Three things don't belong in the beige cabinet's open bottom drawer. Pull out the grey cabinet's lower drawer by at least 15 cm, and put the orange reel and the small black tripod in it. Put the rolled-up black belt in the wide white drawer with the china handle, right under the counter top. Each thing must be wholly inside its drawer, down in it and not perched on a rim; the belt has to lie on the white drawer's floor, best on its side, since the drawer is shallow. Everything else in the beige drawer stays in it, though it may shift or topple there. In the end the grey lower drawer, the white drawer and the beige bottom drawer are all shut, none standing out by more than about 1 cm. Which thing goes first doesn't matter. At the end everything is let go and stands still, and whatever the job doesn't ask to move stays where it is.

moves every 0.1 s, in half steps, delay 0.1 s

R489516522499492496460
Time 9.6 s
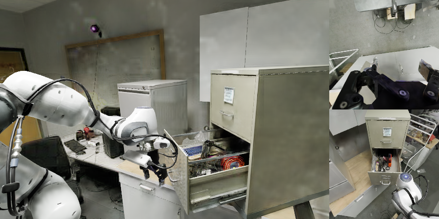C514 R482626415507600500425506565083e393519342

R477532545497482491460
R467546565496476486460
R459554575493472481464
R461556576493472481472
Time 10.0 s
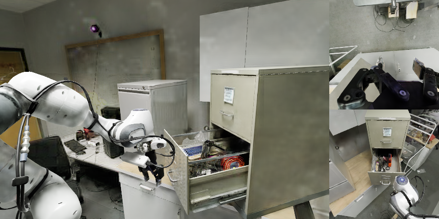C514 R478631422512599499419510558055e394518345

R463556576493472481481
R464554575495472482490
R466554575495472482500
R465554577495472482500
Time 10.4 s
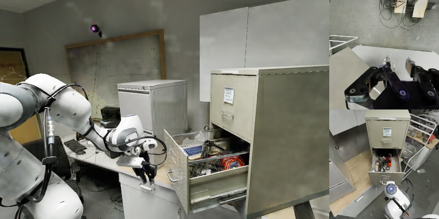C514 R472639433521598499413520544036e398516351

R465554577495472482500
R463556578495472482500
R462556580495474482500
R466556581497474482500
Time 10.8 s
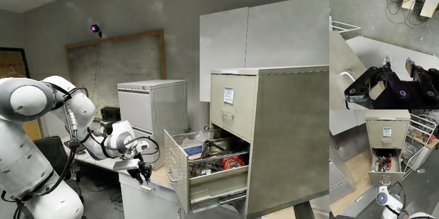C514 R466647444531595500409529530036e402515361

R471554583497474482500
R475554584497472484500
R479556588499472485500
R477560591499472485500
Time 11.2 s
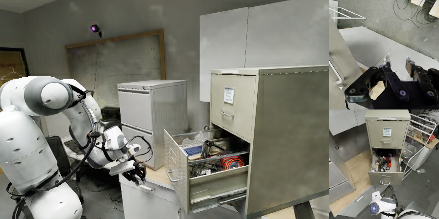C514 R460654454540592503409539515036e408516372

R477562591500472485500
R477564593500472485500
R479566592501472484500
R479564592502472482500
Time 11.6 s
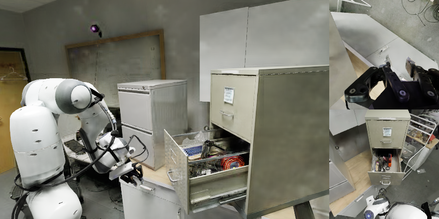C514 R455663465546588510411546500036e416519384

R481566593502470480500
R481566595503468478500
R482564591504470480500
R484566591505468478500
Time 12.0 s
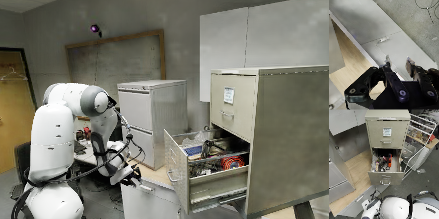C514 R452672476551584519417554486036e424525396

R486566592507468479500
R488562584507470479500
R490566585509468480500
R492568586509466480500
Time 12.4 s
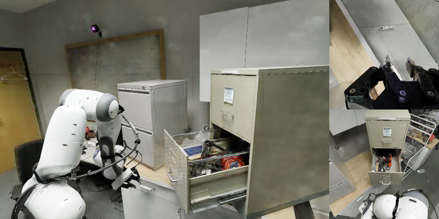C514 R449681486555578530426562474036e428533408

R495562576510470482500
R499566577510468482500
R500568580512466481500
R500558571512470483500
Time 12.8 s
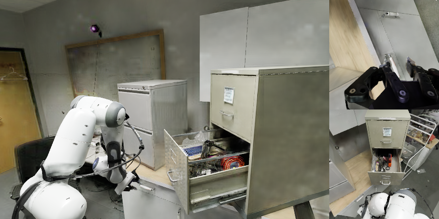C514 R447690495555572543438569464036e431542417

R500564573512468483500
R497566575512466481500
R499558569512468483500
R498560566512470483500
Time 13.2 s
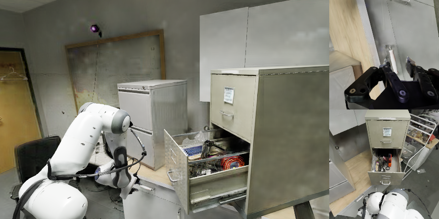C514 R447699504552565555450576458036e433551424

R498554565511472485500
R497548562511474487500
R497542556510476488500
R499526542509484492500
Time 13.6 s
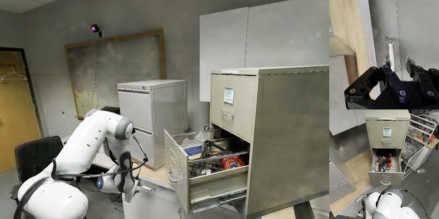C514 R446707511548560564461580454036e434559429

R499522535509488492500
R500516534509488492500e479526521
R499514531507488492500e474522521
R499512531506488494500
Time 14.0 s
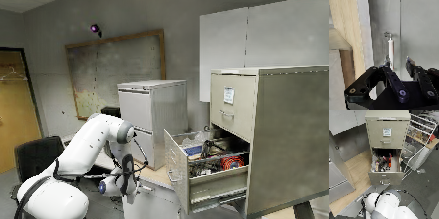C514 R446711514546557568467582453036e434564432

R497512530508490494500
R499512529508490496500
R500512527508490496500
R501510523506492495500e474516517
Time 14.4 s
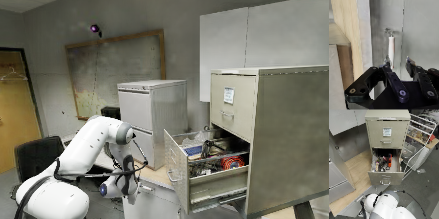C514 R446713516544555570470583453036e433566434

R502506520506494495500e472510514
R499500516505496497500
R495498515504496499500
R498496514
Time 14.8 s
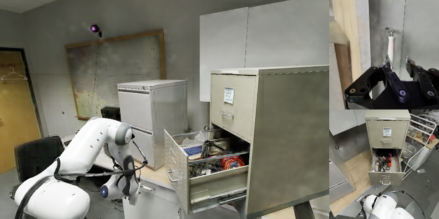C514 R446714517544554571472584453036e431568435

R501496511
R501498509
R500500506
hold
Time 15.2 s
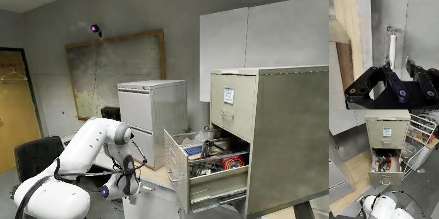C514 R446713518544553573473585454036e430568435

hold
hold
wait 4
R514504515
R530510531
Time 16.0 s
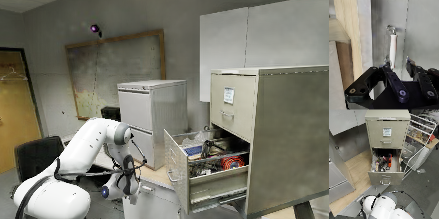C514 R446713519543553573473585455036e430569435

R535522541
R536534545
R533544548e500558519
R532550552e498566520
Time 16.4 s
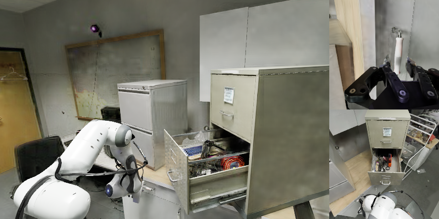C514 R451716525544552573473585455036e430573437

R523544545498500499488
R515536538500500500488
R507526525499500502480
R503518516497500501489
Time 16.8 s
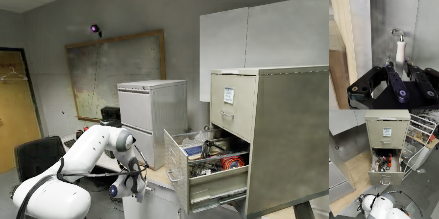C514 R454720530544552573473585455025e430579438

R503510509497500501476e483512507
R502506507497500501484e479506508
R501504504497500501486
R497498501497500501487e486496504
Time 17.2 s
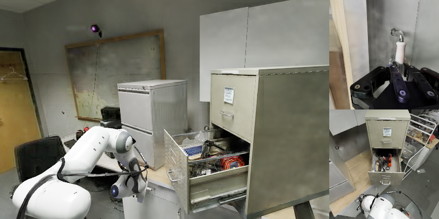C514 R455722531543553573473585455013e429581439

R490494486497500503487e480484502
R481488473494500505487
R467488445487500507490
R454490420482500511490
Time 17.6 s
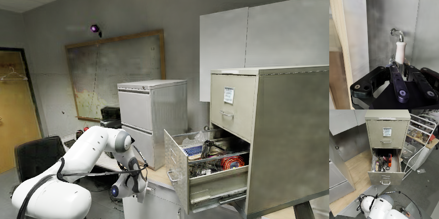C514 R455722531543553573473585455013e428580439

R451490417482500511490
R443490402477502512490
R438490390475502513490
R439490395477502514490
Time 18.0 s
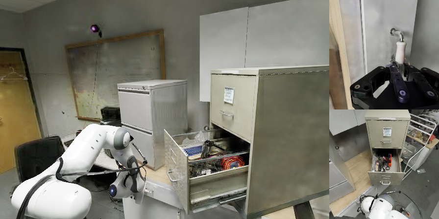C514 R451722524541558571471582450013e427576439

R435490387475502513490
R433490380474504515490
R437490388475504513490
R434488383474504515490
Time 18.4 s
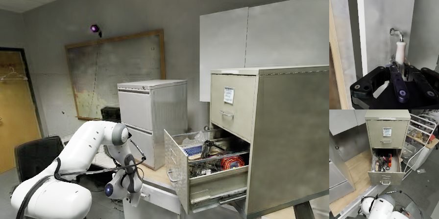C514 R444722512537567565467575442013e425570437

R433488380474504515490
R437488388475504513490
R436488383475502513490
R434488378475502513490e507446473
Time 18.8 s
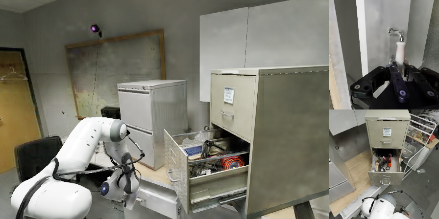C514 R439722502534573559463568437013e424565435

R439488388475502513490e510450474
R436488383475502513490
R438488384474502515490
R441488389475502513490
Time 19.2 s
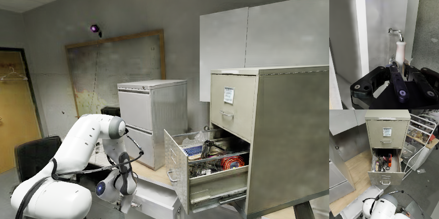C514 R433722491530579553460561432013e424561434

R451488409480502510490
R457488417481502509490
R461488425482502509490
R464488430483502507490e522472478
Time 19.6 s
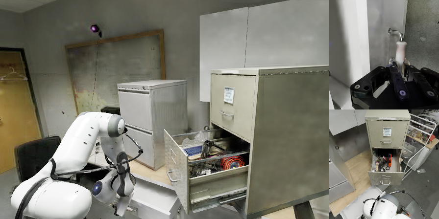C514 R428722482527584547458554428013e424558432

R465488432485502508490e524474478
R468488435485502508490
R469488440486502506490
R472486443486502506490
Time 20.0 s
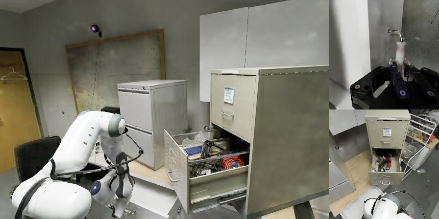C514 R426722479525586545457552426013e425558432

R472486443487502507490
R471486445487502507490
R475486448488502505490
R478486455490502505490
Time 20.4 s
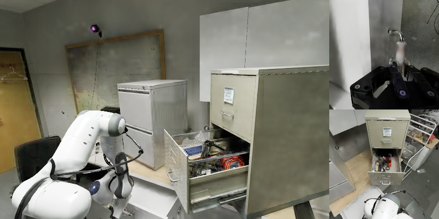C514 R424723475524587543456549425013e425557431

R482486459491502503490e520482483
R482486463491502503523
R484486464492502504523
R486486466492502504523
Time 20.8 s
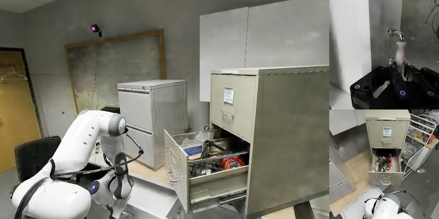C514 R423723474524588541455548424021e426556431

R489486474495502503515
R495486484496500499507
R499490496
R502494501
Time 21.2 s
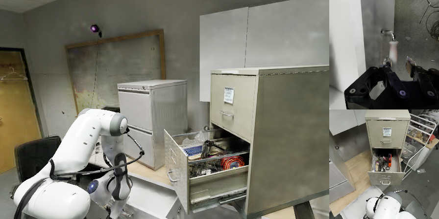C514 R421721470523589538454545423036e428555429

R503498503
R503502509
R505502512
R506502514
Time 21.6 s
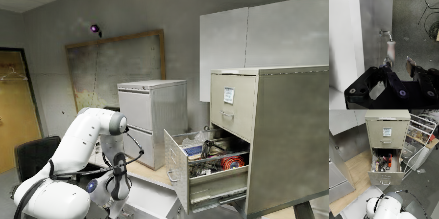C514 R421721469523590538455544423036e427554429

R506502514
R506502514
R505504510
R503504505
R502506501
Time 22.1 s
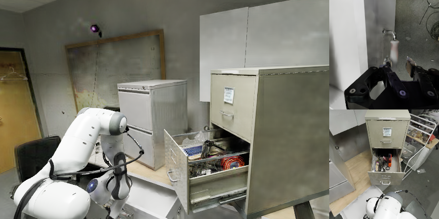C514 R421720471523589539455545423036e427554429

R501506498
R501506498
R500506500
R498506499
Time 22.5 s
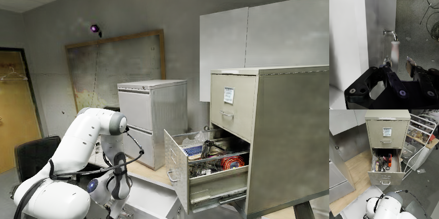C514 R422720470524589539455545423036e427554429

R498506499
R498504499
hold
hold
hold
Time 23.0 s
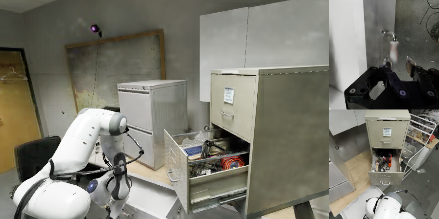C514 R421721470524589539455545423036e427554429

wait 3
R492456479499502504540
R484412457497502503540
R502374454494518505540
R525342462495534503537
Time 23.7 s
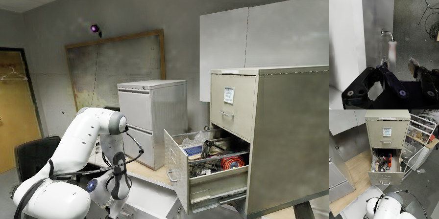C514 R421717467523590536452543424054e426550426

R547334477498544499529
R559336487501550496521
R560348490503552497513
R557360491503552497505
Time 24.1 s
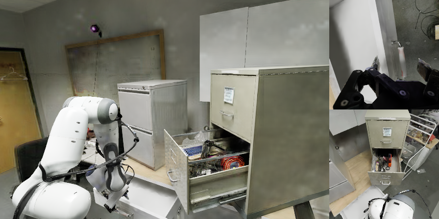C514 R429697468533590528434543438084e421535414

R556370490503552497500
R556376490503552497500
R559378492503552497500
R562380490504552495500
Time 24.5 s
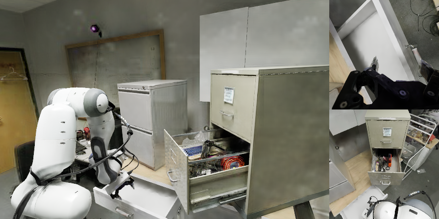C514 R438680470541589518420545461083e417526401

R564380489504552495500
R565380487504552495500
R566376483503552497500
R566374483505552497500
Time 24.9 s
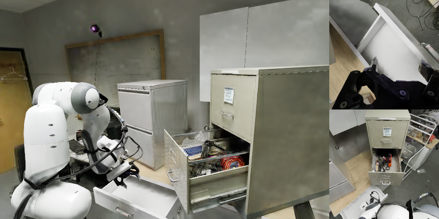C514 R448664471546589508413547486083e414520390

R568368484506552500500
R572366485508552502500
R576364480508552507500
R579362477510552507500
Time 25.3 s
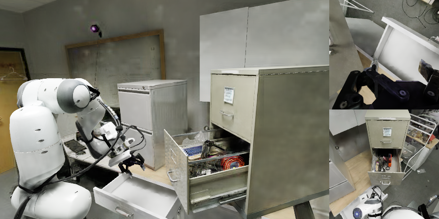C514 R457646471545589498412545514083e412517379

R578358472513550511500
R577356470515550513500
R575354467516550516500
R574352465518548516500
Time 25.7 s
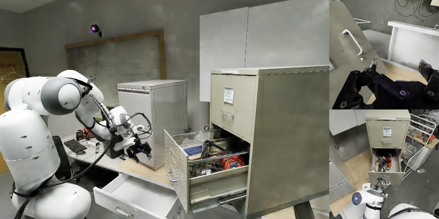C514 R468626468538592494417537541083e410515369

R574352465518548516500
R572352464518548516500
R572354464517548518500
R572354466519548519500
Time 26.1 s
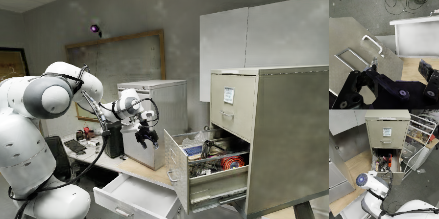C514 R479605465529596496428525564083e409515362

R575356467519548519500
R579358468517550518500
R594368469515550519500
R606378471512550521500
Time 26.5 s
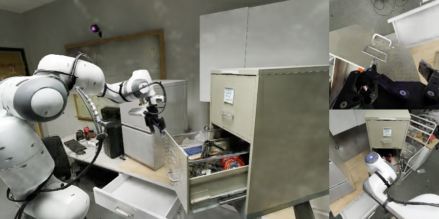C514 R490584460519598501443511582083e411515361

R611410481506542521500
R612440489502534520500
R610462497499526516500
R609480499495520515500
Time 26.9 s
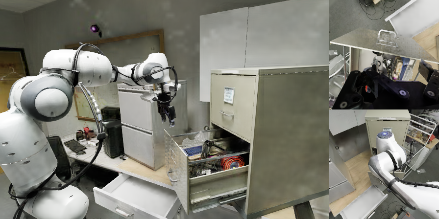C514 R504571456510599504460501591083e416516367

R612486498493516515500
R613490496493512515500
R613502494493510517500
R613514494492510518500
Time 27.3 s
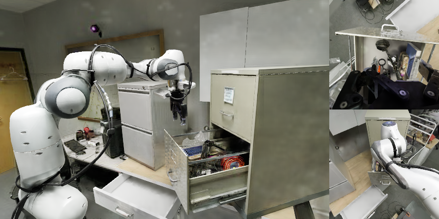C514 R518570455503600502467500594083e425519378

R614524492492510518500
R595548492492508518500
R576568493492506518500
R557582491491504520500
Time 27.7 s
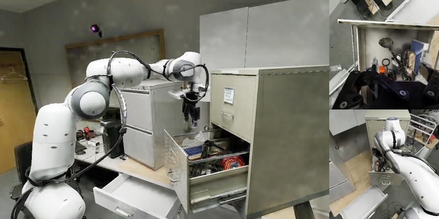C514 R530577454494600499471499596083e436526389

R537588491492502518500
R521588488495502517500
R509588486495502517500
R500588485495500515500
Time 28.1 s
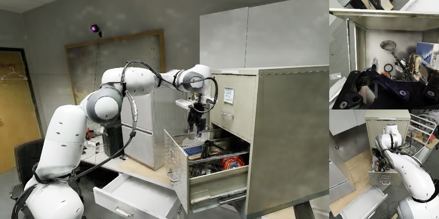C514 R533591454486599494472501596083e442531395

R493592483495500515500
R490594484495500515500
R492594485496502511500
R494586486499502510500
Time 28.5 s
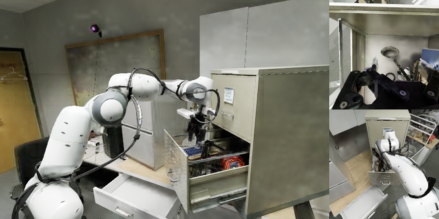C514 R531605453478597489471504596083e445534397

R496574486499502508500
R496560486499502508500
R500548487500502506500
R503532490
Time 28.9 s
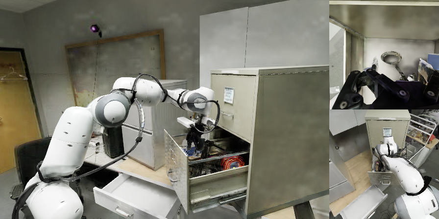C514 R529614452475596487471506596083e446535399

R505528491
R505524491503502503500
R505524491
R505524491
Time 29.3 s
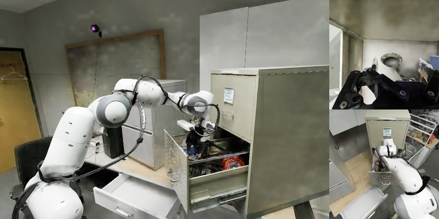C514 R528618452473595486471506596083e446536399

R507526492501502503500
R505526491
R507522490
R509516490
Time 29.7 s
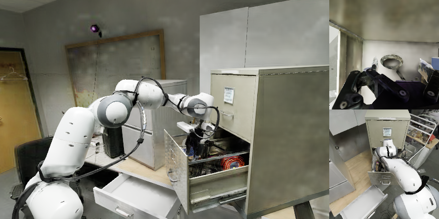C514 R527621452472595485471507595083e446536400

R509510490
R511508491
R511506491
R511506491
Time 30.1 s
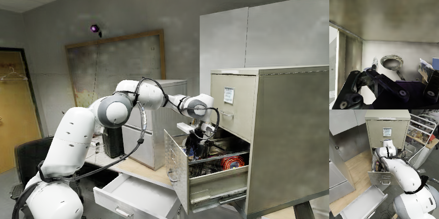C514 R527621452472595485471507595083e447536400

R509506490
R504504493
hold
hold
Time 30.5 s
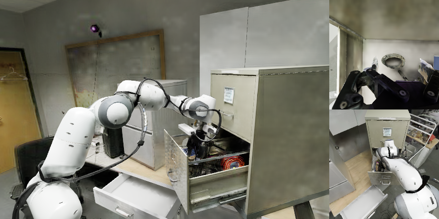C514 R529623450472595486472505596083e448536399

R497496503
R497496501
R498496499
R499496497
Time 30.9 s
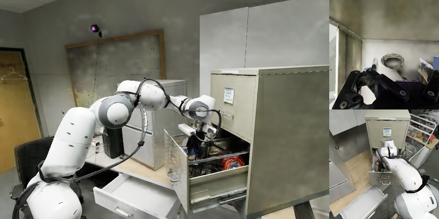C514 R528623451472595487472505596083e448536399

R499496497
R499496497
R499496497
hold
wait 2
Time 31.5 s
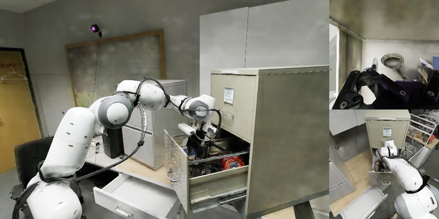C514 R528622451472595487472505596083e447536399

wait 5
R501530498498502499500
R503560497494502498500
R504586495494502498500
R506604495492504498500
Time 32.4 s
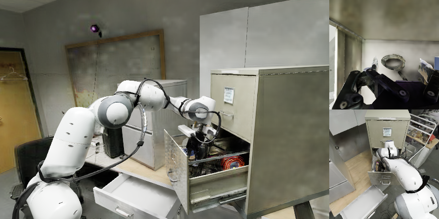C514 R528627450472595486472505596083e448537399

R509610497490504497500
R511608499490504497500
R510586503490504497500
R511564506492502498500
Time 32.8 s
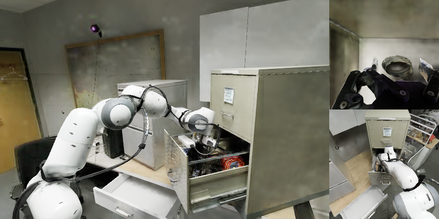C514 R528642449471595484473508596083e449539401

R511538506495502496500
R511522506495502496500
R511514506497504497460
R511514506497504497460
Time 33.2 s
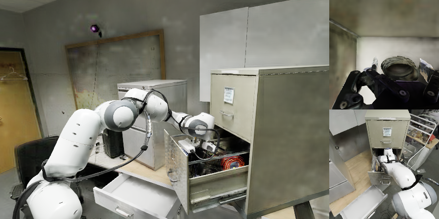C514 R528645449472594483473509596082e450541402

R511514506497504497460
R509514505497504497460
R510514503496504499460
R508514502496504499460
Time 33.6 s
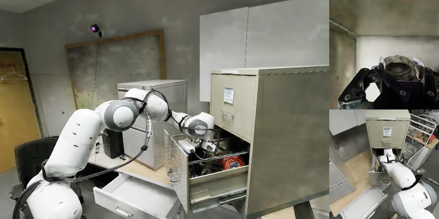C514 R528645449472595483473509596061e450541402

R508514502496502499460
R508514502496502499460
R508498502
R506482500
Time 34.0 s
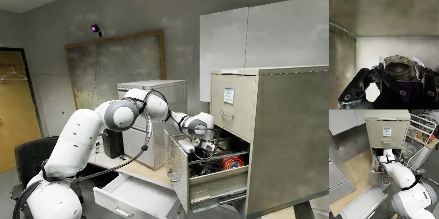C514 R528646449473595482474511596061e450541402

R501438498
R497394497
R493396496
R489412496
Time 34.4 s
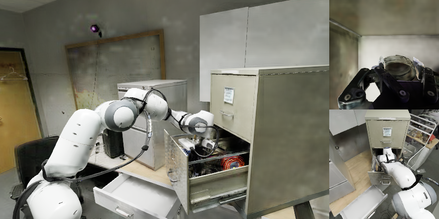C514 R529642450474595481475512596061e450541402

R485438493
R486458491
R486468491
R487472494
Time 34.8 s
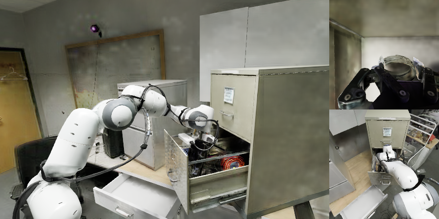C514 R529635450473595482475512596061e449539401

R492476498
R494484498
R498494499
hold
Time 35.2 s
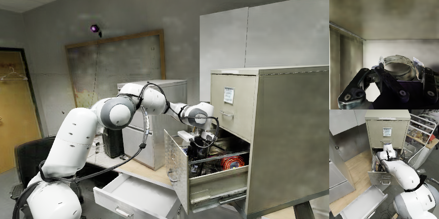C514 R528632449472594482475511596061e448538400

R500506500
R500506500
R500506500
R500506500
R501506498
R502506501
R502504501
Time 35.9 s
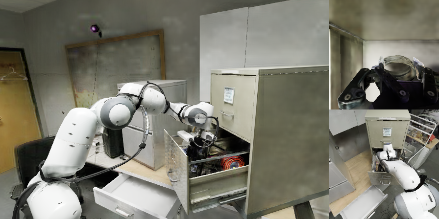C514 R527632449472594482475511596061e448537399

R504504501
R504502501
R514454509508498494490
R527406515514498490490
R535360522519498485490
R535330524523498482490
R522318522520500483490
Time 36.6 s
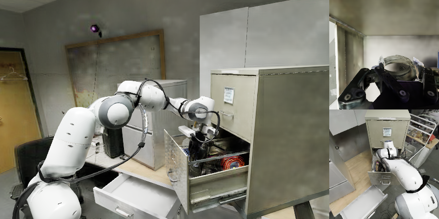C514 R532619452479597488475506597061e447535397

R514318521518500483490
R505326523514502481490
R501332523510504480490
R490334524507506479490
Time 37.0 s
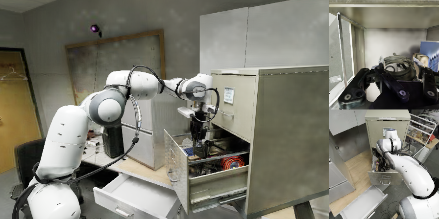C514 R535592455489599497475500597061e443530392

R483336526505508477490
R458348539504512474490
R436358549503516471490
R415398555502518475490
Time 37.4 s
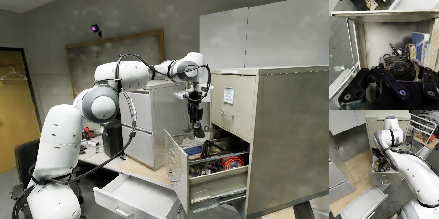C514 R533572458501600500478500598061e438527390

R405430554500518479490
R407460548502518482490
R409484542501518484490
R412498539503518484490
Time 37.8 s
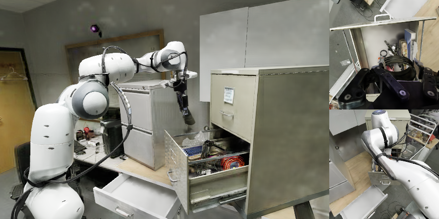C514 R519559468513599499488503599061e429522387

R410502539503518484490
R408504538505518485490
R408502538505518485490
R408502538505518485490
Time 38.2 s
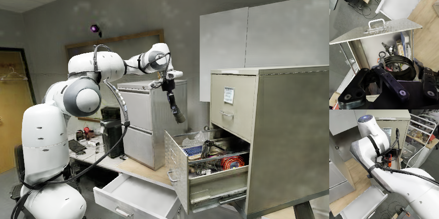C514 R506559475520598497497503600061e423520384

R408506538503518484490
R408510538503516484490
R410514539503516484490
R413522537503516484490
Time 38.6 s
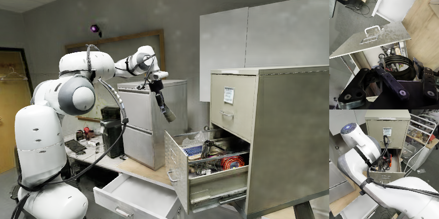C514 R492560482527596495505504600061e418518382

R418530535504518482490
R420536533504518482490
R426550529502516482490
R429560526502516482490
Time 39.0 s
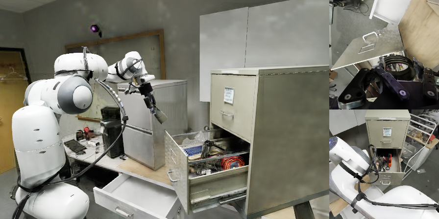C514 R480565487534594491514504599061e415518382

R435566521502514482490
R443574515501514484490
R450580511499512483490
R457586509499512483490
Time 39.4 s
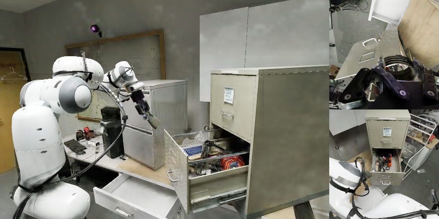C514 R471575490542590487522504598061e412518383

R464592507499510485490
R470596507499510485490
R475598507498510487490
R477598507498508487490
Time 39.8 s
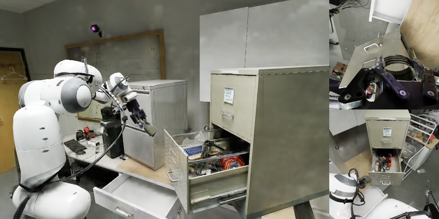C514 R466589491548586482527504596061e412518385

R477600507498508487490
R477600507498508487490
R477600507498508487490
R477598507498508487490
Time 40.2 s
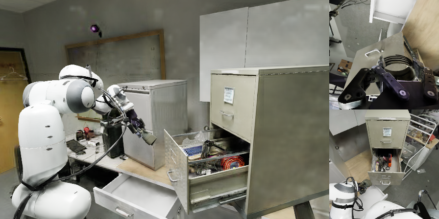C514 R463602491552582478531505595061e412520389

R477598505498508487490
R477598505498508487490
R477600507498508487490
R477600507498508487490
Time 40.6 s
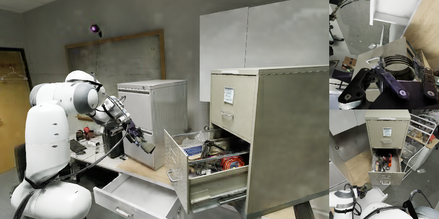C514 R460616491557578474536505593060e412522395

R479600508497508489490
R479600508497508489490
R481600509495508488490
R484600510496508486490
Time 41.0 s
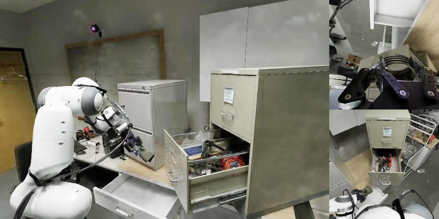C514 R457632490561573469540505591060e413527405

R486602510496508486490e487550574
R489600513496508486490e485556575
R496600518496508486490
R502600520497508484490
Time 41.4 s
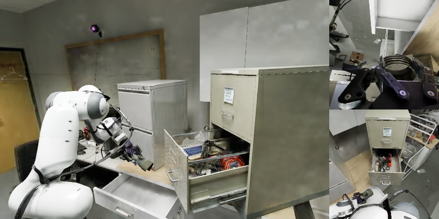C514 R454647490564568465544505590060e413534414

R507600519497510484490
R513600519497510484490
R517600520495510484490
R519598521495510484490
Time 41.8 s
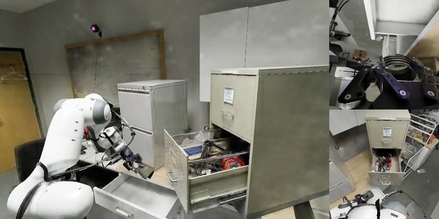C514 R455662490567563461548504588060e412543423

R521596519493510483490
R524594518493510481490
R524592516493510481490
R524592516493510481490
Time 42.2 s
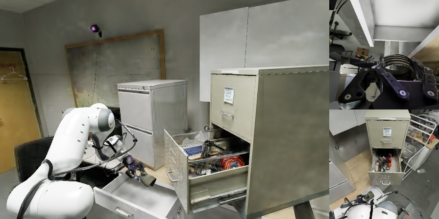C514 R458677492568559457552503586060e412555432

R525592514493508481490e470614555
R525592514493508481490e467618550
R521592513493506483490
R516596509493508487490
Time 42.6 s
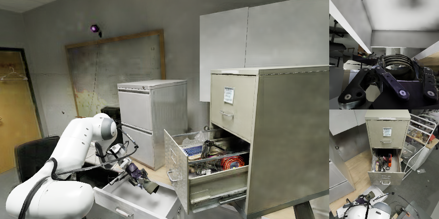C514 R462691492571553454554501584060e411569439

R513596506495508490490
R514596502496508492490
R513594500498508493490
R509588499497508495490e475602513
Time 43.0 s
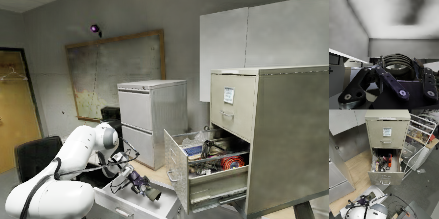C514 R465706492572550452555501584060e410583443

R506568502499506496490e472582510
R505558506
R501550511
R499544508
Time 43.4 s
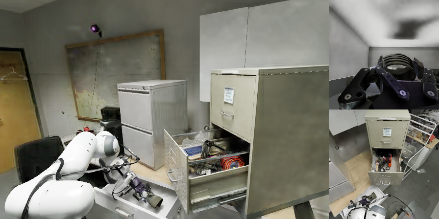C514 R466716491572548450556500583060e409593444

R502540507
R502534507
R502530507
R501528504
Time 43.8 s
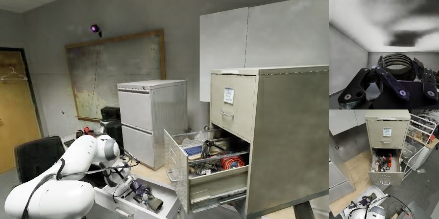C514 R467720491572548451556500583060e409598444

R501526504e477536499
R501526503e477534499
R501522504
R498516508
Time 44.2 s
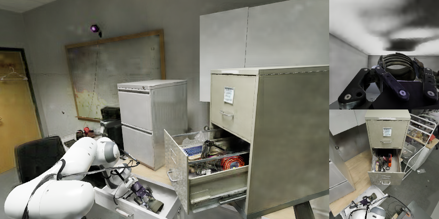C514 R467723491572549450557499582060e408601444

R496510507
R496504507497500501523
R498502506497500501523
R496502505497500501523
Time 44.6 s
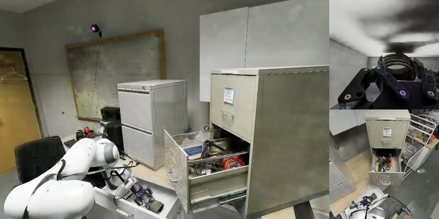C514 R467725491572548450557499582066e408603444

R497502503497500501518
R495504503497500501509
R496506501
R498506499
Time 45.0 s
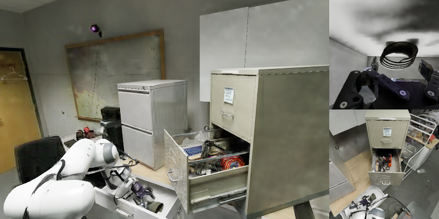C514 R467725492572548450557500582083e407604444

hold
hold
hold
hold
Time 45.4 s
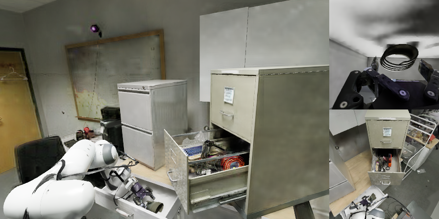C514 R467725492572548450557500582083e406605444

hold
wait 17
R487448508497502501460
R476402517495502503460
R452366520491496508460
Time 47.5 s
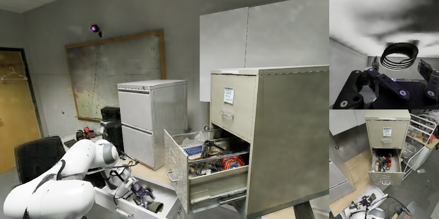C514 R466722492571548449558501582072e406601444

R431348518488490513460
R410366499483476520460
R399390481478466522460
R401420462476458522464
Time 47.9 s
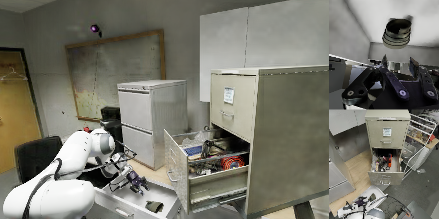C514 R455702497570552450552512585038e403586443

R411438457478454522472
R440462464484462516481
R450468459486460517490e472402464
R451472457485456520500
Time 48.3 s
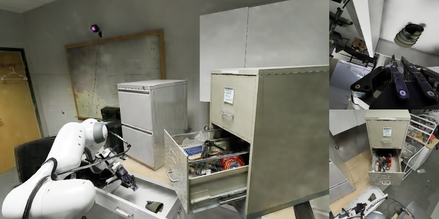C514 R441694492572554456535527590009e398570439

R467480466489464515500
R460478456488460517500
R456480448488456519500
R468486456491464516500
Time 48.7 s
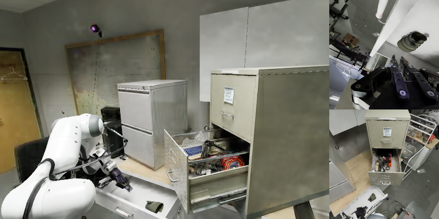C514 R434692487573558464516537592010e396560435

R468488444491464516500
R466492437488460517500
R473496445491464516500
R470500436490462518500
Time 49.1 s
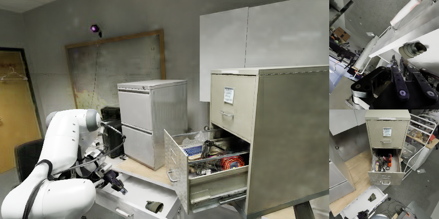C514 R427692478573562471498544590010e396552430

R467504431487460521500
R474502442490466518500
R474512442488462519500
R474522443486458523500
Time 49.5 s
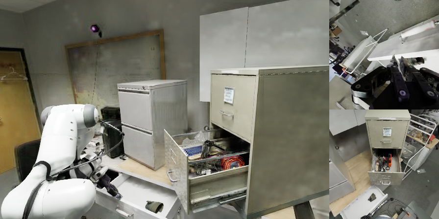C514 R422693469571567478480549585010e396546426

R475542448483454526500
R478558451481452527500
R486574464480452529500
R493588477480452529500
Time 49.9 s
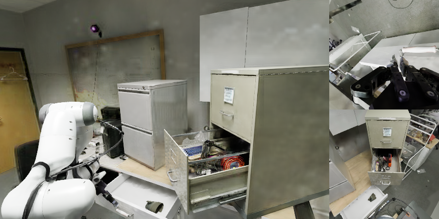C514 R418699462566573486456553573010e397544424

R497574489485466522500
R501586496485466520500
R501598504483464522500
R501588509486468519500
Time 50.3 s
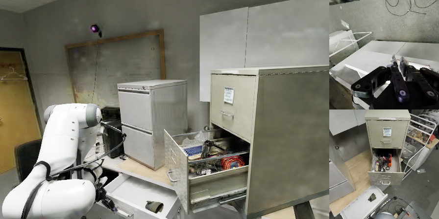C514 R417709460560579491439553558010e400548427

R510588520486470519500
R517586533485468520500
R519566540489474515500
R523550541494484511500
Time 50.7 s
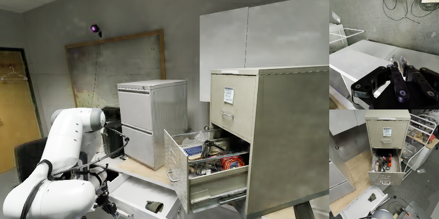C514 R419718462555583492427552545010e402553431

R521534540498490506500
R517526539501492504500
R518524537503494503500
R518522535504494501500
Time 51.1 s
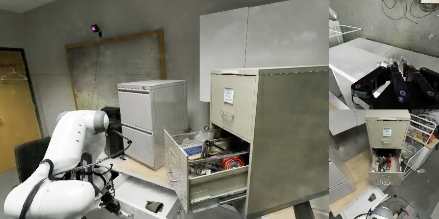C514 R421719467554584493426551543010e405556433

R523524541504494501500
R527524546504494501500
R538524566506492500500
R548524587509492499500
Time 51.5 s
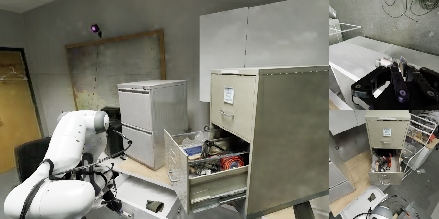C514 R423719470554584494425551542010e405556433

R557524604511490499500
R562524614513490498500
R558524607513490498500
R560524609513488498500
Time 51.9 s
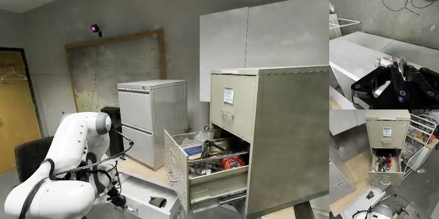C514 R428719480555584497425551543010e407559435

R560524609511488497500
R554524601511488497500
R555522604511488497500
R556522608514488496500
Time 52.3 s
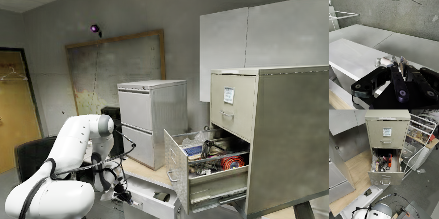C514 R435719492556583502425550543010e410563437

R552522600511488497500
R555522605512486495500
R557522610514486496500
R553522603512486495500
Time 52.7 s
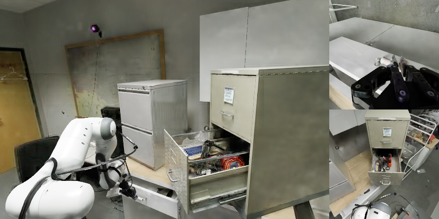C514 R441719503557582506425550544010e412567438

R551522602511486497500
R549522597511488497500
R544522592511488497500e505560518
R539522582511488497500
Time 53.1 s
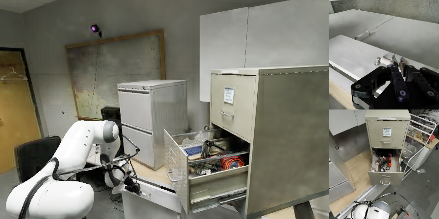C514 R447719514558581510425549544010e413572440

R529522566509488497500
R524522556507490498500
R520522550505490497500
R517522545505490497500
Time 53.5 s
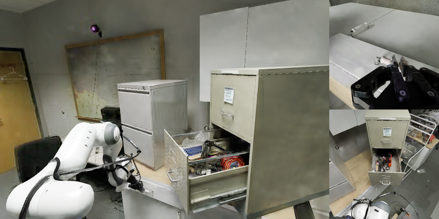C514 R451719519559580513424549544010e414575441

R516522543504492499500
R516522543504492499500
R514522542504492499500
R514522542506492500500
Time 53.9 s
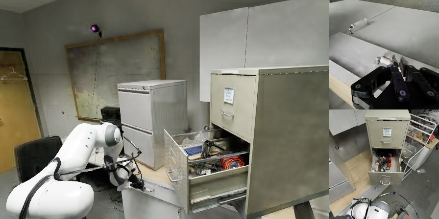C514 R452719522559579514424549543010e415577441

R511520537504492499500
R509520530504492499500
R506520527504494501500
R503520522504494501500
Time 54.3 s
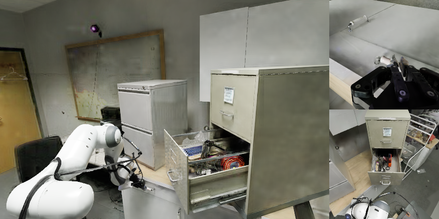C514 R453719524560579515424549544010e415578441

R503520522504494501500
R503520522504494501500
R502520520504494501500
R502520520504494501500
R502520520504494501500
R502520520504494501500
R502520520504494501500
R502520520504494501500
R502520520504494501500
R502520520504494501500
R494520505504494501500
R485520487504494501500
R475494467503492499500
R466464447502490494500
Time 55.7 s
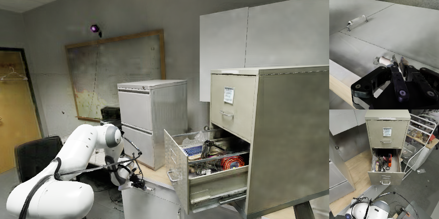C514 R452720524558579517423548543010e414576441

R459418430499480483540
R455376418498472474540
R458342434496466465540
R471372445496476473540
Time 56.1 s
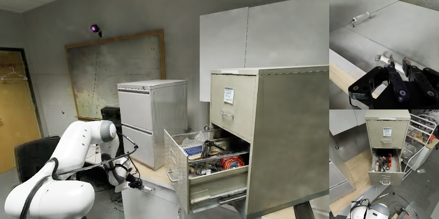C514 R447710519563574524423555532028e408568438

R479366462496474472536
R487364488496470467528
R493350510493464462520
R491340529492460458512
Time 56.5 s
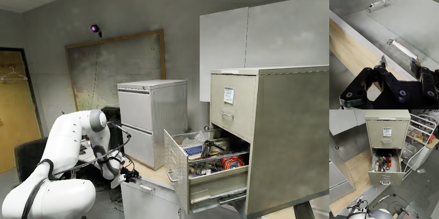C514 R444691520569565532428567521061e401554432

R487334536491458457500
R486334538491458457500
R486336538491458457500
R488338538491458457500
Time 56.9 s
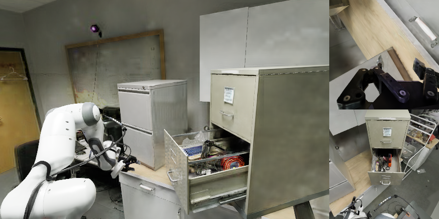C514 R441667530573551545441580505065e398545425

R487342540491458457500
R501350544491458457500
R514358548491458457500
R539370556492458458500
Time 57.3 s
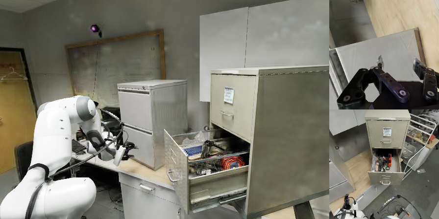C514 R441644540572538558460591491065e398538419

R557380566492458460500
R551412558491464468500
R539442548490472478500
R519474527492482487500
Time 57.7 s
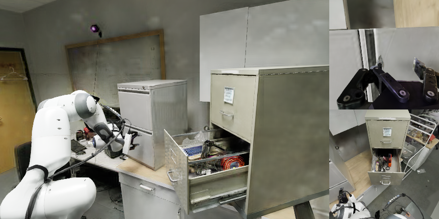C514 R450627549567526569479597484065e400535416

R500494515494488494500
R490506505496490499500
R487510502496492501500
R489512503496492501500
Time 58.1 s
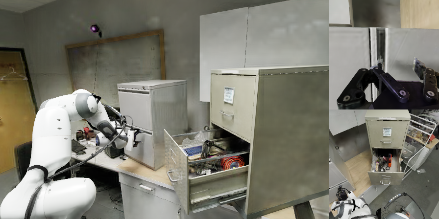C514 R452625551566525570483597482065e401535416

R489510501497494501500
R493508502
R496506499
R498504499
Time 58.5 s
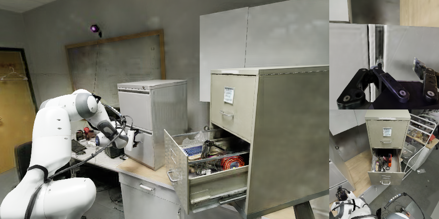C514 R450626551565526572483597481065e401535416

hold
hold
hold
hold
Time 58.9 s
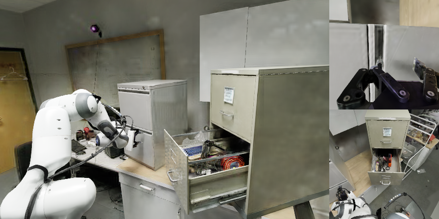C514 R450626551564526572483596480065e401535416

hold
hold
hold
hold
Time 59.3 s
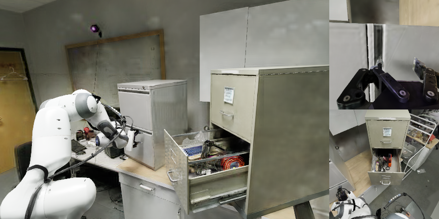C514 R450626551564526572482597481065e401536417

hold
R510500514
R516500528
R524500537
R528504545
R528506543
R528506538
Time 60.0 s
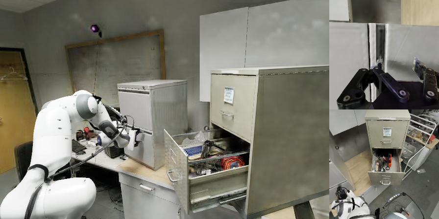C514 R453626555565525572483597482065e401538419

R522506530
R517504526
R514504521
R511504518
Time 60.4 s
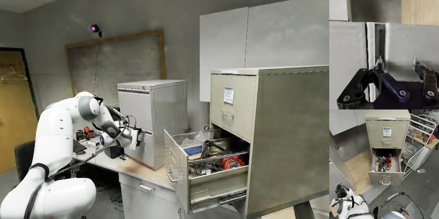C514 R455627557564525572483597481065e402540421

R508510513
R505514510
R504516508
R503518505
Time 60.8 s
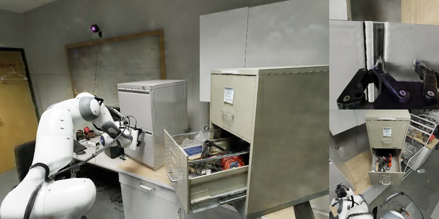C514 R455628558565525572483597481065e402541422

R501518504
R499524502
R499524502
R499524502
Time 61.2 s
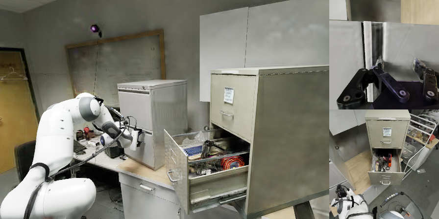C514 R455628558564525572483597481065e402541422

R499524502
R499524502
R499524502
R499524502
R499524502
R499524502
R499524502
R499524502
R499524502
R499524502
R499524502
R499524502
R498532499
R496542499
R495550496
R494558494
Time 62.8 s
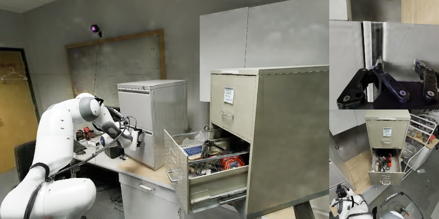C514 R455628558565524572483597482065e402541422

R489564488
R485568483495500503500
R478572476492500504500
R472576470492500506500
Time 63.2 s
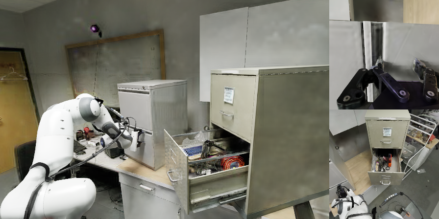C514 R455628558565521573485598484065e401541422

R466576462492500506500
R458576453489498507500
R449576444489498507500
R441576433489498509500
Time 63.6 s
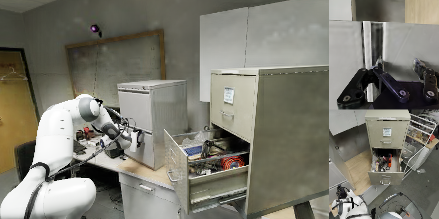C514 R455628557566519573487598486065e400541422

R427576418486498510500
R415576404486498510500
R404576392486498512500
R415576404486498512500
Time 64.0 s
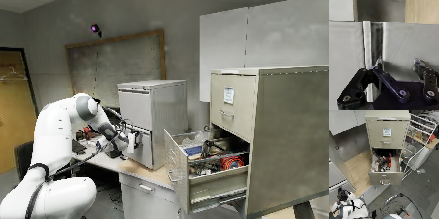C514 R450628552566518573488598487065e399538419

R411576398486498512500
R412576401486498512500
R404576392486498512500
R416576406484500512500
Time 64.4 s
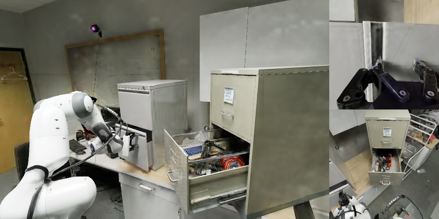C514 R443628544565518574488598487065e397534414

R412576401484500512500
R412576401484500512500
R404576392484500512500
R416576406484500512500
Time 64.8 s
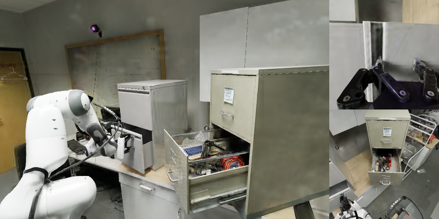C514 R436628537566517574488598488065e396530409

R411576398484500512500
R412576401484500512500
R404576392484500512500
R416576406484498512500
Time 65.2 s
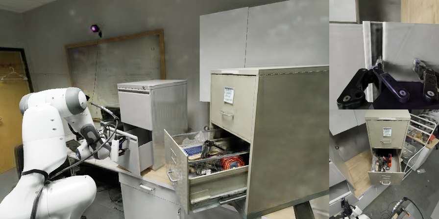C514 R430628529566517573487598488065e395527404

R412576399482498511500
R414576401482498511500
R406576393482498511500
R418576407482498511500
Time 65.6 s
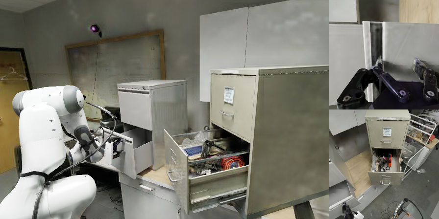C514 R423628522566517573487598488065e394525400

R412576399482498511500
R414576401482498511500
R409578396482498511500
R422578410482498509500
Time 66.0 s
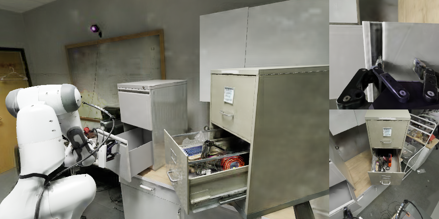C514 R416628514566517573487598489065e394523395

R419578405482496509500
R423568411482496509500
R423558411482496509500
R427532414480498510500
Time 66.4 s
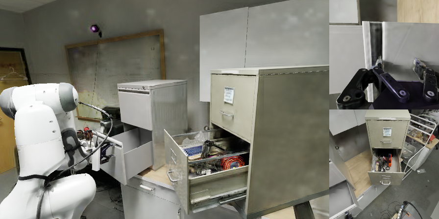C514 R410628507566517573487598489065e394521391

R431506419481498509500
R438486426483496507500
R446466432486496506500
R456444434479504512500
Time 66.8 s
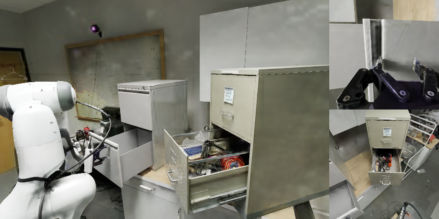C514 R401627500564522574484597485065e395519385

R467424437473514519500
R475394446469524526500
R478370457468530530500
R481350469469534532500
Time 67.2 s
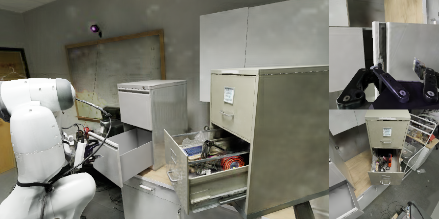C514 R396617493568537563472593476065e401516375

R484340478468536534500
R491382481476526522500
R493432483484514512500
R495478482488506505500
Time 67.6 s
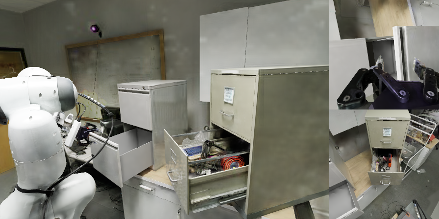C514 R395597493569552550455585473065e406515367

R498502479489504501500
R498502479490504499500
R500500479490504499500
R499498485492502499500
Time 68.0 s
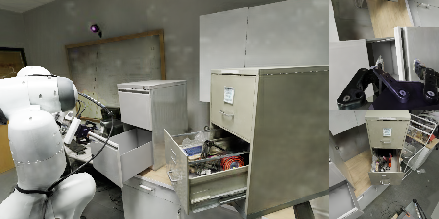C514 R395597492570553548455585472065e407515367

R497496491
R499492497
R500492500
R500494500
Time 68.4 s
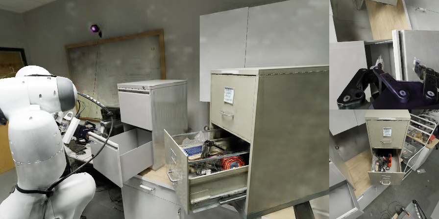C514 R394597491570554546455584470065e406515367

hold
hold
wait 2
R530488497505508504500
R559480493510514507500
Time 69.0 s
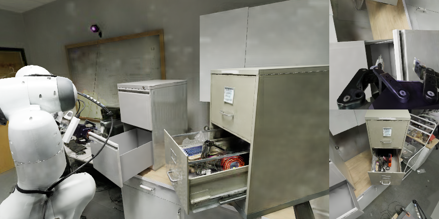C514 R395596491571554546455584470065e407515366

R582472492513520511500
R597470491517524514500
R602472488517526514500
R603474486519526514500
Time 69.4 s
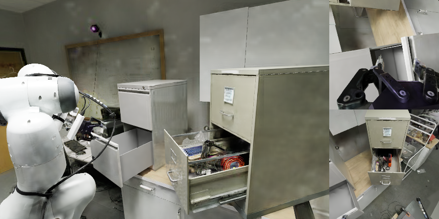C514 R407591490573555541448583480065e410515363

R599476485519526514500
R598476487519526514500
R597476487519526514500
R596478488519526514500
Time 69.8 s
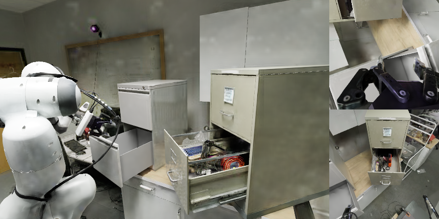C514 R421586489574557535441581494065e414516358

R595478490519524514500
R595476492520524515500
R594474496520524515500
R592472500520524515500
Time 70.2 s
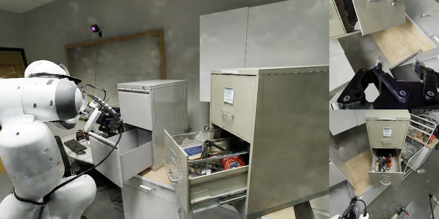C514 R436581486576559529437577508065e417516354

R591472504520524515500
R591474506520524515500
R592474506522524515500
R592474506522524515500
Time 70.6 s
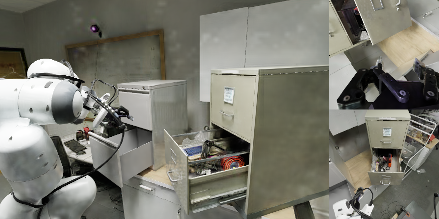C514 R449576484575561524435572522065e418517351

R592476506520524515500
R592476506520524515500
R594476507521524513500
R596478507521526513500
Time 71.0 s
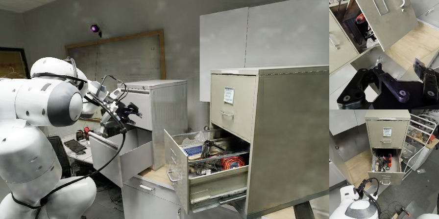C514 R462572483574564520434567534065e419517350

R597482506521526513500
R598484508521526513500
R600490509521526513500
R602494509522528511500
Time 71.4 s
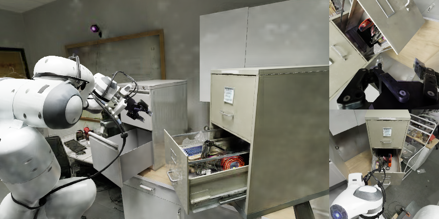C514 R475568480572568516434558548065e420517350

R604496510522528511500e484492543
R604500508520528510500e485492548
R607502507520528510500
R609504507518530510500
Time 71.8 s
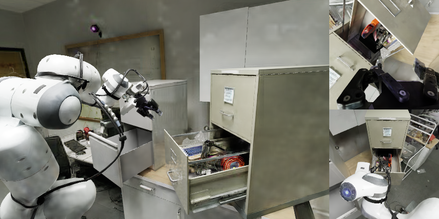C514 R491567477568572513438548562065e419517352

R610508505518530508500
R610510503518530508500
R610512503518530508500
R611516500518530508500
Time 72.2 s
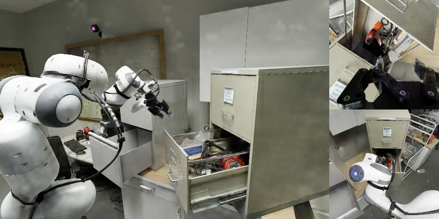C514 R503567475565575510444539572065e419516356

R612518498519530506500
R612520498519530506500
R613524496519530506500
R613526494517530505500
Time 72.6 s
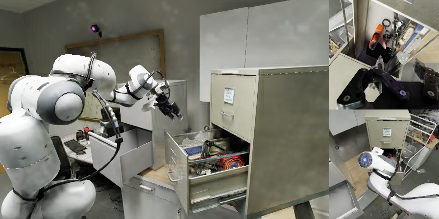C514 R518571472560580508453528584065e420516362

R614526492515530505500
R614528490515528505500
R615528488513528504500
R617528487511526504500
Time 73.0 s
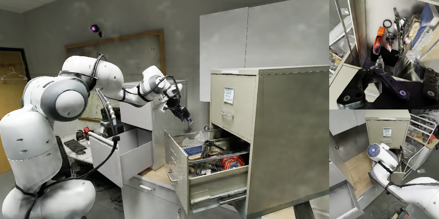C514 R529575469555583507462518591065e421517369

R620528486512526502500
R621528484510526501500
R621528482510528501500
R621534484508526501500
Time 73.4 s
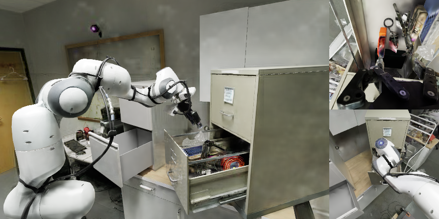C514 R544580465550587507475507597065e423519380

R620540486506524500500
R620548486505522497500
R614560490503518497500
R609570493501514496500
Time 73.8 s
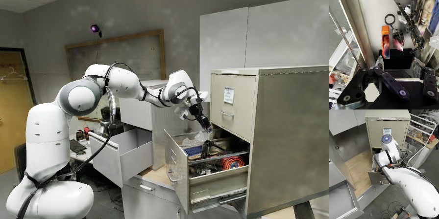C514 R556586462546588507485500599065e427523391

R604576495501512496500
R597582499499510496500
R588580501498506493500
R579574502496504492500
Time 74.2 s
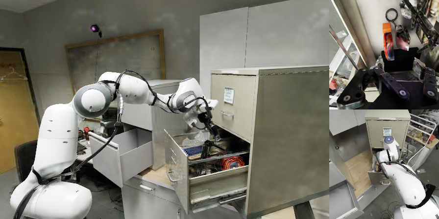C514 R566597462545589506489499599065e432529399

R569566501496502492500
R561554500498502493500
R555544499498502493500
R549534497500502494500
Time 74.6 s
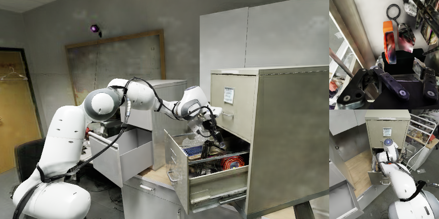C514 R571606463546589505490500599065e437533404

R545528496500502494500e532524510
R544526495
R542524492
R540524492498502493500
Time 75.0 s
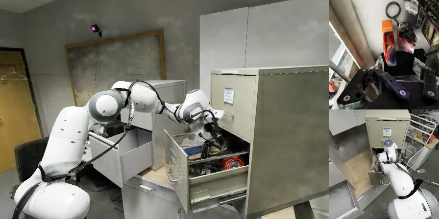C514 R573608463546589506490499599065e439535405

R540526492498502493500
R538524493497502495500
R534518492497502495500
R532514491
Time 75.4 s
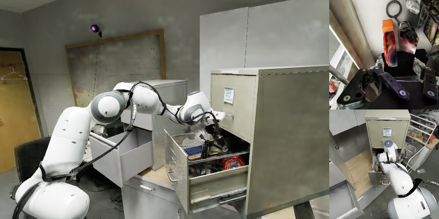C514 R575611463546589505490500599065e440536406

R530510493
R528510492
R528510492
R526510491
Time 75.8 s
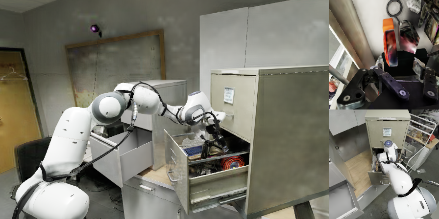C514 R576611463547588505490500600065e441537406

R519508493
R511504499
hold
R497496503
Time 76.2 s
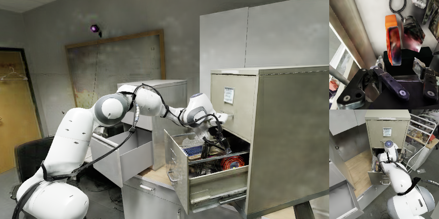C514 R579612462548588504491501600065e443539407

R496496501
R496498499
R497500497
R497500497
R497500497
R497500497
R497500497
R497500497
R509526497499498502500
R522554497497498503500
R535578496495496503500
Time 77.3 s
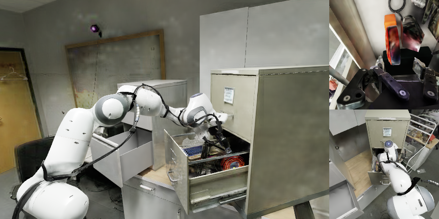C514 R579614462547588504491501600065e444540408

R546594500495496503500
R555598505495494503500
R551578510496494501500
R543554511
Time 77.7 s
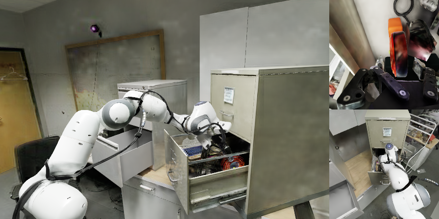C514 R583625460545589502490503599065e448544409

R533534515
R524518516501496498460
R519510514503496499460
R515506513503498499460
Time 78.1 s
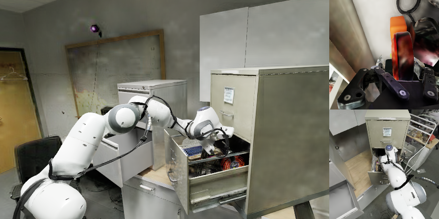C514 R587631461546589501489504599054e451549411

R513504511502498501460
R513506504500498500460
R513508500500498500460
R513508500500498500460
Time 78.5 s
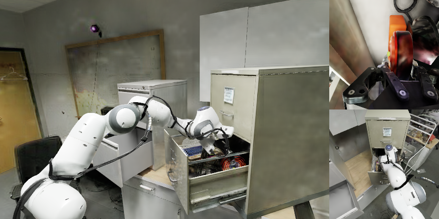C514 R587631462546589502489503599042e452550411

R511508499498498499460
R502494501
R500500500500500500490
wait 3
R497494501
R495486503498498499490
R474446502
R453406502
R453406502
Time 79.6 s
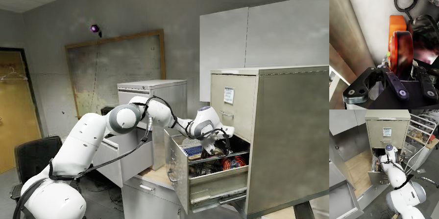C514 R587630462546589503489503599042e451549411

R459414497
R467434492
R476454484
R480464483
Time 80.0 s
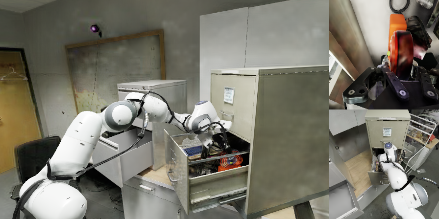C514 R584623464545589504487502599042e448546410

R483466486
R484466491
R486472498
R490482499
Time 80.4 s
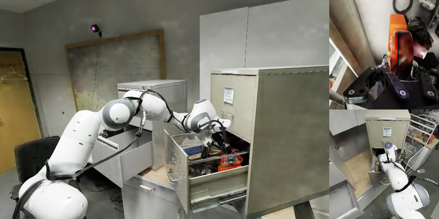C514 R582620462546589502487504599042e447544409

R496494499
hold
R504506499
R506506502
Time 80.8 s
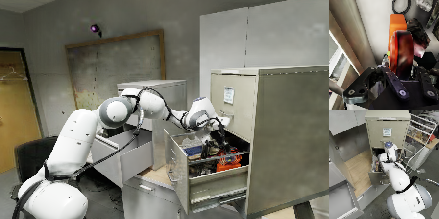C514 R581619461546589502488504599042e446542408

R507502504
R507500504
R507500504
R507500504
R507500504
R507500504
R470470495499500504490
R432440483499500508490
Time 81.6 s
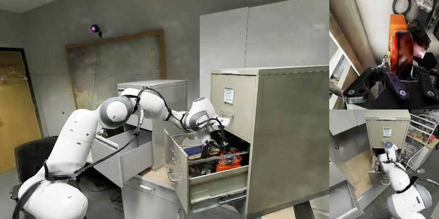C514 R580619461546589502488504599042e444540408

R395410473498500512490
R363390463501500517490
R381416464503500516490
R382414463505500516490
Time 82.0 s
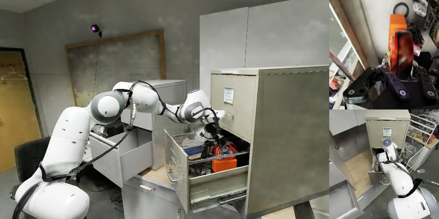C514 R570605460544590499489506599042e438534403

R386410462503498516490
R395390467501498515490
R401368475502498513490
R418352487503498511490
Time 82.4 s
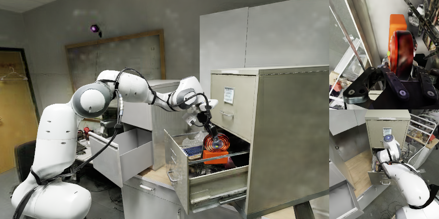C514 R558589455540592499489506599042e431525393

R437340493504498508490
R444338503503496505490
R444340512
R421358530499492502490
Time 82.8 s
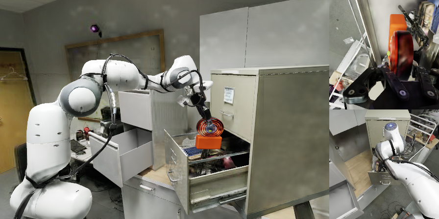C514 R550565454537593501489503599042e427521386

R401374546497490501490
R391412553499490504490
R388444555499490504490
R394466550499490504490
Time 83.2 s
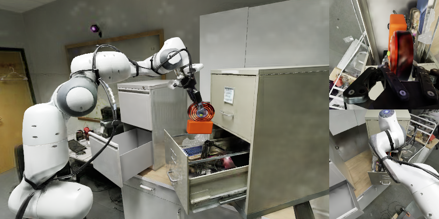C514 R539551459537593502486503599042e425520384

R417482537499490502490
R416490534499490502490
R409498534501488504490
R396502538501488504490
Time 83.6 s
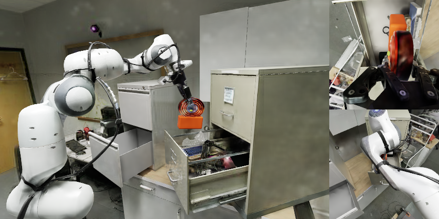C514 R527547466538592503484504599042e422519382

R406504533501488504490
R403504534501488504490
R399504533501486504490
R394504536501486504490
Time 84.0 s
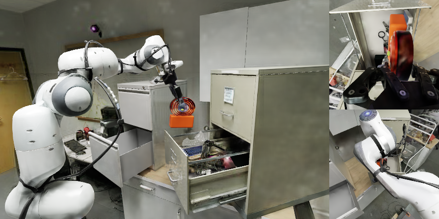C514 R516547472537593504480504598042e420518379

R407502529501488504490
R404502530501488504490
R402502530499488502490
R395502534499486502490
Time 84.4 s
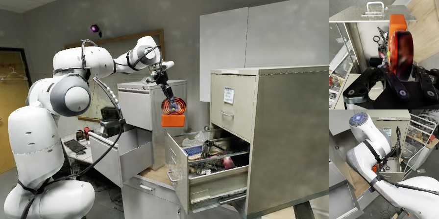C514 R505547478537593506477503597042e418517377

R407502529499488502490
R402502530499488504490
R402502530499488504490
R397502532499486502490
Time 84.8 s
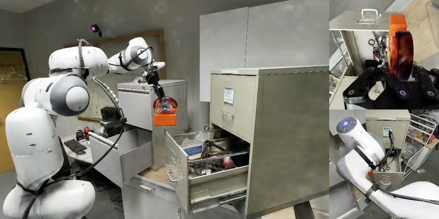C514 R493547483536593508473502596042e416517376

R410502526499488502490
R408502525499488502490
R406500527497488501490
R398500531497488501490
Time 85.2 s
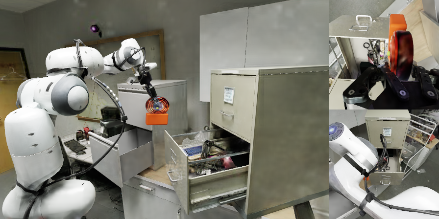C514 R482547489535593510470502595042e415517376

R411500524497488501490
R407500527497488501490
R409500528497488501490
R402502532497488501490
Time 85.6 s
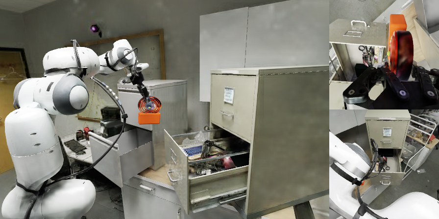C514 R471547494535593511466501594042e414517376

R416502528497490501490
R414504534497490501490
R414508540497488501490
R409512549496488501490
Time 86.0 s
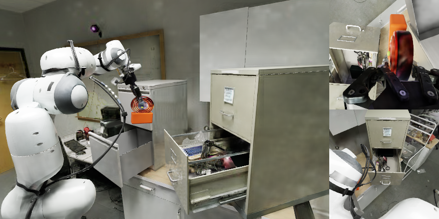C514 R459548499534593513463500593042e412517377

R421510544496490501490
R420514552497490501490
R421516557497490501490
R415520563497488501490
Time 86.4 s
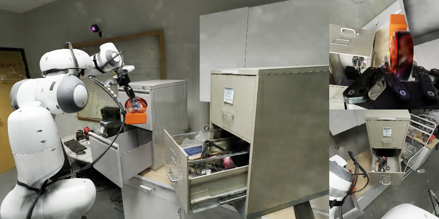C514 R450550505534593514459501591042e410517381

R425516558499488502490
R425522564499488504490
R425526571501488504490
R421530578501488504490
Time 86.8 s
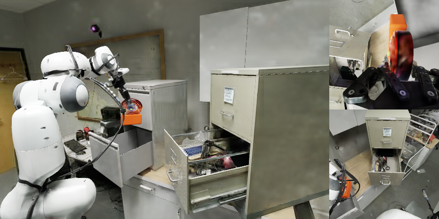C514 R442553510535593514457503590042e408518385

R430528570501488504490
R431532572500488506490
R432536577500488506490
R430540583502488507490
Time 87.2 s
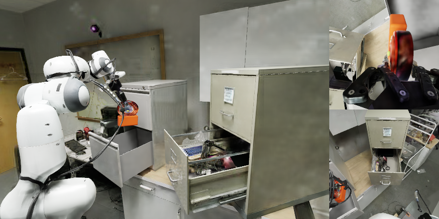C514 R433558520534593515453503588042e406521392

R440536571502488507490
R438540575500488506490
R440542576500488506490
R436546583500488506490e493540569
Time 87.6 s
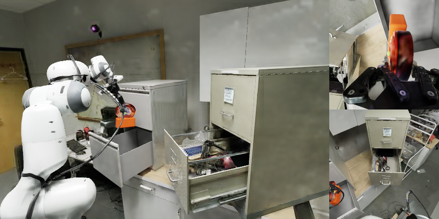C514 R427564529534593517450503587042e403524400

R434550588500486506490e493546575
R436554591500486506490
R446554592503488505490
R448554591503488505490
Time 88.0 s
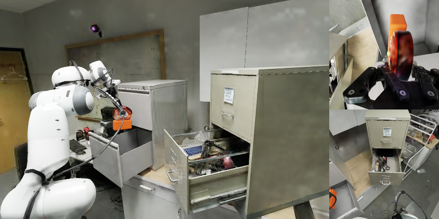C514 R419572539533593518446503584042e402530409

R448554591503488505490
R446552590500488506490
R445556587500488506490
R446562586499488508490
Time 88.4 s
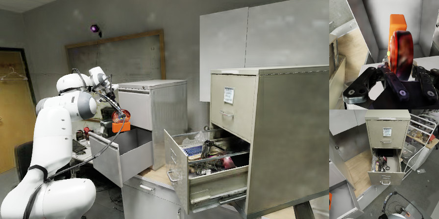C514 R414579549533592520443502582042e400537417

R447568580499488508490
R457580562497488510490
R467590546497490510490
R474594536499490510490
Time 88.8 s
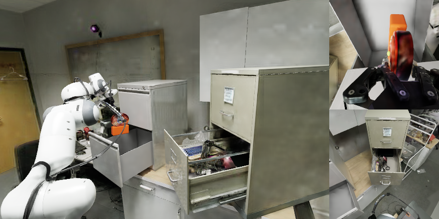C514 R408591559533592521441503581042e398547426

R483596528499492510490
R490600518499494510490
R494602511499496510490
R500602513499496510490
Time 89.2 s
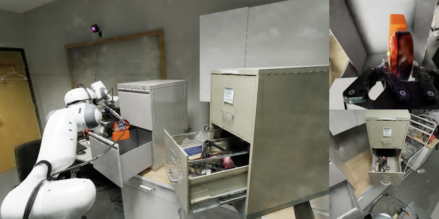C514 R408605564532592522439502580042e398551430

R506600514499496510490
R509598518498496508490
R512598521499496508490
R511598525499498508490
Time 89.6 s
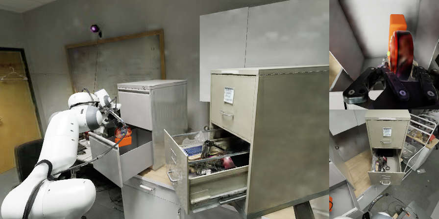C514 R411619566532592522439502579042e399554432

R512598527499498508490
R514598528499498508490
R513594531499498508490
R513586533499498508490
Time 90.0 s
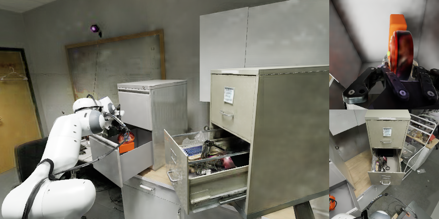C514 R415633569532592522439503579042e400561435

R507566530499498508490
R500556525501498511490
R495548522501496511490
R493542517501496511490
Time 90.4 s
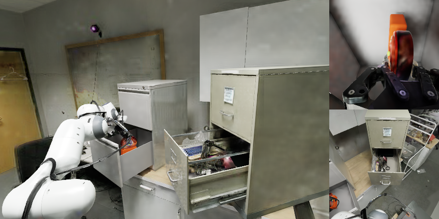C514 R418642572533592521439503579042e401567438

R491538514499496510490
R490534512499496510490
R490530512499496510490
R491528510499496510490
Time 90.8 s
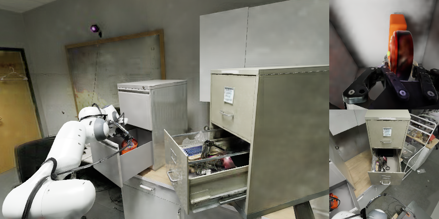C514 R418647573533592521439503579042e401571440

R491528510499496510490
R491528510501496511490
R491524510501496511490
R490522505499498510490
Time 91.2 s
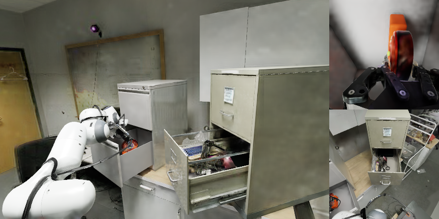C514 R418648574533592522439502579042e401573440

R491522503499498510490
R491522503499498510526
R491520501497498510526
R491520501497498510526
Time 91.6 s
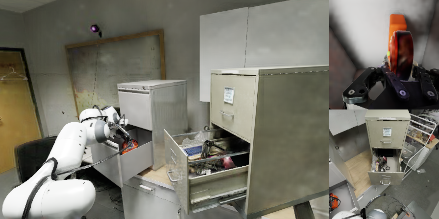C514 R418648575532592523439502579047e402573440

R490524499497498510521
R492528493496498507513
R494524494494498505505
R495514494
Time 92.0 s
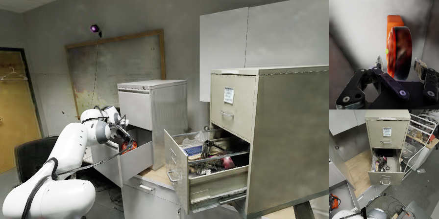C514 R418651575528593522439500579068e402574441

R497504497
R499498496
R499494496
R502496494
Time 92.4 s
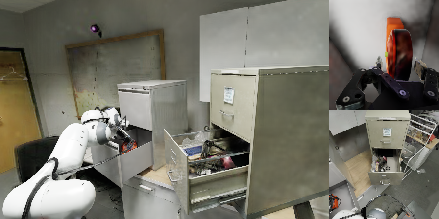C514 R417651575528593522438500578068e403575441

R502498494
R501500496
hold
hold
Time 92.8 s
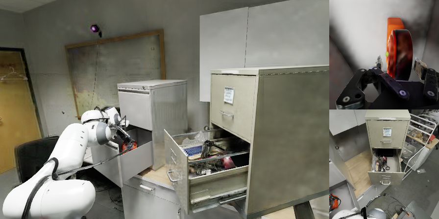C514 R417651575528594521438500579068e403575441

hold
hold
R492450493503500499500
R485402487504498499500
R481356479
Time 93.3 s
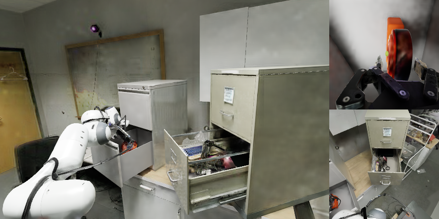C514 R417649575528593522438500579068e402574441

R480330471503498499500
R482324463
R485330462500498500500
R497340457498498499480
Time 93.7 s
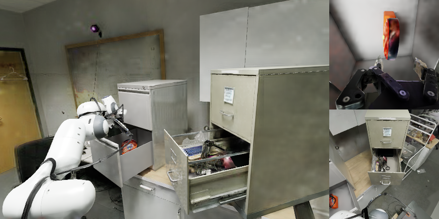C514 R415622574528593525437497578068e402564437

R508346454498498499480
R535364436498498499482
R555378419498500499491
R569414409
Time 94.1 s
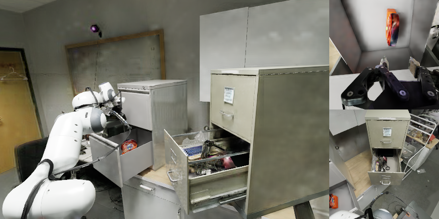C514 R417599568527592527436497577048e403553431

R574444400
R570466398494500500500
R567478402
R566482405
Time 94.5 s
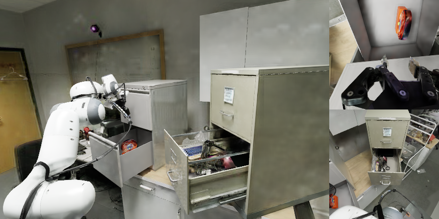C514 R428589557527593524436499577048e406541422

R566482405498500499500
R566482405
R564480405
R563480407502498501500
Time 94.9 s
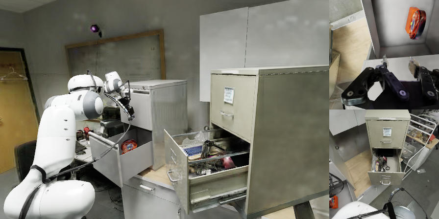C514 R438586546528594521436501577048e409532412

R564480409
R564480409501498503500
R564480411
R565482414
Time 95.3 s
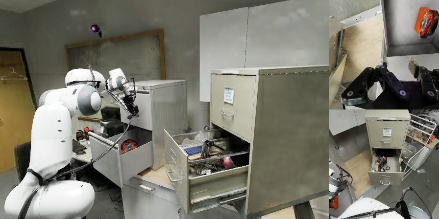C514 R448581535527594520436502577048e411526403

R566484416502500501500
R568486419
R569488421
R570490424
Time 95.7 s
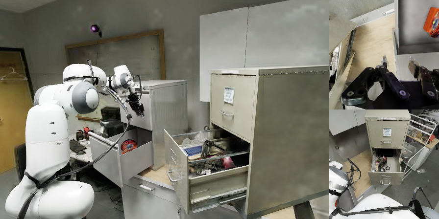C514 R458578525527594519436503577048e413522395

R572490424504498501500
R574490427
R577492430
R576492434504498501500
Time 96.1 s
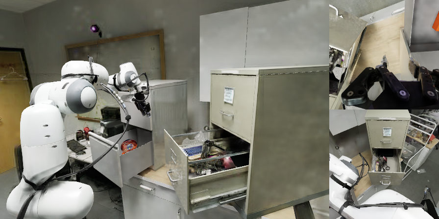C514 R470575515527595518436503577048e414520389

R577496436
R578496439
R579498441
R583498444504500501500
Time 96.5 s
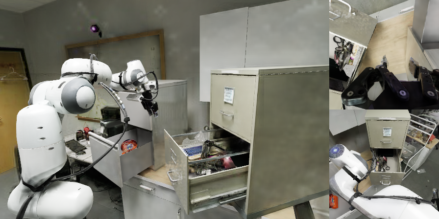C514 R482573507526595518435504576048e416519385

R584500447
R586500448
R588502453
R590500455503500499500
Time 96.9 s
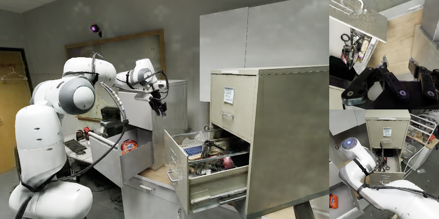C514 R495572499525595517435503576048e418519384

R590500459
R594500463
R598502468
R603504472
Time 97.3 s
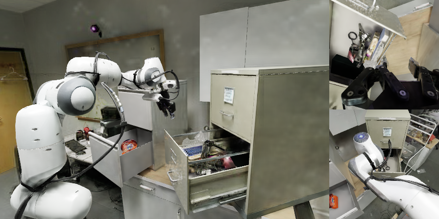C514 R507572491525595517435503576048e420519383

R607506475501500496500
R608506476
R610506476
R610508476
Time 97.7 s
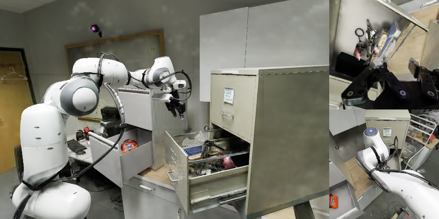C514 R518572487524595518434503575048e423520385

R610512476
R610514476
R607530481499502497500
R601544486
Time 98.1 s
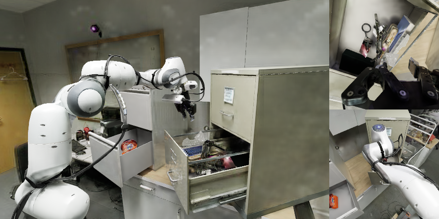C514 R534574482524595518434502575048e429523390

R598556489
R587572498
R575580507
R565582512
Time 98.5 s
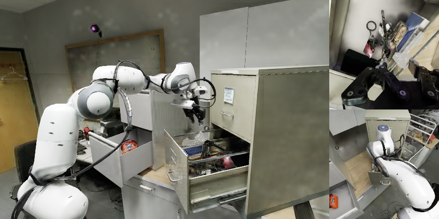C514 R544583480523596517433503574048e434527395

R551562512502502494500
R541554509502502494500
R536544507502502494500
R532538506504504495500
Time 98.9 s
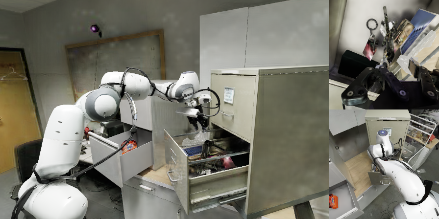C514 R548593482523596517433503574048e437531399

R530536505504504495500
R529532503504504495500
R525528502
R523526501
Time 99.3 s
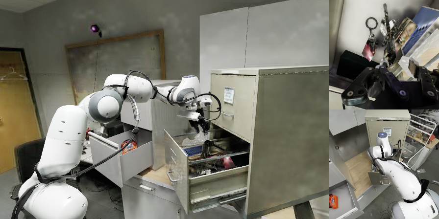C514 R550598484523596517433503574048e438532401

R521524500
R521524500
R520520498
R518518497e511502493
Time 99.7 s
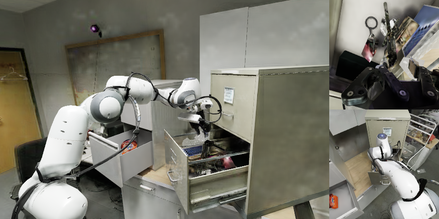C514 R551600484524596517433503575048e439533402

R518514497
R516510495
R518506491
R515504492500502494500
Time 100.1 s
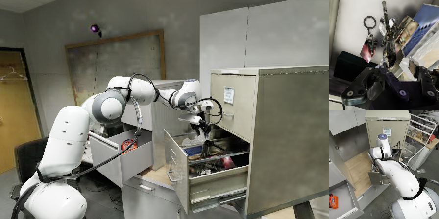C514 R551602485523596518433502575048e440534402

R515504492500502494500
R515504492500502494500
R514504490
R507506490
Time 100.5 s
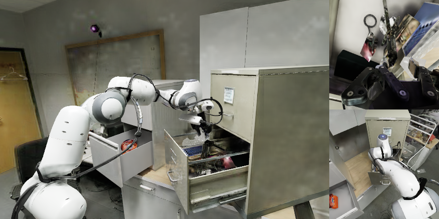C514 R553602485524595519433502575048e441534401

R502504494
hold
R496498499
R496496499
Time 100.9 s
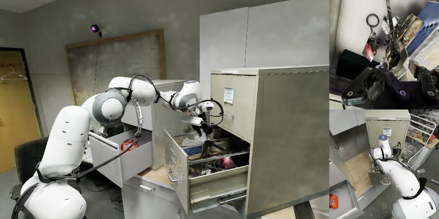C514 R554603484525595518433504575048e441534401

R496496499
R496496499
R496496499
R496496499
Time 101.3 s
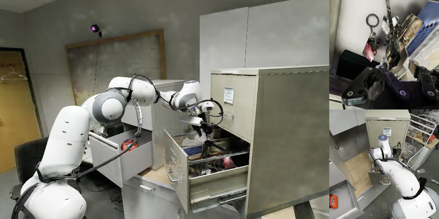C514 R554603484525595518434504575048e441534401

R496496499
R496498499
hold
hold
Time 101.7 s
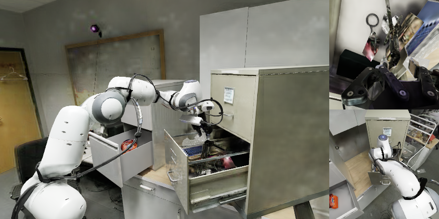C514 R553602484525595518434503575048e441533401

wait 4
R504530501500502500500
R510558503
R515584507500506500500
R523592514
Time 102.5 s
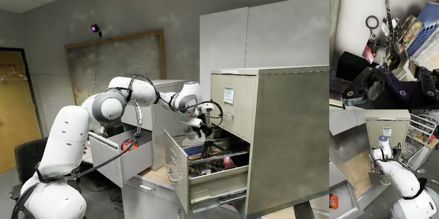C514 R553606483525595517435503576048e441534401

R529590520
R529568520
R527546519
R524526516504500499460
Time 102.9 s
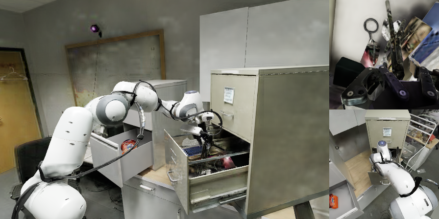C514 R554619484525596515436505576048e442536404

R520514515504500499460
R520508515506500500460
R520506515506500500463
R519506514506500500472
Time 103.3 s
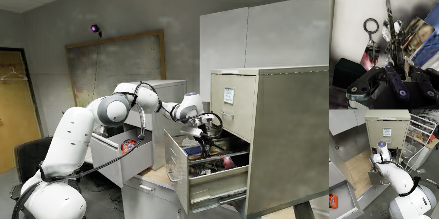C514 R554619484525596515436505576022e443537405

R519506514506500500478
R519506514506500500478
R519506514504500499478
R512492510
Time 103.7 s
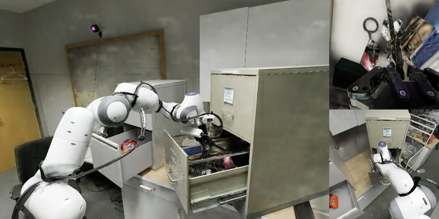C514 R555619484525595516436504577022e443537405

R506478508
R492436499
R480394490
R479398487
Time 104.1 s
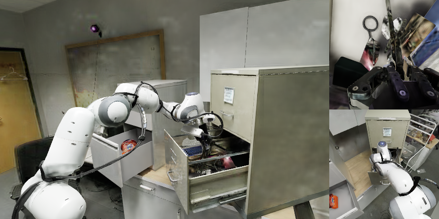C514 R556617485526595517436504577022e443537404

R478416485
R481444481
R484468484
R488480486
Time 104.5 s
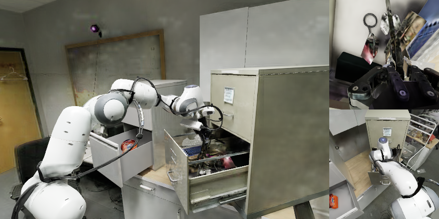C514 R555608485526595519436502577022e442535402

R488482486
R490480486
R491482489
R494486492
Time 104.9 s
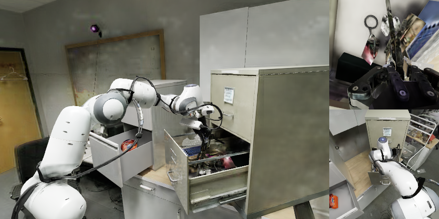C514 R554607484526595517436504576022e441534402

R495494494
R499502496
R499506497
R500506500
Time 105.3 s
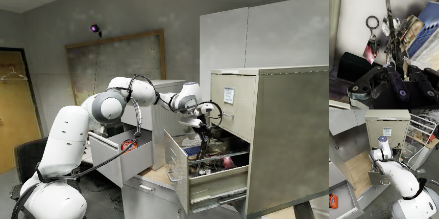C514 R553606483526595517435504576022e440533401

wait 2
R503498503
R503498503
R503498503
R503498503
R503498503
R477458495
R451416489
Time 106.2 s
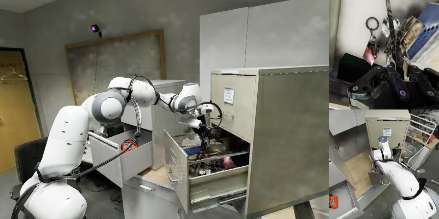C514 R553606483526595516436504577022e439532400

R428378481
R410356473
R413348470499498504490
R423348471
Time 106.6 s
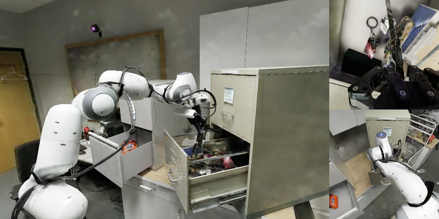C514 R545589483528595517436505577022e434528396

R443350480
R463348490497498501490
R472348504
R473348512
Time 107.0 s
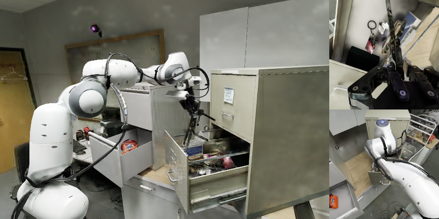C514 R535561479527595519435503576022e429523389

R452358525
R436368536
R424406547496502499490
R420440552
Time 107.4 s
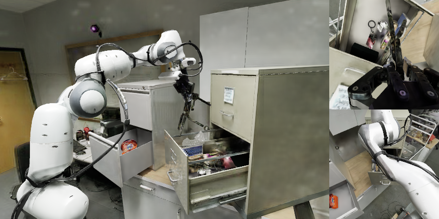C514 R525539479527595519435503576022e429523390

R420466552
R418486547
R414494540
R409498534496502501490
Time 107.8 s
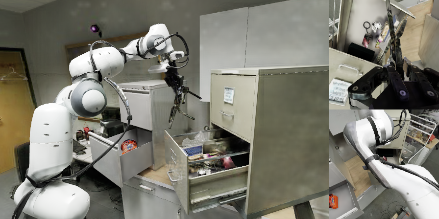C514 R513534486528594518436504577022e426523392

R402502530
R397506526
R394508523
R395510521497500503490
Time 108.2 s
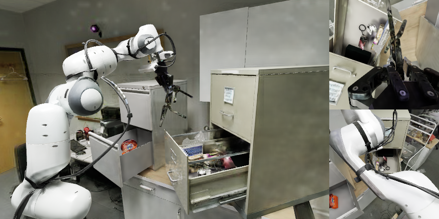C514 R500533491529594517438505578022e422522390

R395510521
R395510521
R397512522497500501490
R397512522
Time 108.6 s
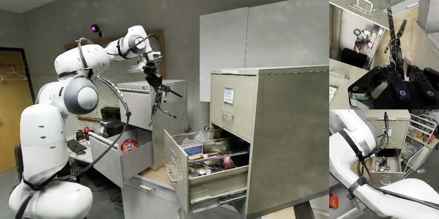C514 R485533495529594517439504579022e418520387

R397510522497502501490
R398510522
R398510522
R400510523496502499490
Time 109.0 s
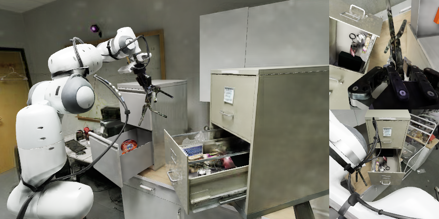C514 R471534499529594517440504580022e414519386

R402512525
R401514527
R402516530498502499490
R409522534
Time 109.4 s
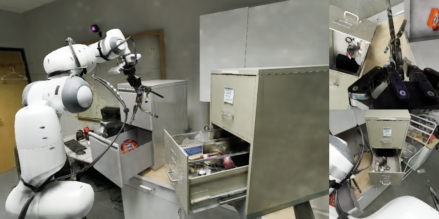C514 R456534504530594517441504581022e412519386

R412528539498502499490
R417534545496502499490
R424544554496504499490
R430552562497504497490
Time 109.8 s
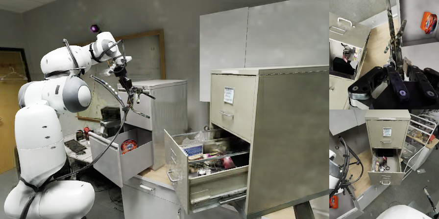C514 R443537508530594517443503582022e409519388

R436556570
R444560577499504496490
R451562583
R454564584501504496490
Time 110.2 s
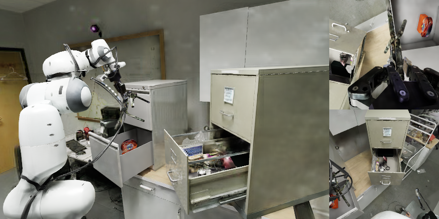C514 R433546516532593516445505584022e407521393

R459566583
R463568585503502497490
R465570585503502499490
R468574580503504499490
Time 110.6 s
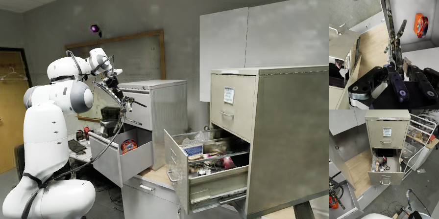C514 R427556525533593516447504585022e406524399

R471580573
R472584569501504498490
R475590559
R478596550
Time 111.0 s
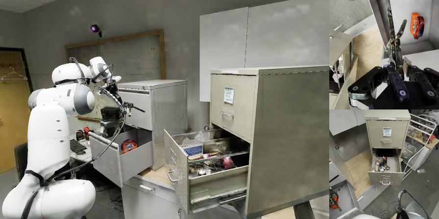C514 R423567533534593516450504586022e404527405

R481602540500502500490
R487606527
R490606518
R494606511
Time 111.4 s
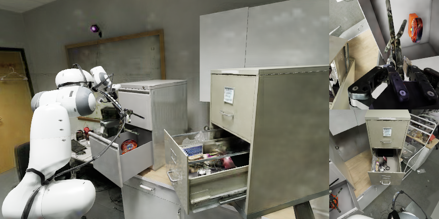C514 R421581538535592516451503587022e403529408

R498608508497500501490
R500608506
R503610505495498503490
R509610511495496503490
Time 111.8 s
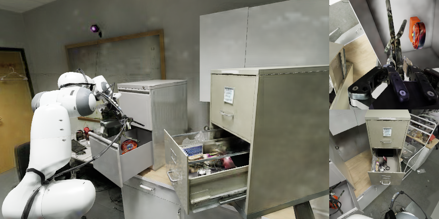C514 R420596539534593515451504587022e403529409

R516608516495496503490
R521608519495496503490
R526608525495496503490e521530540
R529606528494494505490e523536545
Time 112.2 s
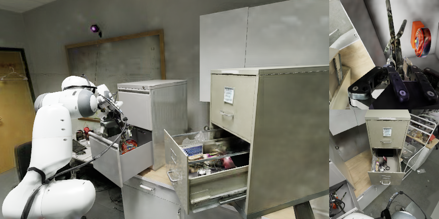C514 R421610540534593514450505586022e404532412

R528606532496494505490
R529602534496494505490
R525596533494492505490
R522584530494490505490
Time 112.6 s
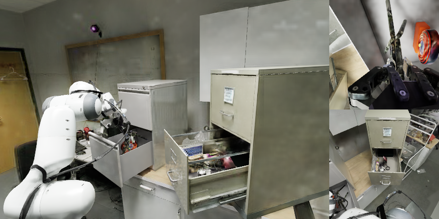C514 R425624543532594513449506586022e406536417

R518570529494490505490
R514552528497492503490
R511544525497492503490
R508538521497492503490
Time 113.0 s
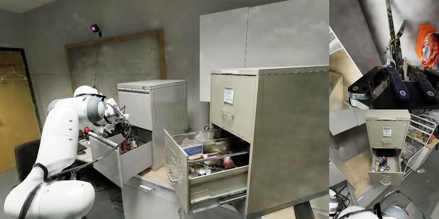C514 R427633545531594513447506584022e407539420

R509536519496492505490
R509534518496494505490
R509532518496494505490
R509532518496494505490
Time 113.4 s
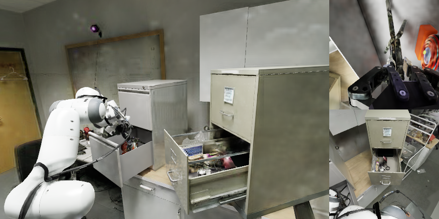C514 R427636546531594513445507583022e407541422

R507534517496494505490
R507530517496494505490
R505526516496494505490
R505520516497494503490
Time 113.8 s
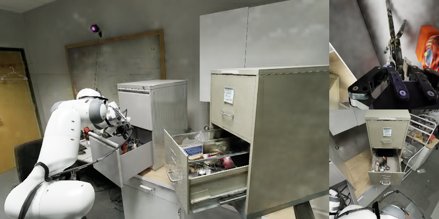C514 R428638546531594512444507583022e408542423

R504518514497496503536
R504518514497496503536
R505518512497496503536
R504520508496498505528
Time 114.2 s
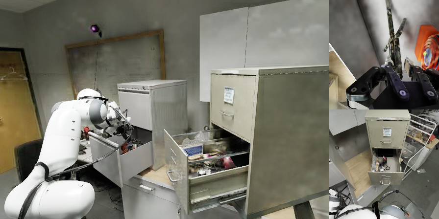C514 R428637547531594513443507582034e408542423

R503524503495498503520
R500518500497500503512
R497510497
R493502496
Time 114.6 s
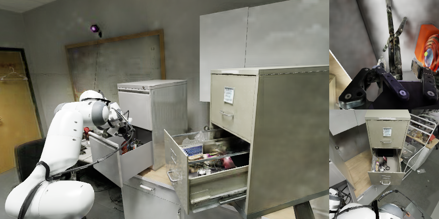C514 R429641548530595512442507581058e409544425

R494496494
R495494494
R498496493
R498496493
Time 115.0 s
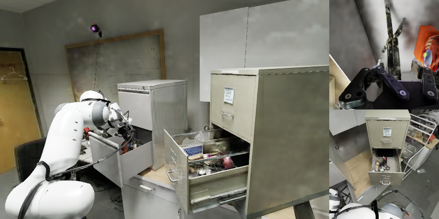C514 R428641549529595513442507581058e409545425

R501496492
R501496492
R500496494
R500496494
R500496494
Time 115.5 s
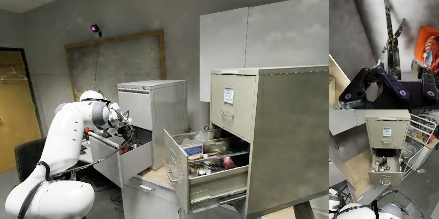C514 R428641548529595512443507582058e409545425

R499498496
R499500496
R499502496
R499502496
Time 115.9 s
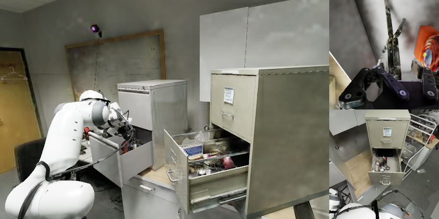C514 R428640548529595512443507582058e409544425

hold
hold
hold
hold
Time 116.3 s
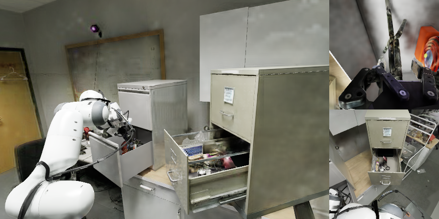C514 R428640548529595512443507582058e409544424

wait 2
R496452501
R490402497
R473364481501498498460
R456344467503496499460
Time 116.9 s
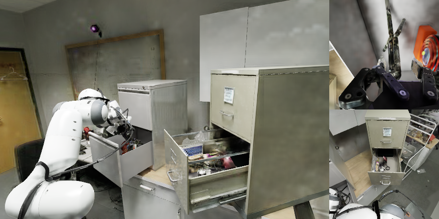C514 R428634547529595512443507582057e408542422

R432358443503494499460
R413382422504492499463
R404406405504490499471
R402418393507490498480
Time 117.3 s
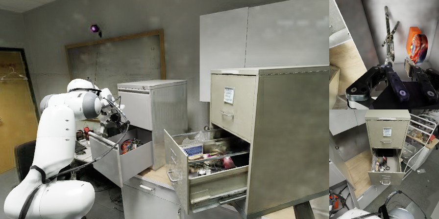C514 R417612542529594516439505579026e406532412

R412436399508494496489
R424450409508496496500
R435462421508496494500
R441476429509496492500
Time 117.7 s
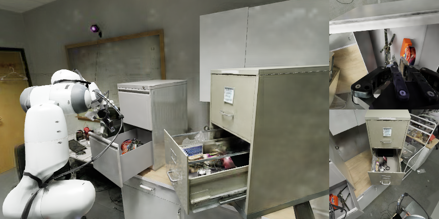C514 R401601526526594520435502576010e403522396

R441486435509496492500
R437490440511496493500
R437506447513494493500
R439520449515492492500
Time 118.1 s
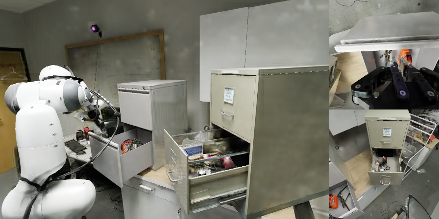C514 R390600516526594522432502574010e402519386

R440530452515492492500
R456552465515492492500
R473568481515492492500
R485582493514494494500
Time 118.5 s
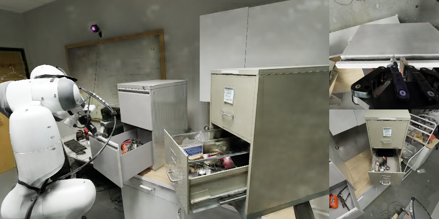C514 R382607508527592527429500570010e401517380

R496590505514494494500
R501592515512494495500
R503592524512492495500
R509572537511494497500
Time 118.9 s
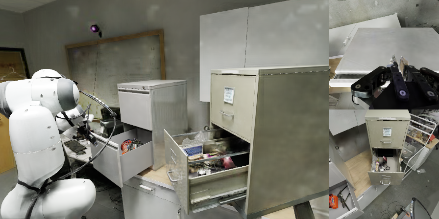C514 R382621505528591531427499568010e401517381

R515552545509496497500
R518526550509498499500
R519508554509498499500
R518500556509498499500
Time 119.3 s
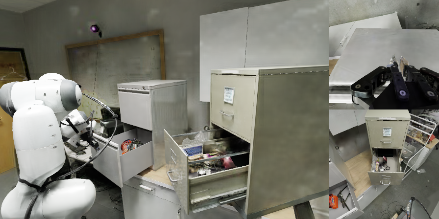C514 R384627507528590533426498567010e401518385

R519496559507498498500
R520498563507498498500
R519498565508496496500
R524500570506496495500
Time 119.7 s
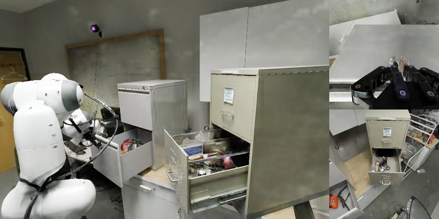C514 R388627511528590534427497568010e402519386

R529502574506496495500
R538502585508496496500
R552500600508496494500
R568500616510496495500
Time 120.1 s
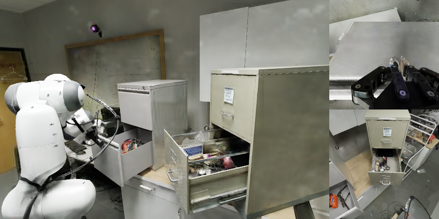C514 R391627514528590534427497568010e402520389

R578500630511496493500
R576500625511496493500
R577500627511496493500
R577500627511496493500
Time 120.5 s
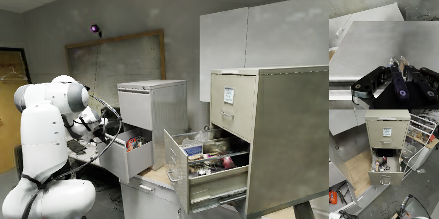C514 R400627524529589535427497568010e403522395

R569500619511496493500
R571500621511496493500
R574498624511496491500
R568498616511496493500
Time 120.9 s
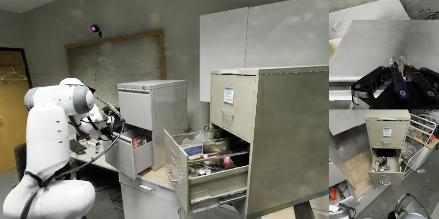C514 R408627534530588537427497568010e405525402

R571498621511496493500
R574498624511496493500
R569498619511496493500
R573498622513496493500
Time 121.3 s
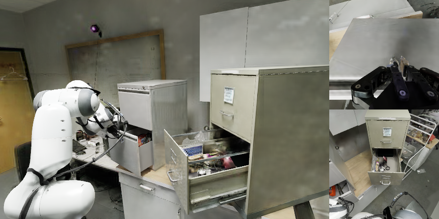C514 R417627543532587538427497568010e406529409

R574498624513496493500
R568498618512496495500
R568498616512496495500
R563498612511498497500
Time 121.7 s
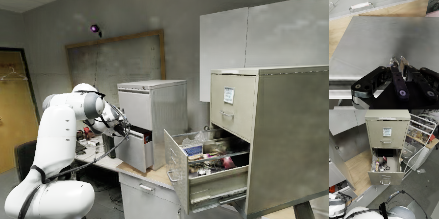C514 R425628553534585540426498567010e408534415

R557498606511498497500
R551498598511498497500
R539498584509498497500
R533498575509498499500
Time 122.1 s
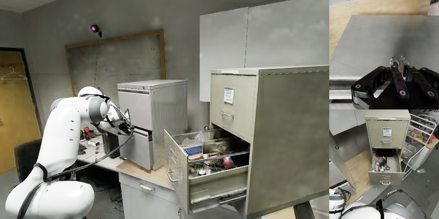C514 R431627560535584542426497568010e410539420

R529498568507498498500
R526500563507498498500
R527500559507498498500
R528500557506498500500
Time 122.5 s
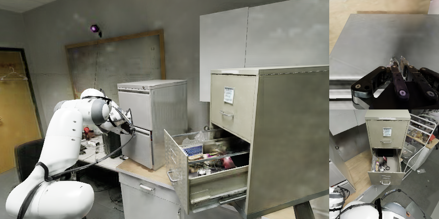C514 R433627564535583543426497567010e411542423

R529500555
R529502555
R525502552
R521500547
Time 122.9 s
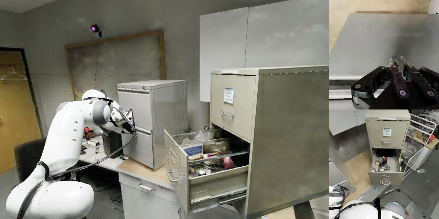C514 R435627566535583543426496567010e412543424

R516500543
R513502538
R512502535
R512502535
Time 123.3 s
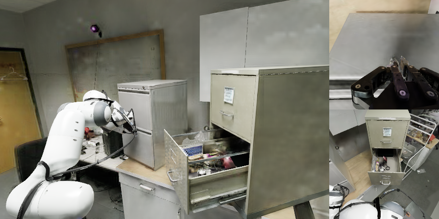C514 R436627568535583544426496567010e412545425

R513500533
R512498529
R509494524
R500500500500500500500
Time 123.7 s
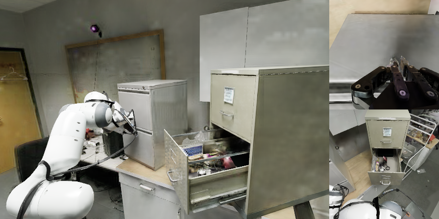C514 R436629569535583543426496567010e412546426

R500500500
hold
hold
R500496500
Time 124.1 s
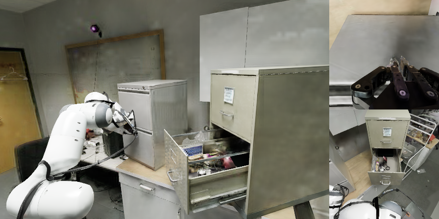C514 R436630569534584543426496567010e412547427

R499492502
R499492502
R499492502
R487492488
R473492473
R458492453501506498500
R445494430499512496500
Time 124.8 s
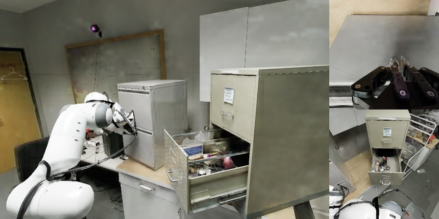C514 R434630569534583543425496567010e411546426

R461494404500518494500
R482494383498520493500
R506494368498522493500
R535494369498522493500
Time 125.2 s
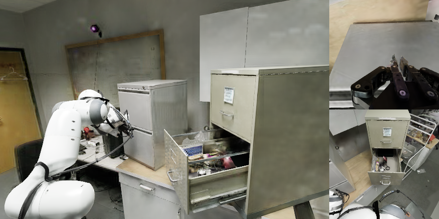C514 R430630560539583541430497572010e408540421

R553496372498520493500
R561498381497518495500
R562500385499516496500
R560500391501514496500
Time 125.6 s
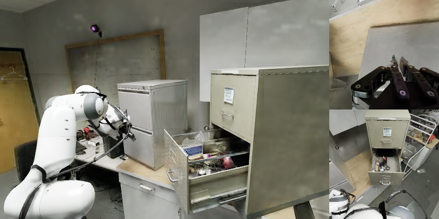C514 R439630546545582536437500578010e408533414

R557500394501514496500
R555500394501514498500
R554500395501514498500
R555500398501514498500
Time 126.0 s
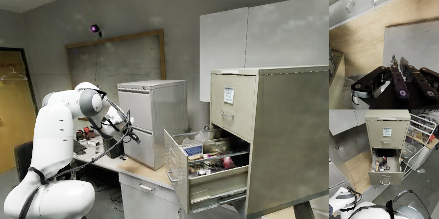C514 R450631535549581532443502582010e410529408

R555502398503514499500
R555502398503514499500
R555502398503512499500
R555502400503512497500
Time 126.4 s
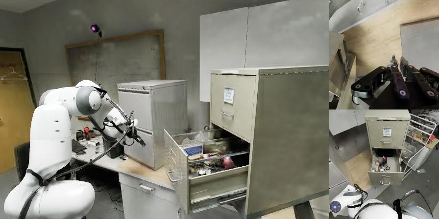C514 R459631525552580528448504586010e412526403

R555500400503512497500
R552502401503512499500
R549502400503514499500
R545502397503514499500
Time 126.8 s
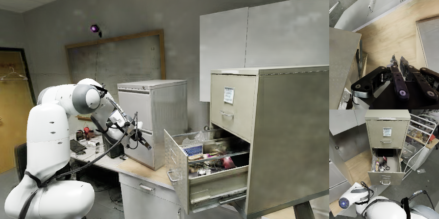C514 R471632512557579524455505589010e414523397

R541504396503512499500
R536506394503512499500
R531506390504512499500
R525506388504512499500
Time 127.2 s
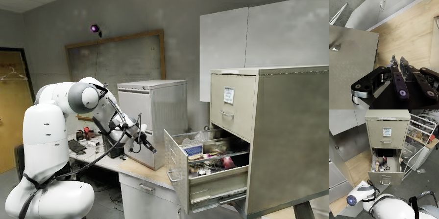C514 R479633502559578520461507592010e415521393

R528506391504512499500
R531506395504514499500
R536508398504514499500
R536506421503512499500
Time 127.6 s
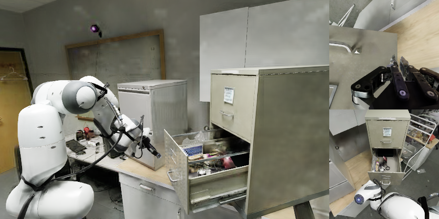C514 R487634488562577515468507594010e417519387

R532502445503508499500
R524500470
R519500487
R518500495
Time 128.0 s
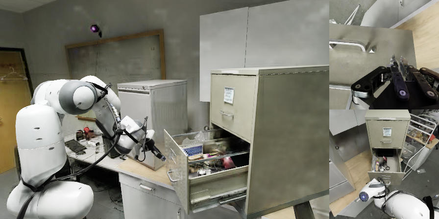C514 R494634481563577512473508596010e418519384

R521502500
R526504504
R531506508
R544508512
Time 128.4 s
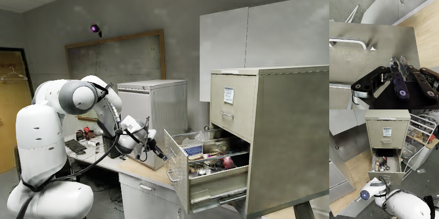C514 R496634481563577513473506596010e418519385

R560506515
R583506522
R603506526
R618506531
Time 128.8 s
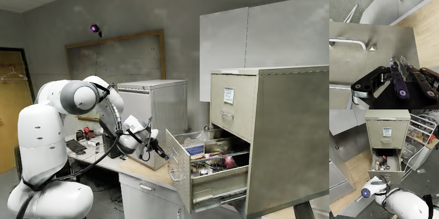C514 R501634483562577514472505596010e420520387

R630506535
R631506535
R633506536
R633506536
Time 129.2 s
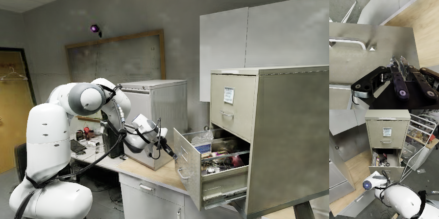C514 R514634487562577514472505596010e423524394

R630506535
R630506535
R630506535
R627506536
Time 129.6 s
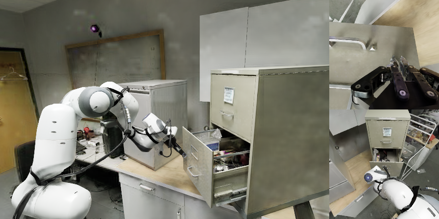C514 R526634490562577514472506596010e428528400

R627506536
R629506537
R627508536
R629508537
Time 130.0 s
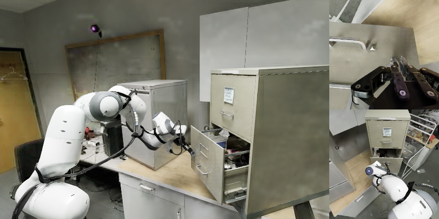C514 R542634494562577513472506596010e435534406

R631508537
R627508536
R625508535
R615508534
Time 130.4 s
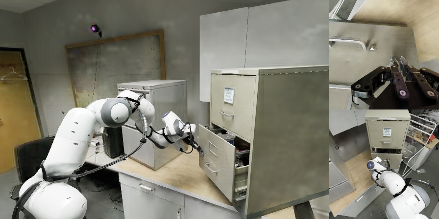C514 R556634498562577514471505596010e443542410

R605508531
R592508527
R575508522
R563508520
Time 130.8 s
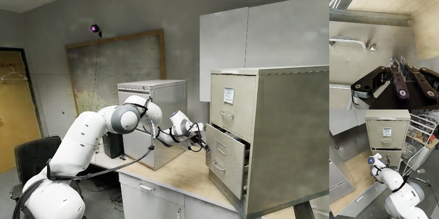C514 R567634501563577514472506596010e449549413

R553508517
R548508515
R542508513
R540508513
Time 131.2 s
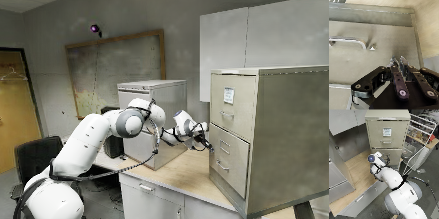C514 R571634503563577513472507596010e452553414

R540508513
R538508512
R534508511
R500500500
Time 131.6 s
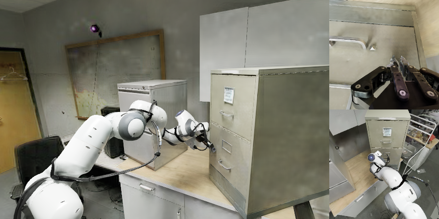C514 R573634503563577513472507596010e454555414

hold
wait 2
R481500494
R464500489
R445480482
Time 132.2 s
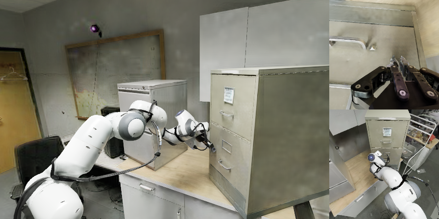C514 R573634504563577513472506596010e453555414

R426458475
R403418463497502501540
R383390452497504501540
R402412452497504503540
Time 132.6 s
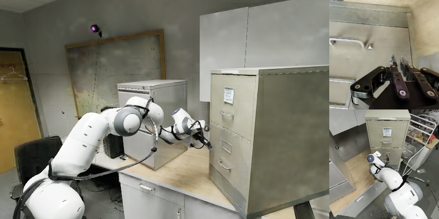C514 R566626505564575516470506595021e448547412

R397416442497506503540
R395422440497506503540
R416450446495506503540
R435472452494506505539
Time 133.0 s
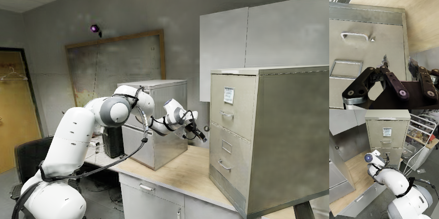C514 R555612501564575516470505595053e440537406

R458494461495506503530
R473506466497504503522
R479510472497504501514
R480508477497504501506
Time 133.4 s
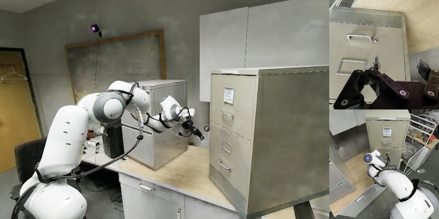C514 R552611499563576515471506595084e437533403

R483502482
R485496489
R490494493
R497496497
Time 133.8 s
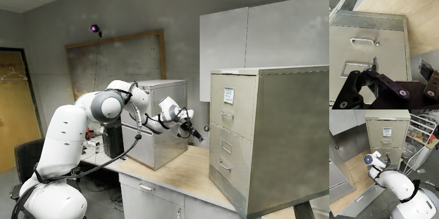C514 R549611497563577514472506596083e436532402

hold
R504502501
R503504503
R503502503
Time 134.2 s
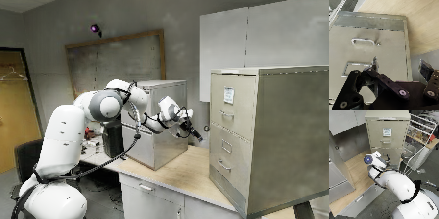C514 R549611496563577513472506596083e435531401

R503502503
R503502503
R503502503
R503502503
R503502503
R503502503
R503502503
R503502503
R503502503
R503500503
R503498503
R503498503
R503498503
R503498503
hold
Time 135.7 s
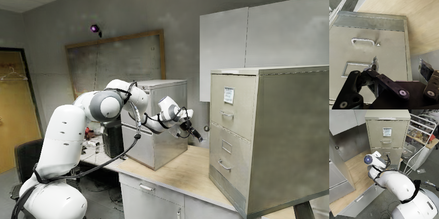C514 R549611496563577513472506596083e436531401

done
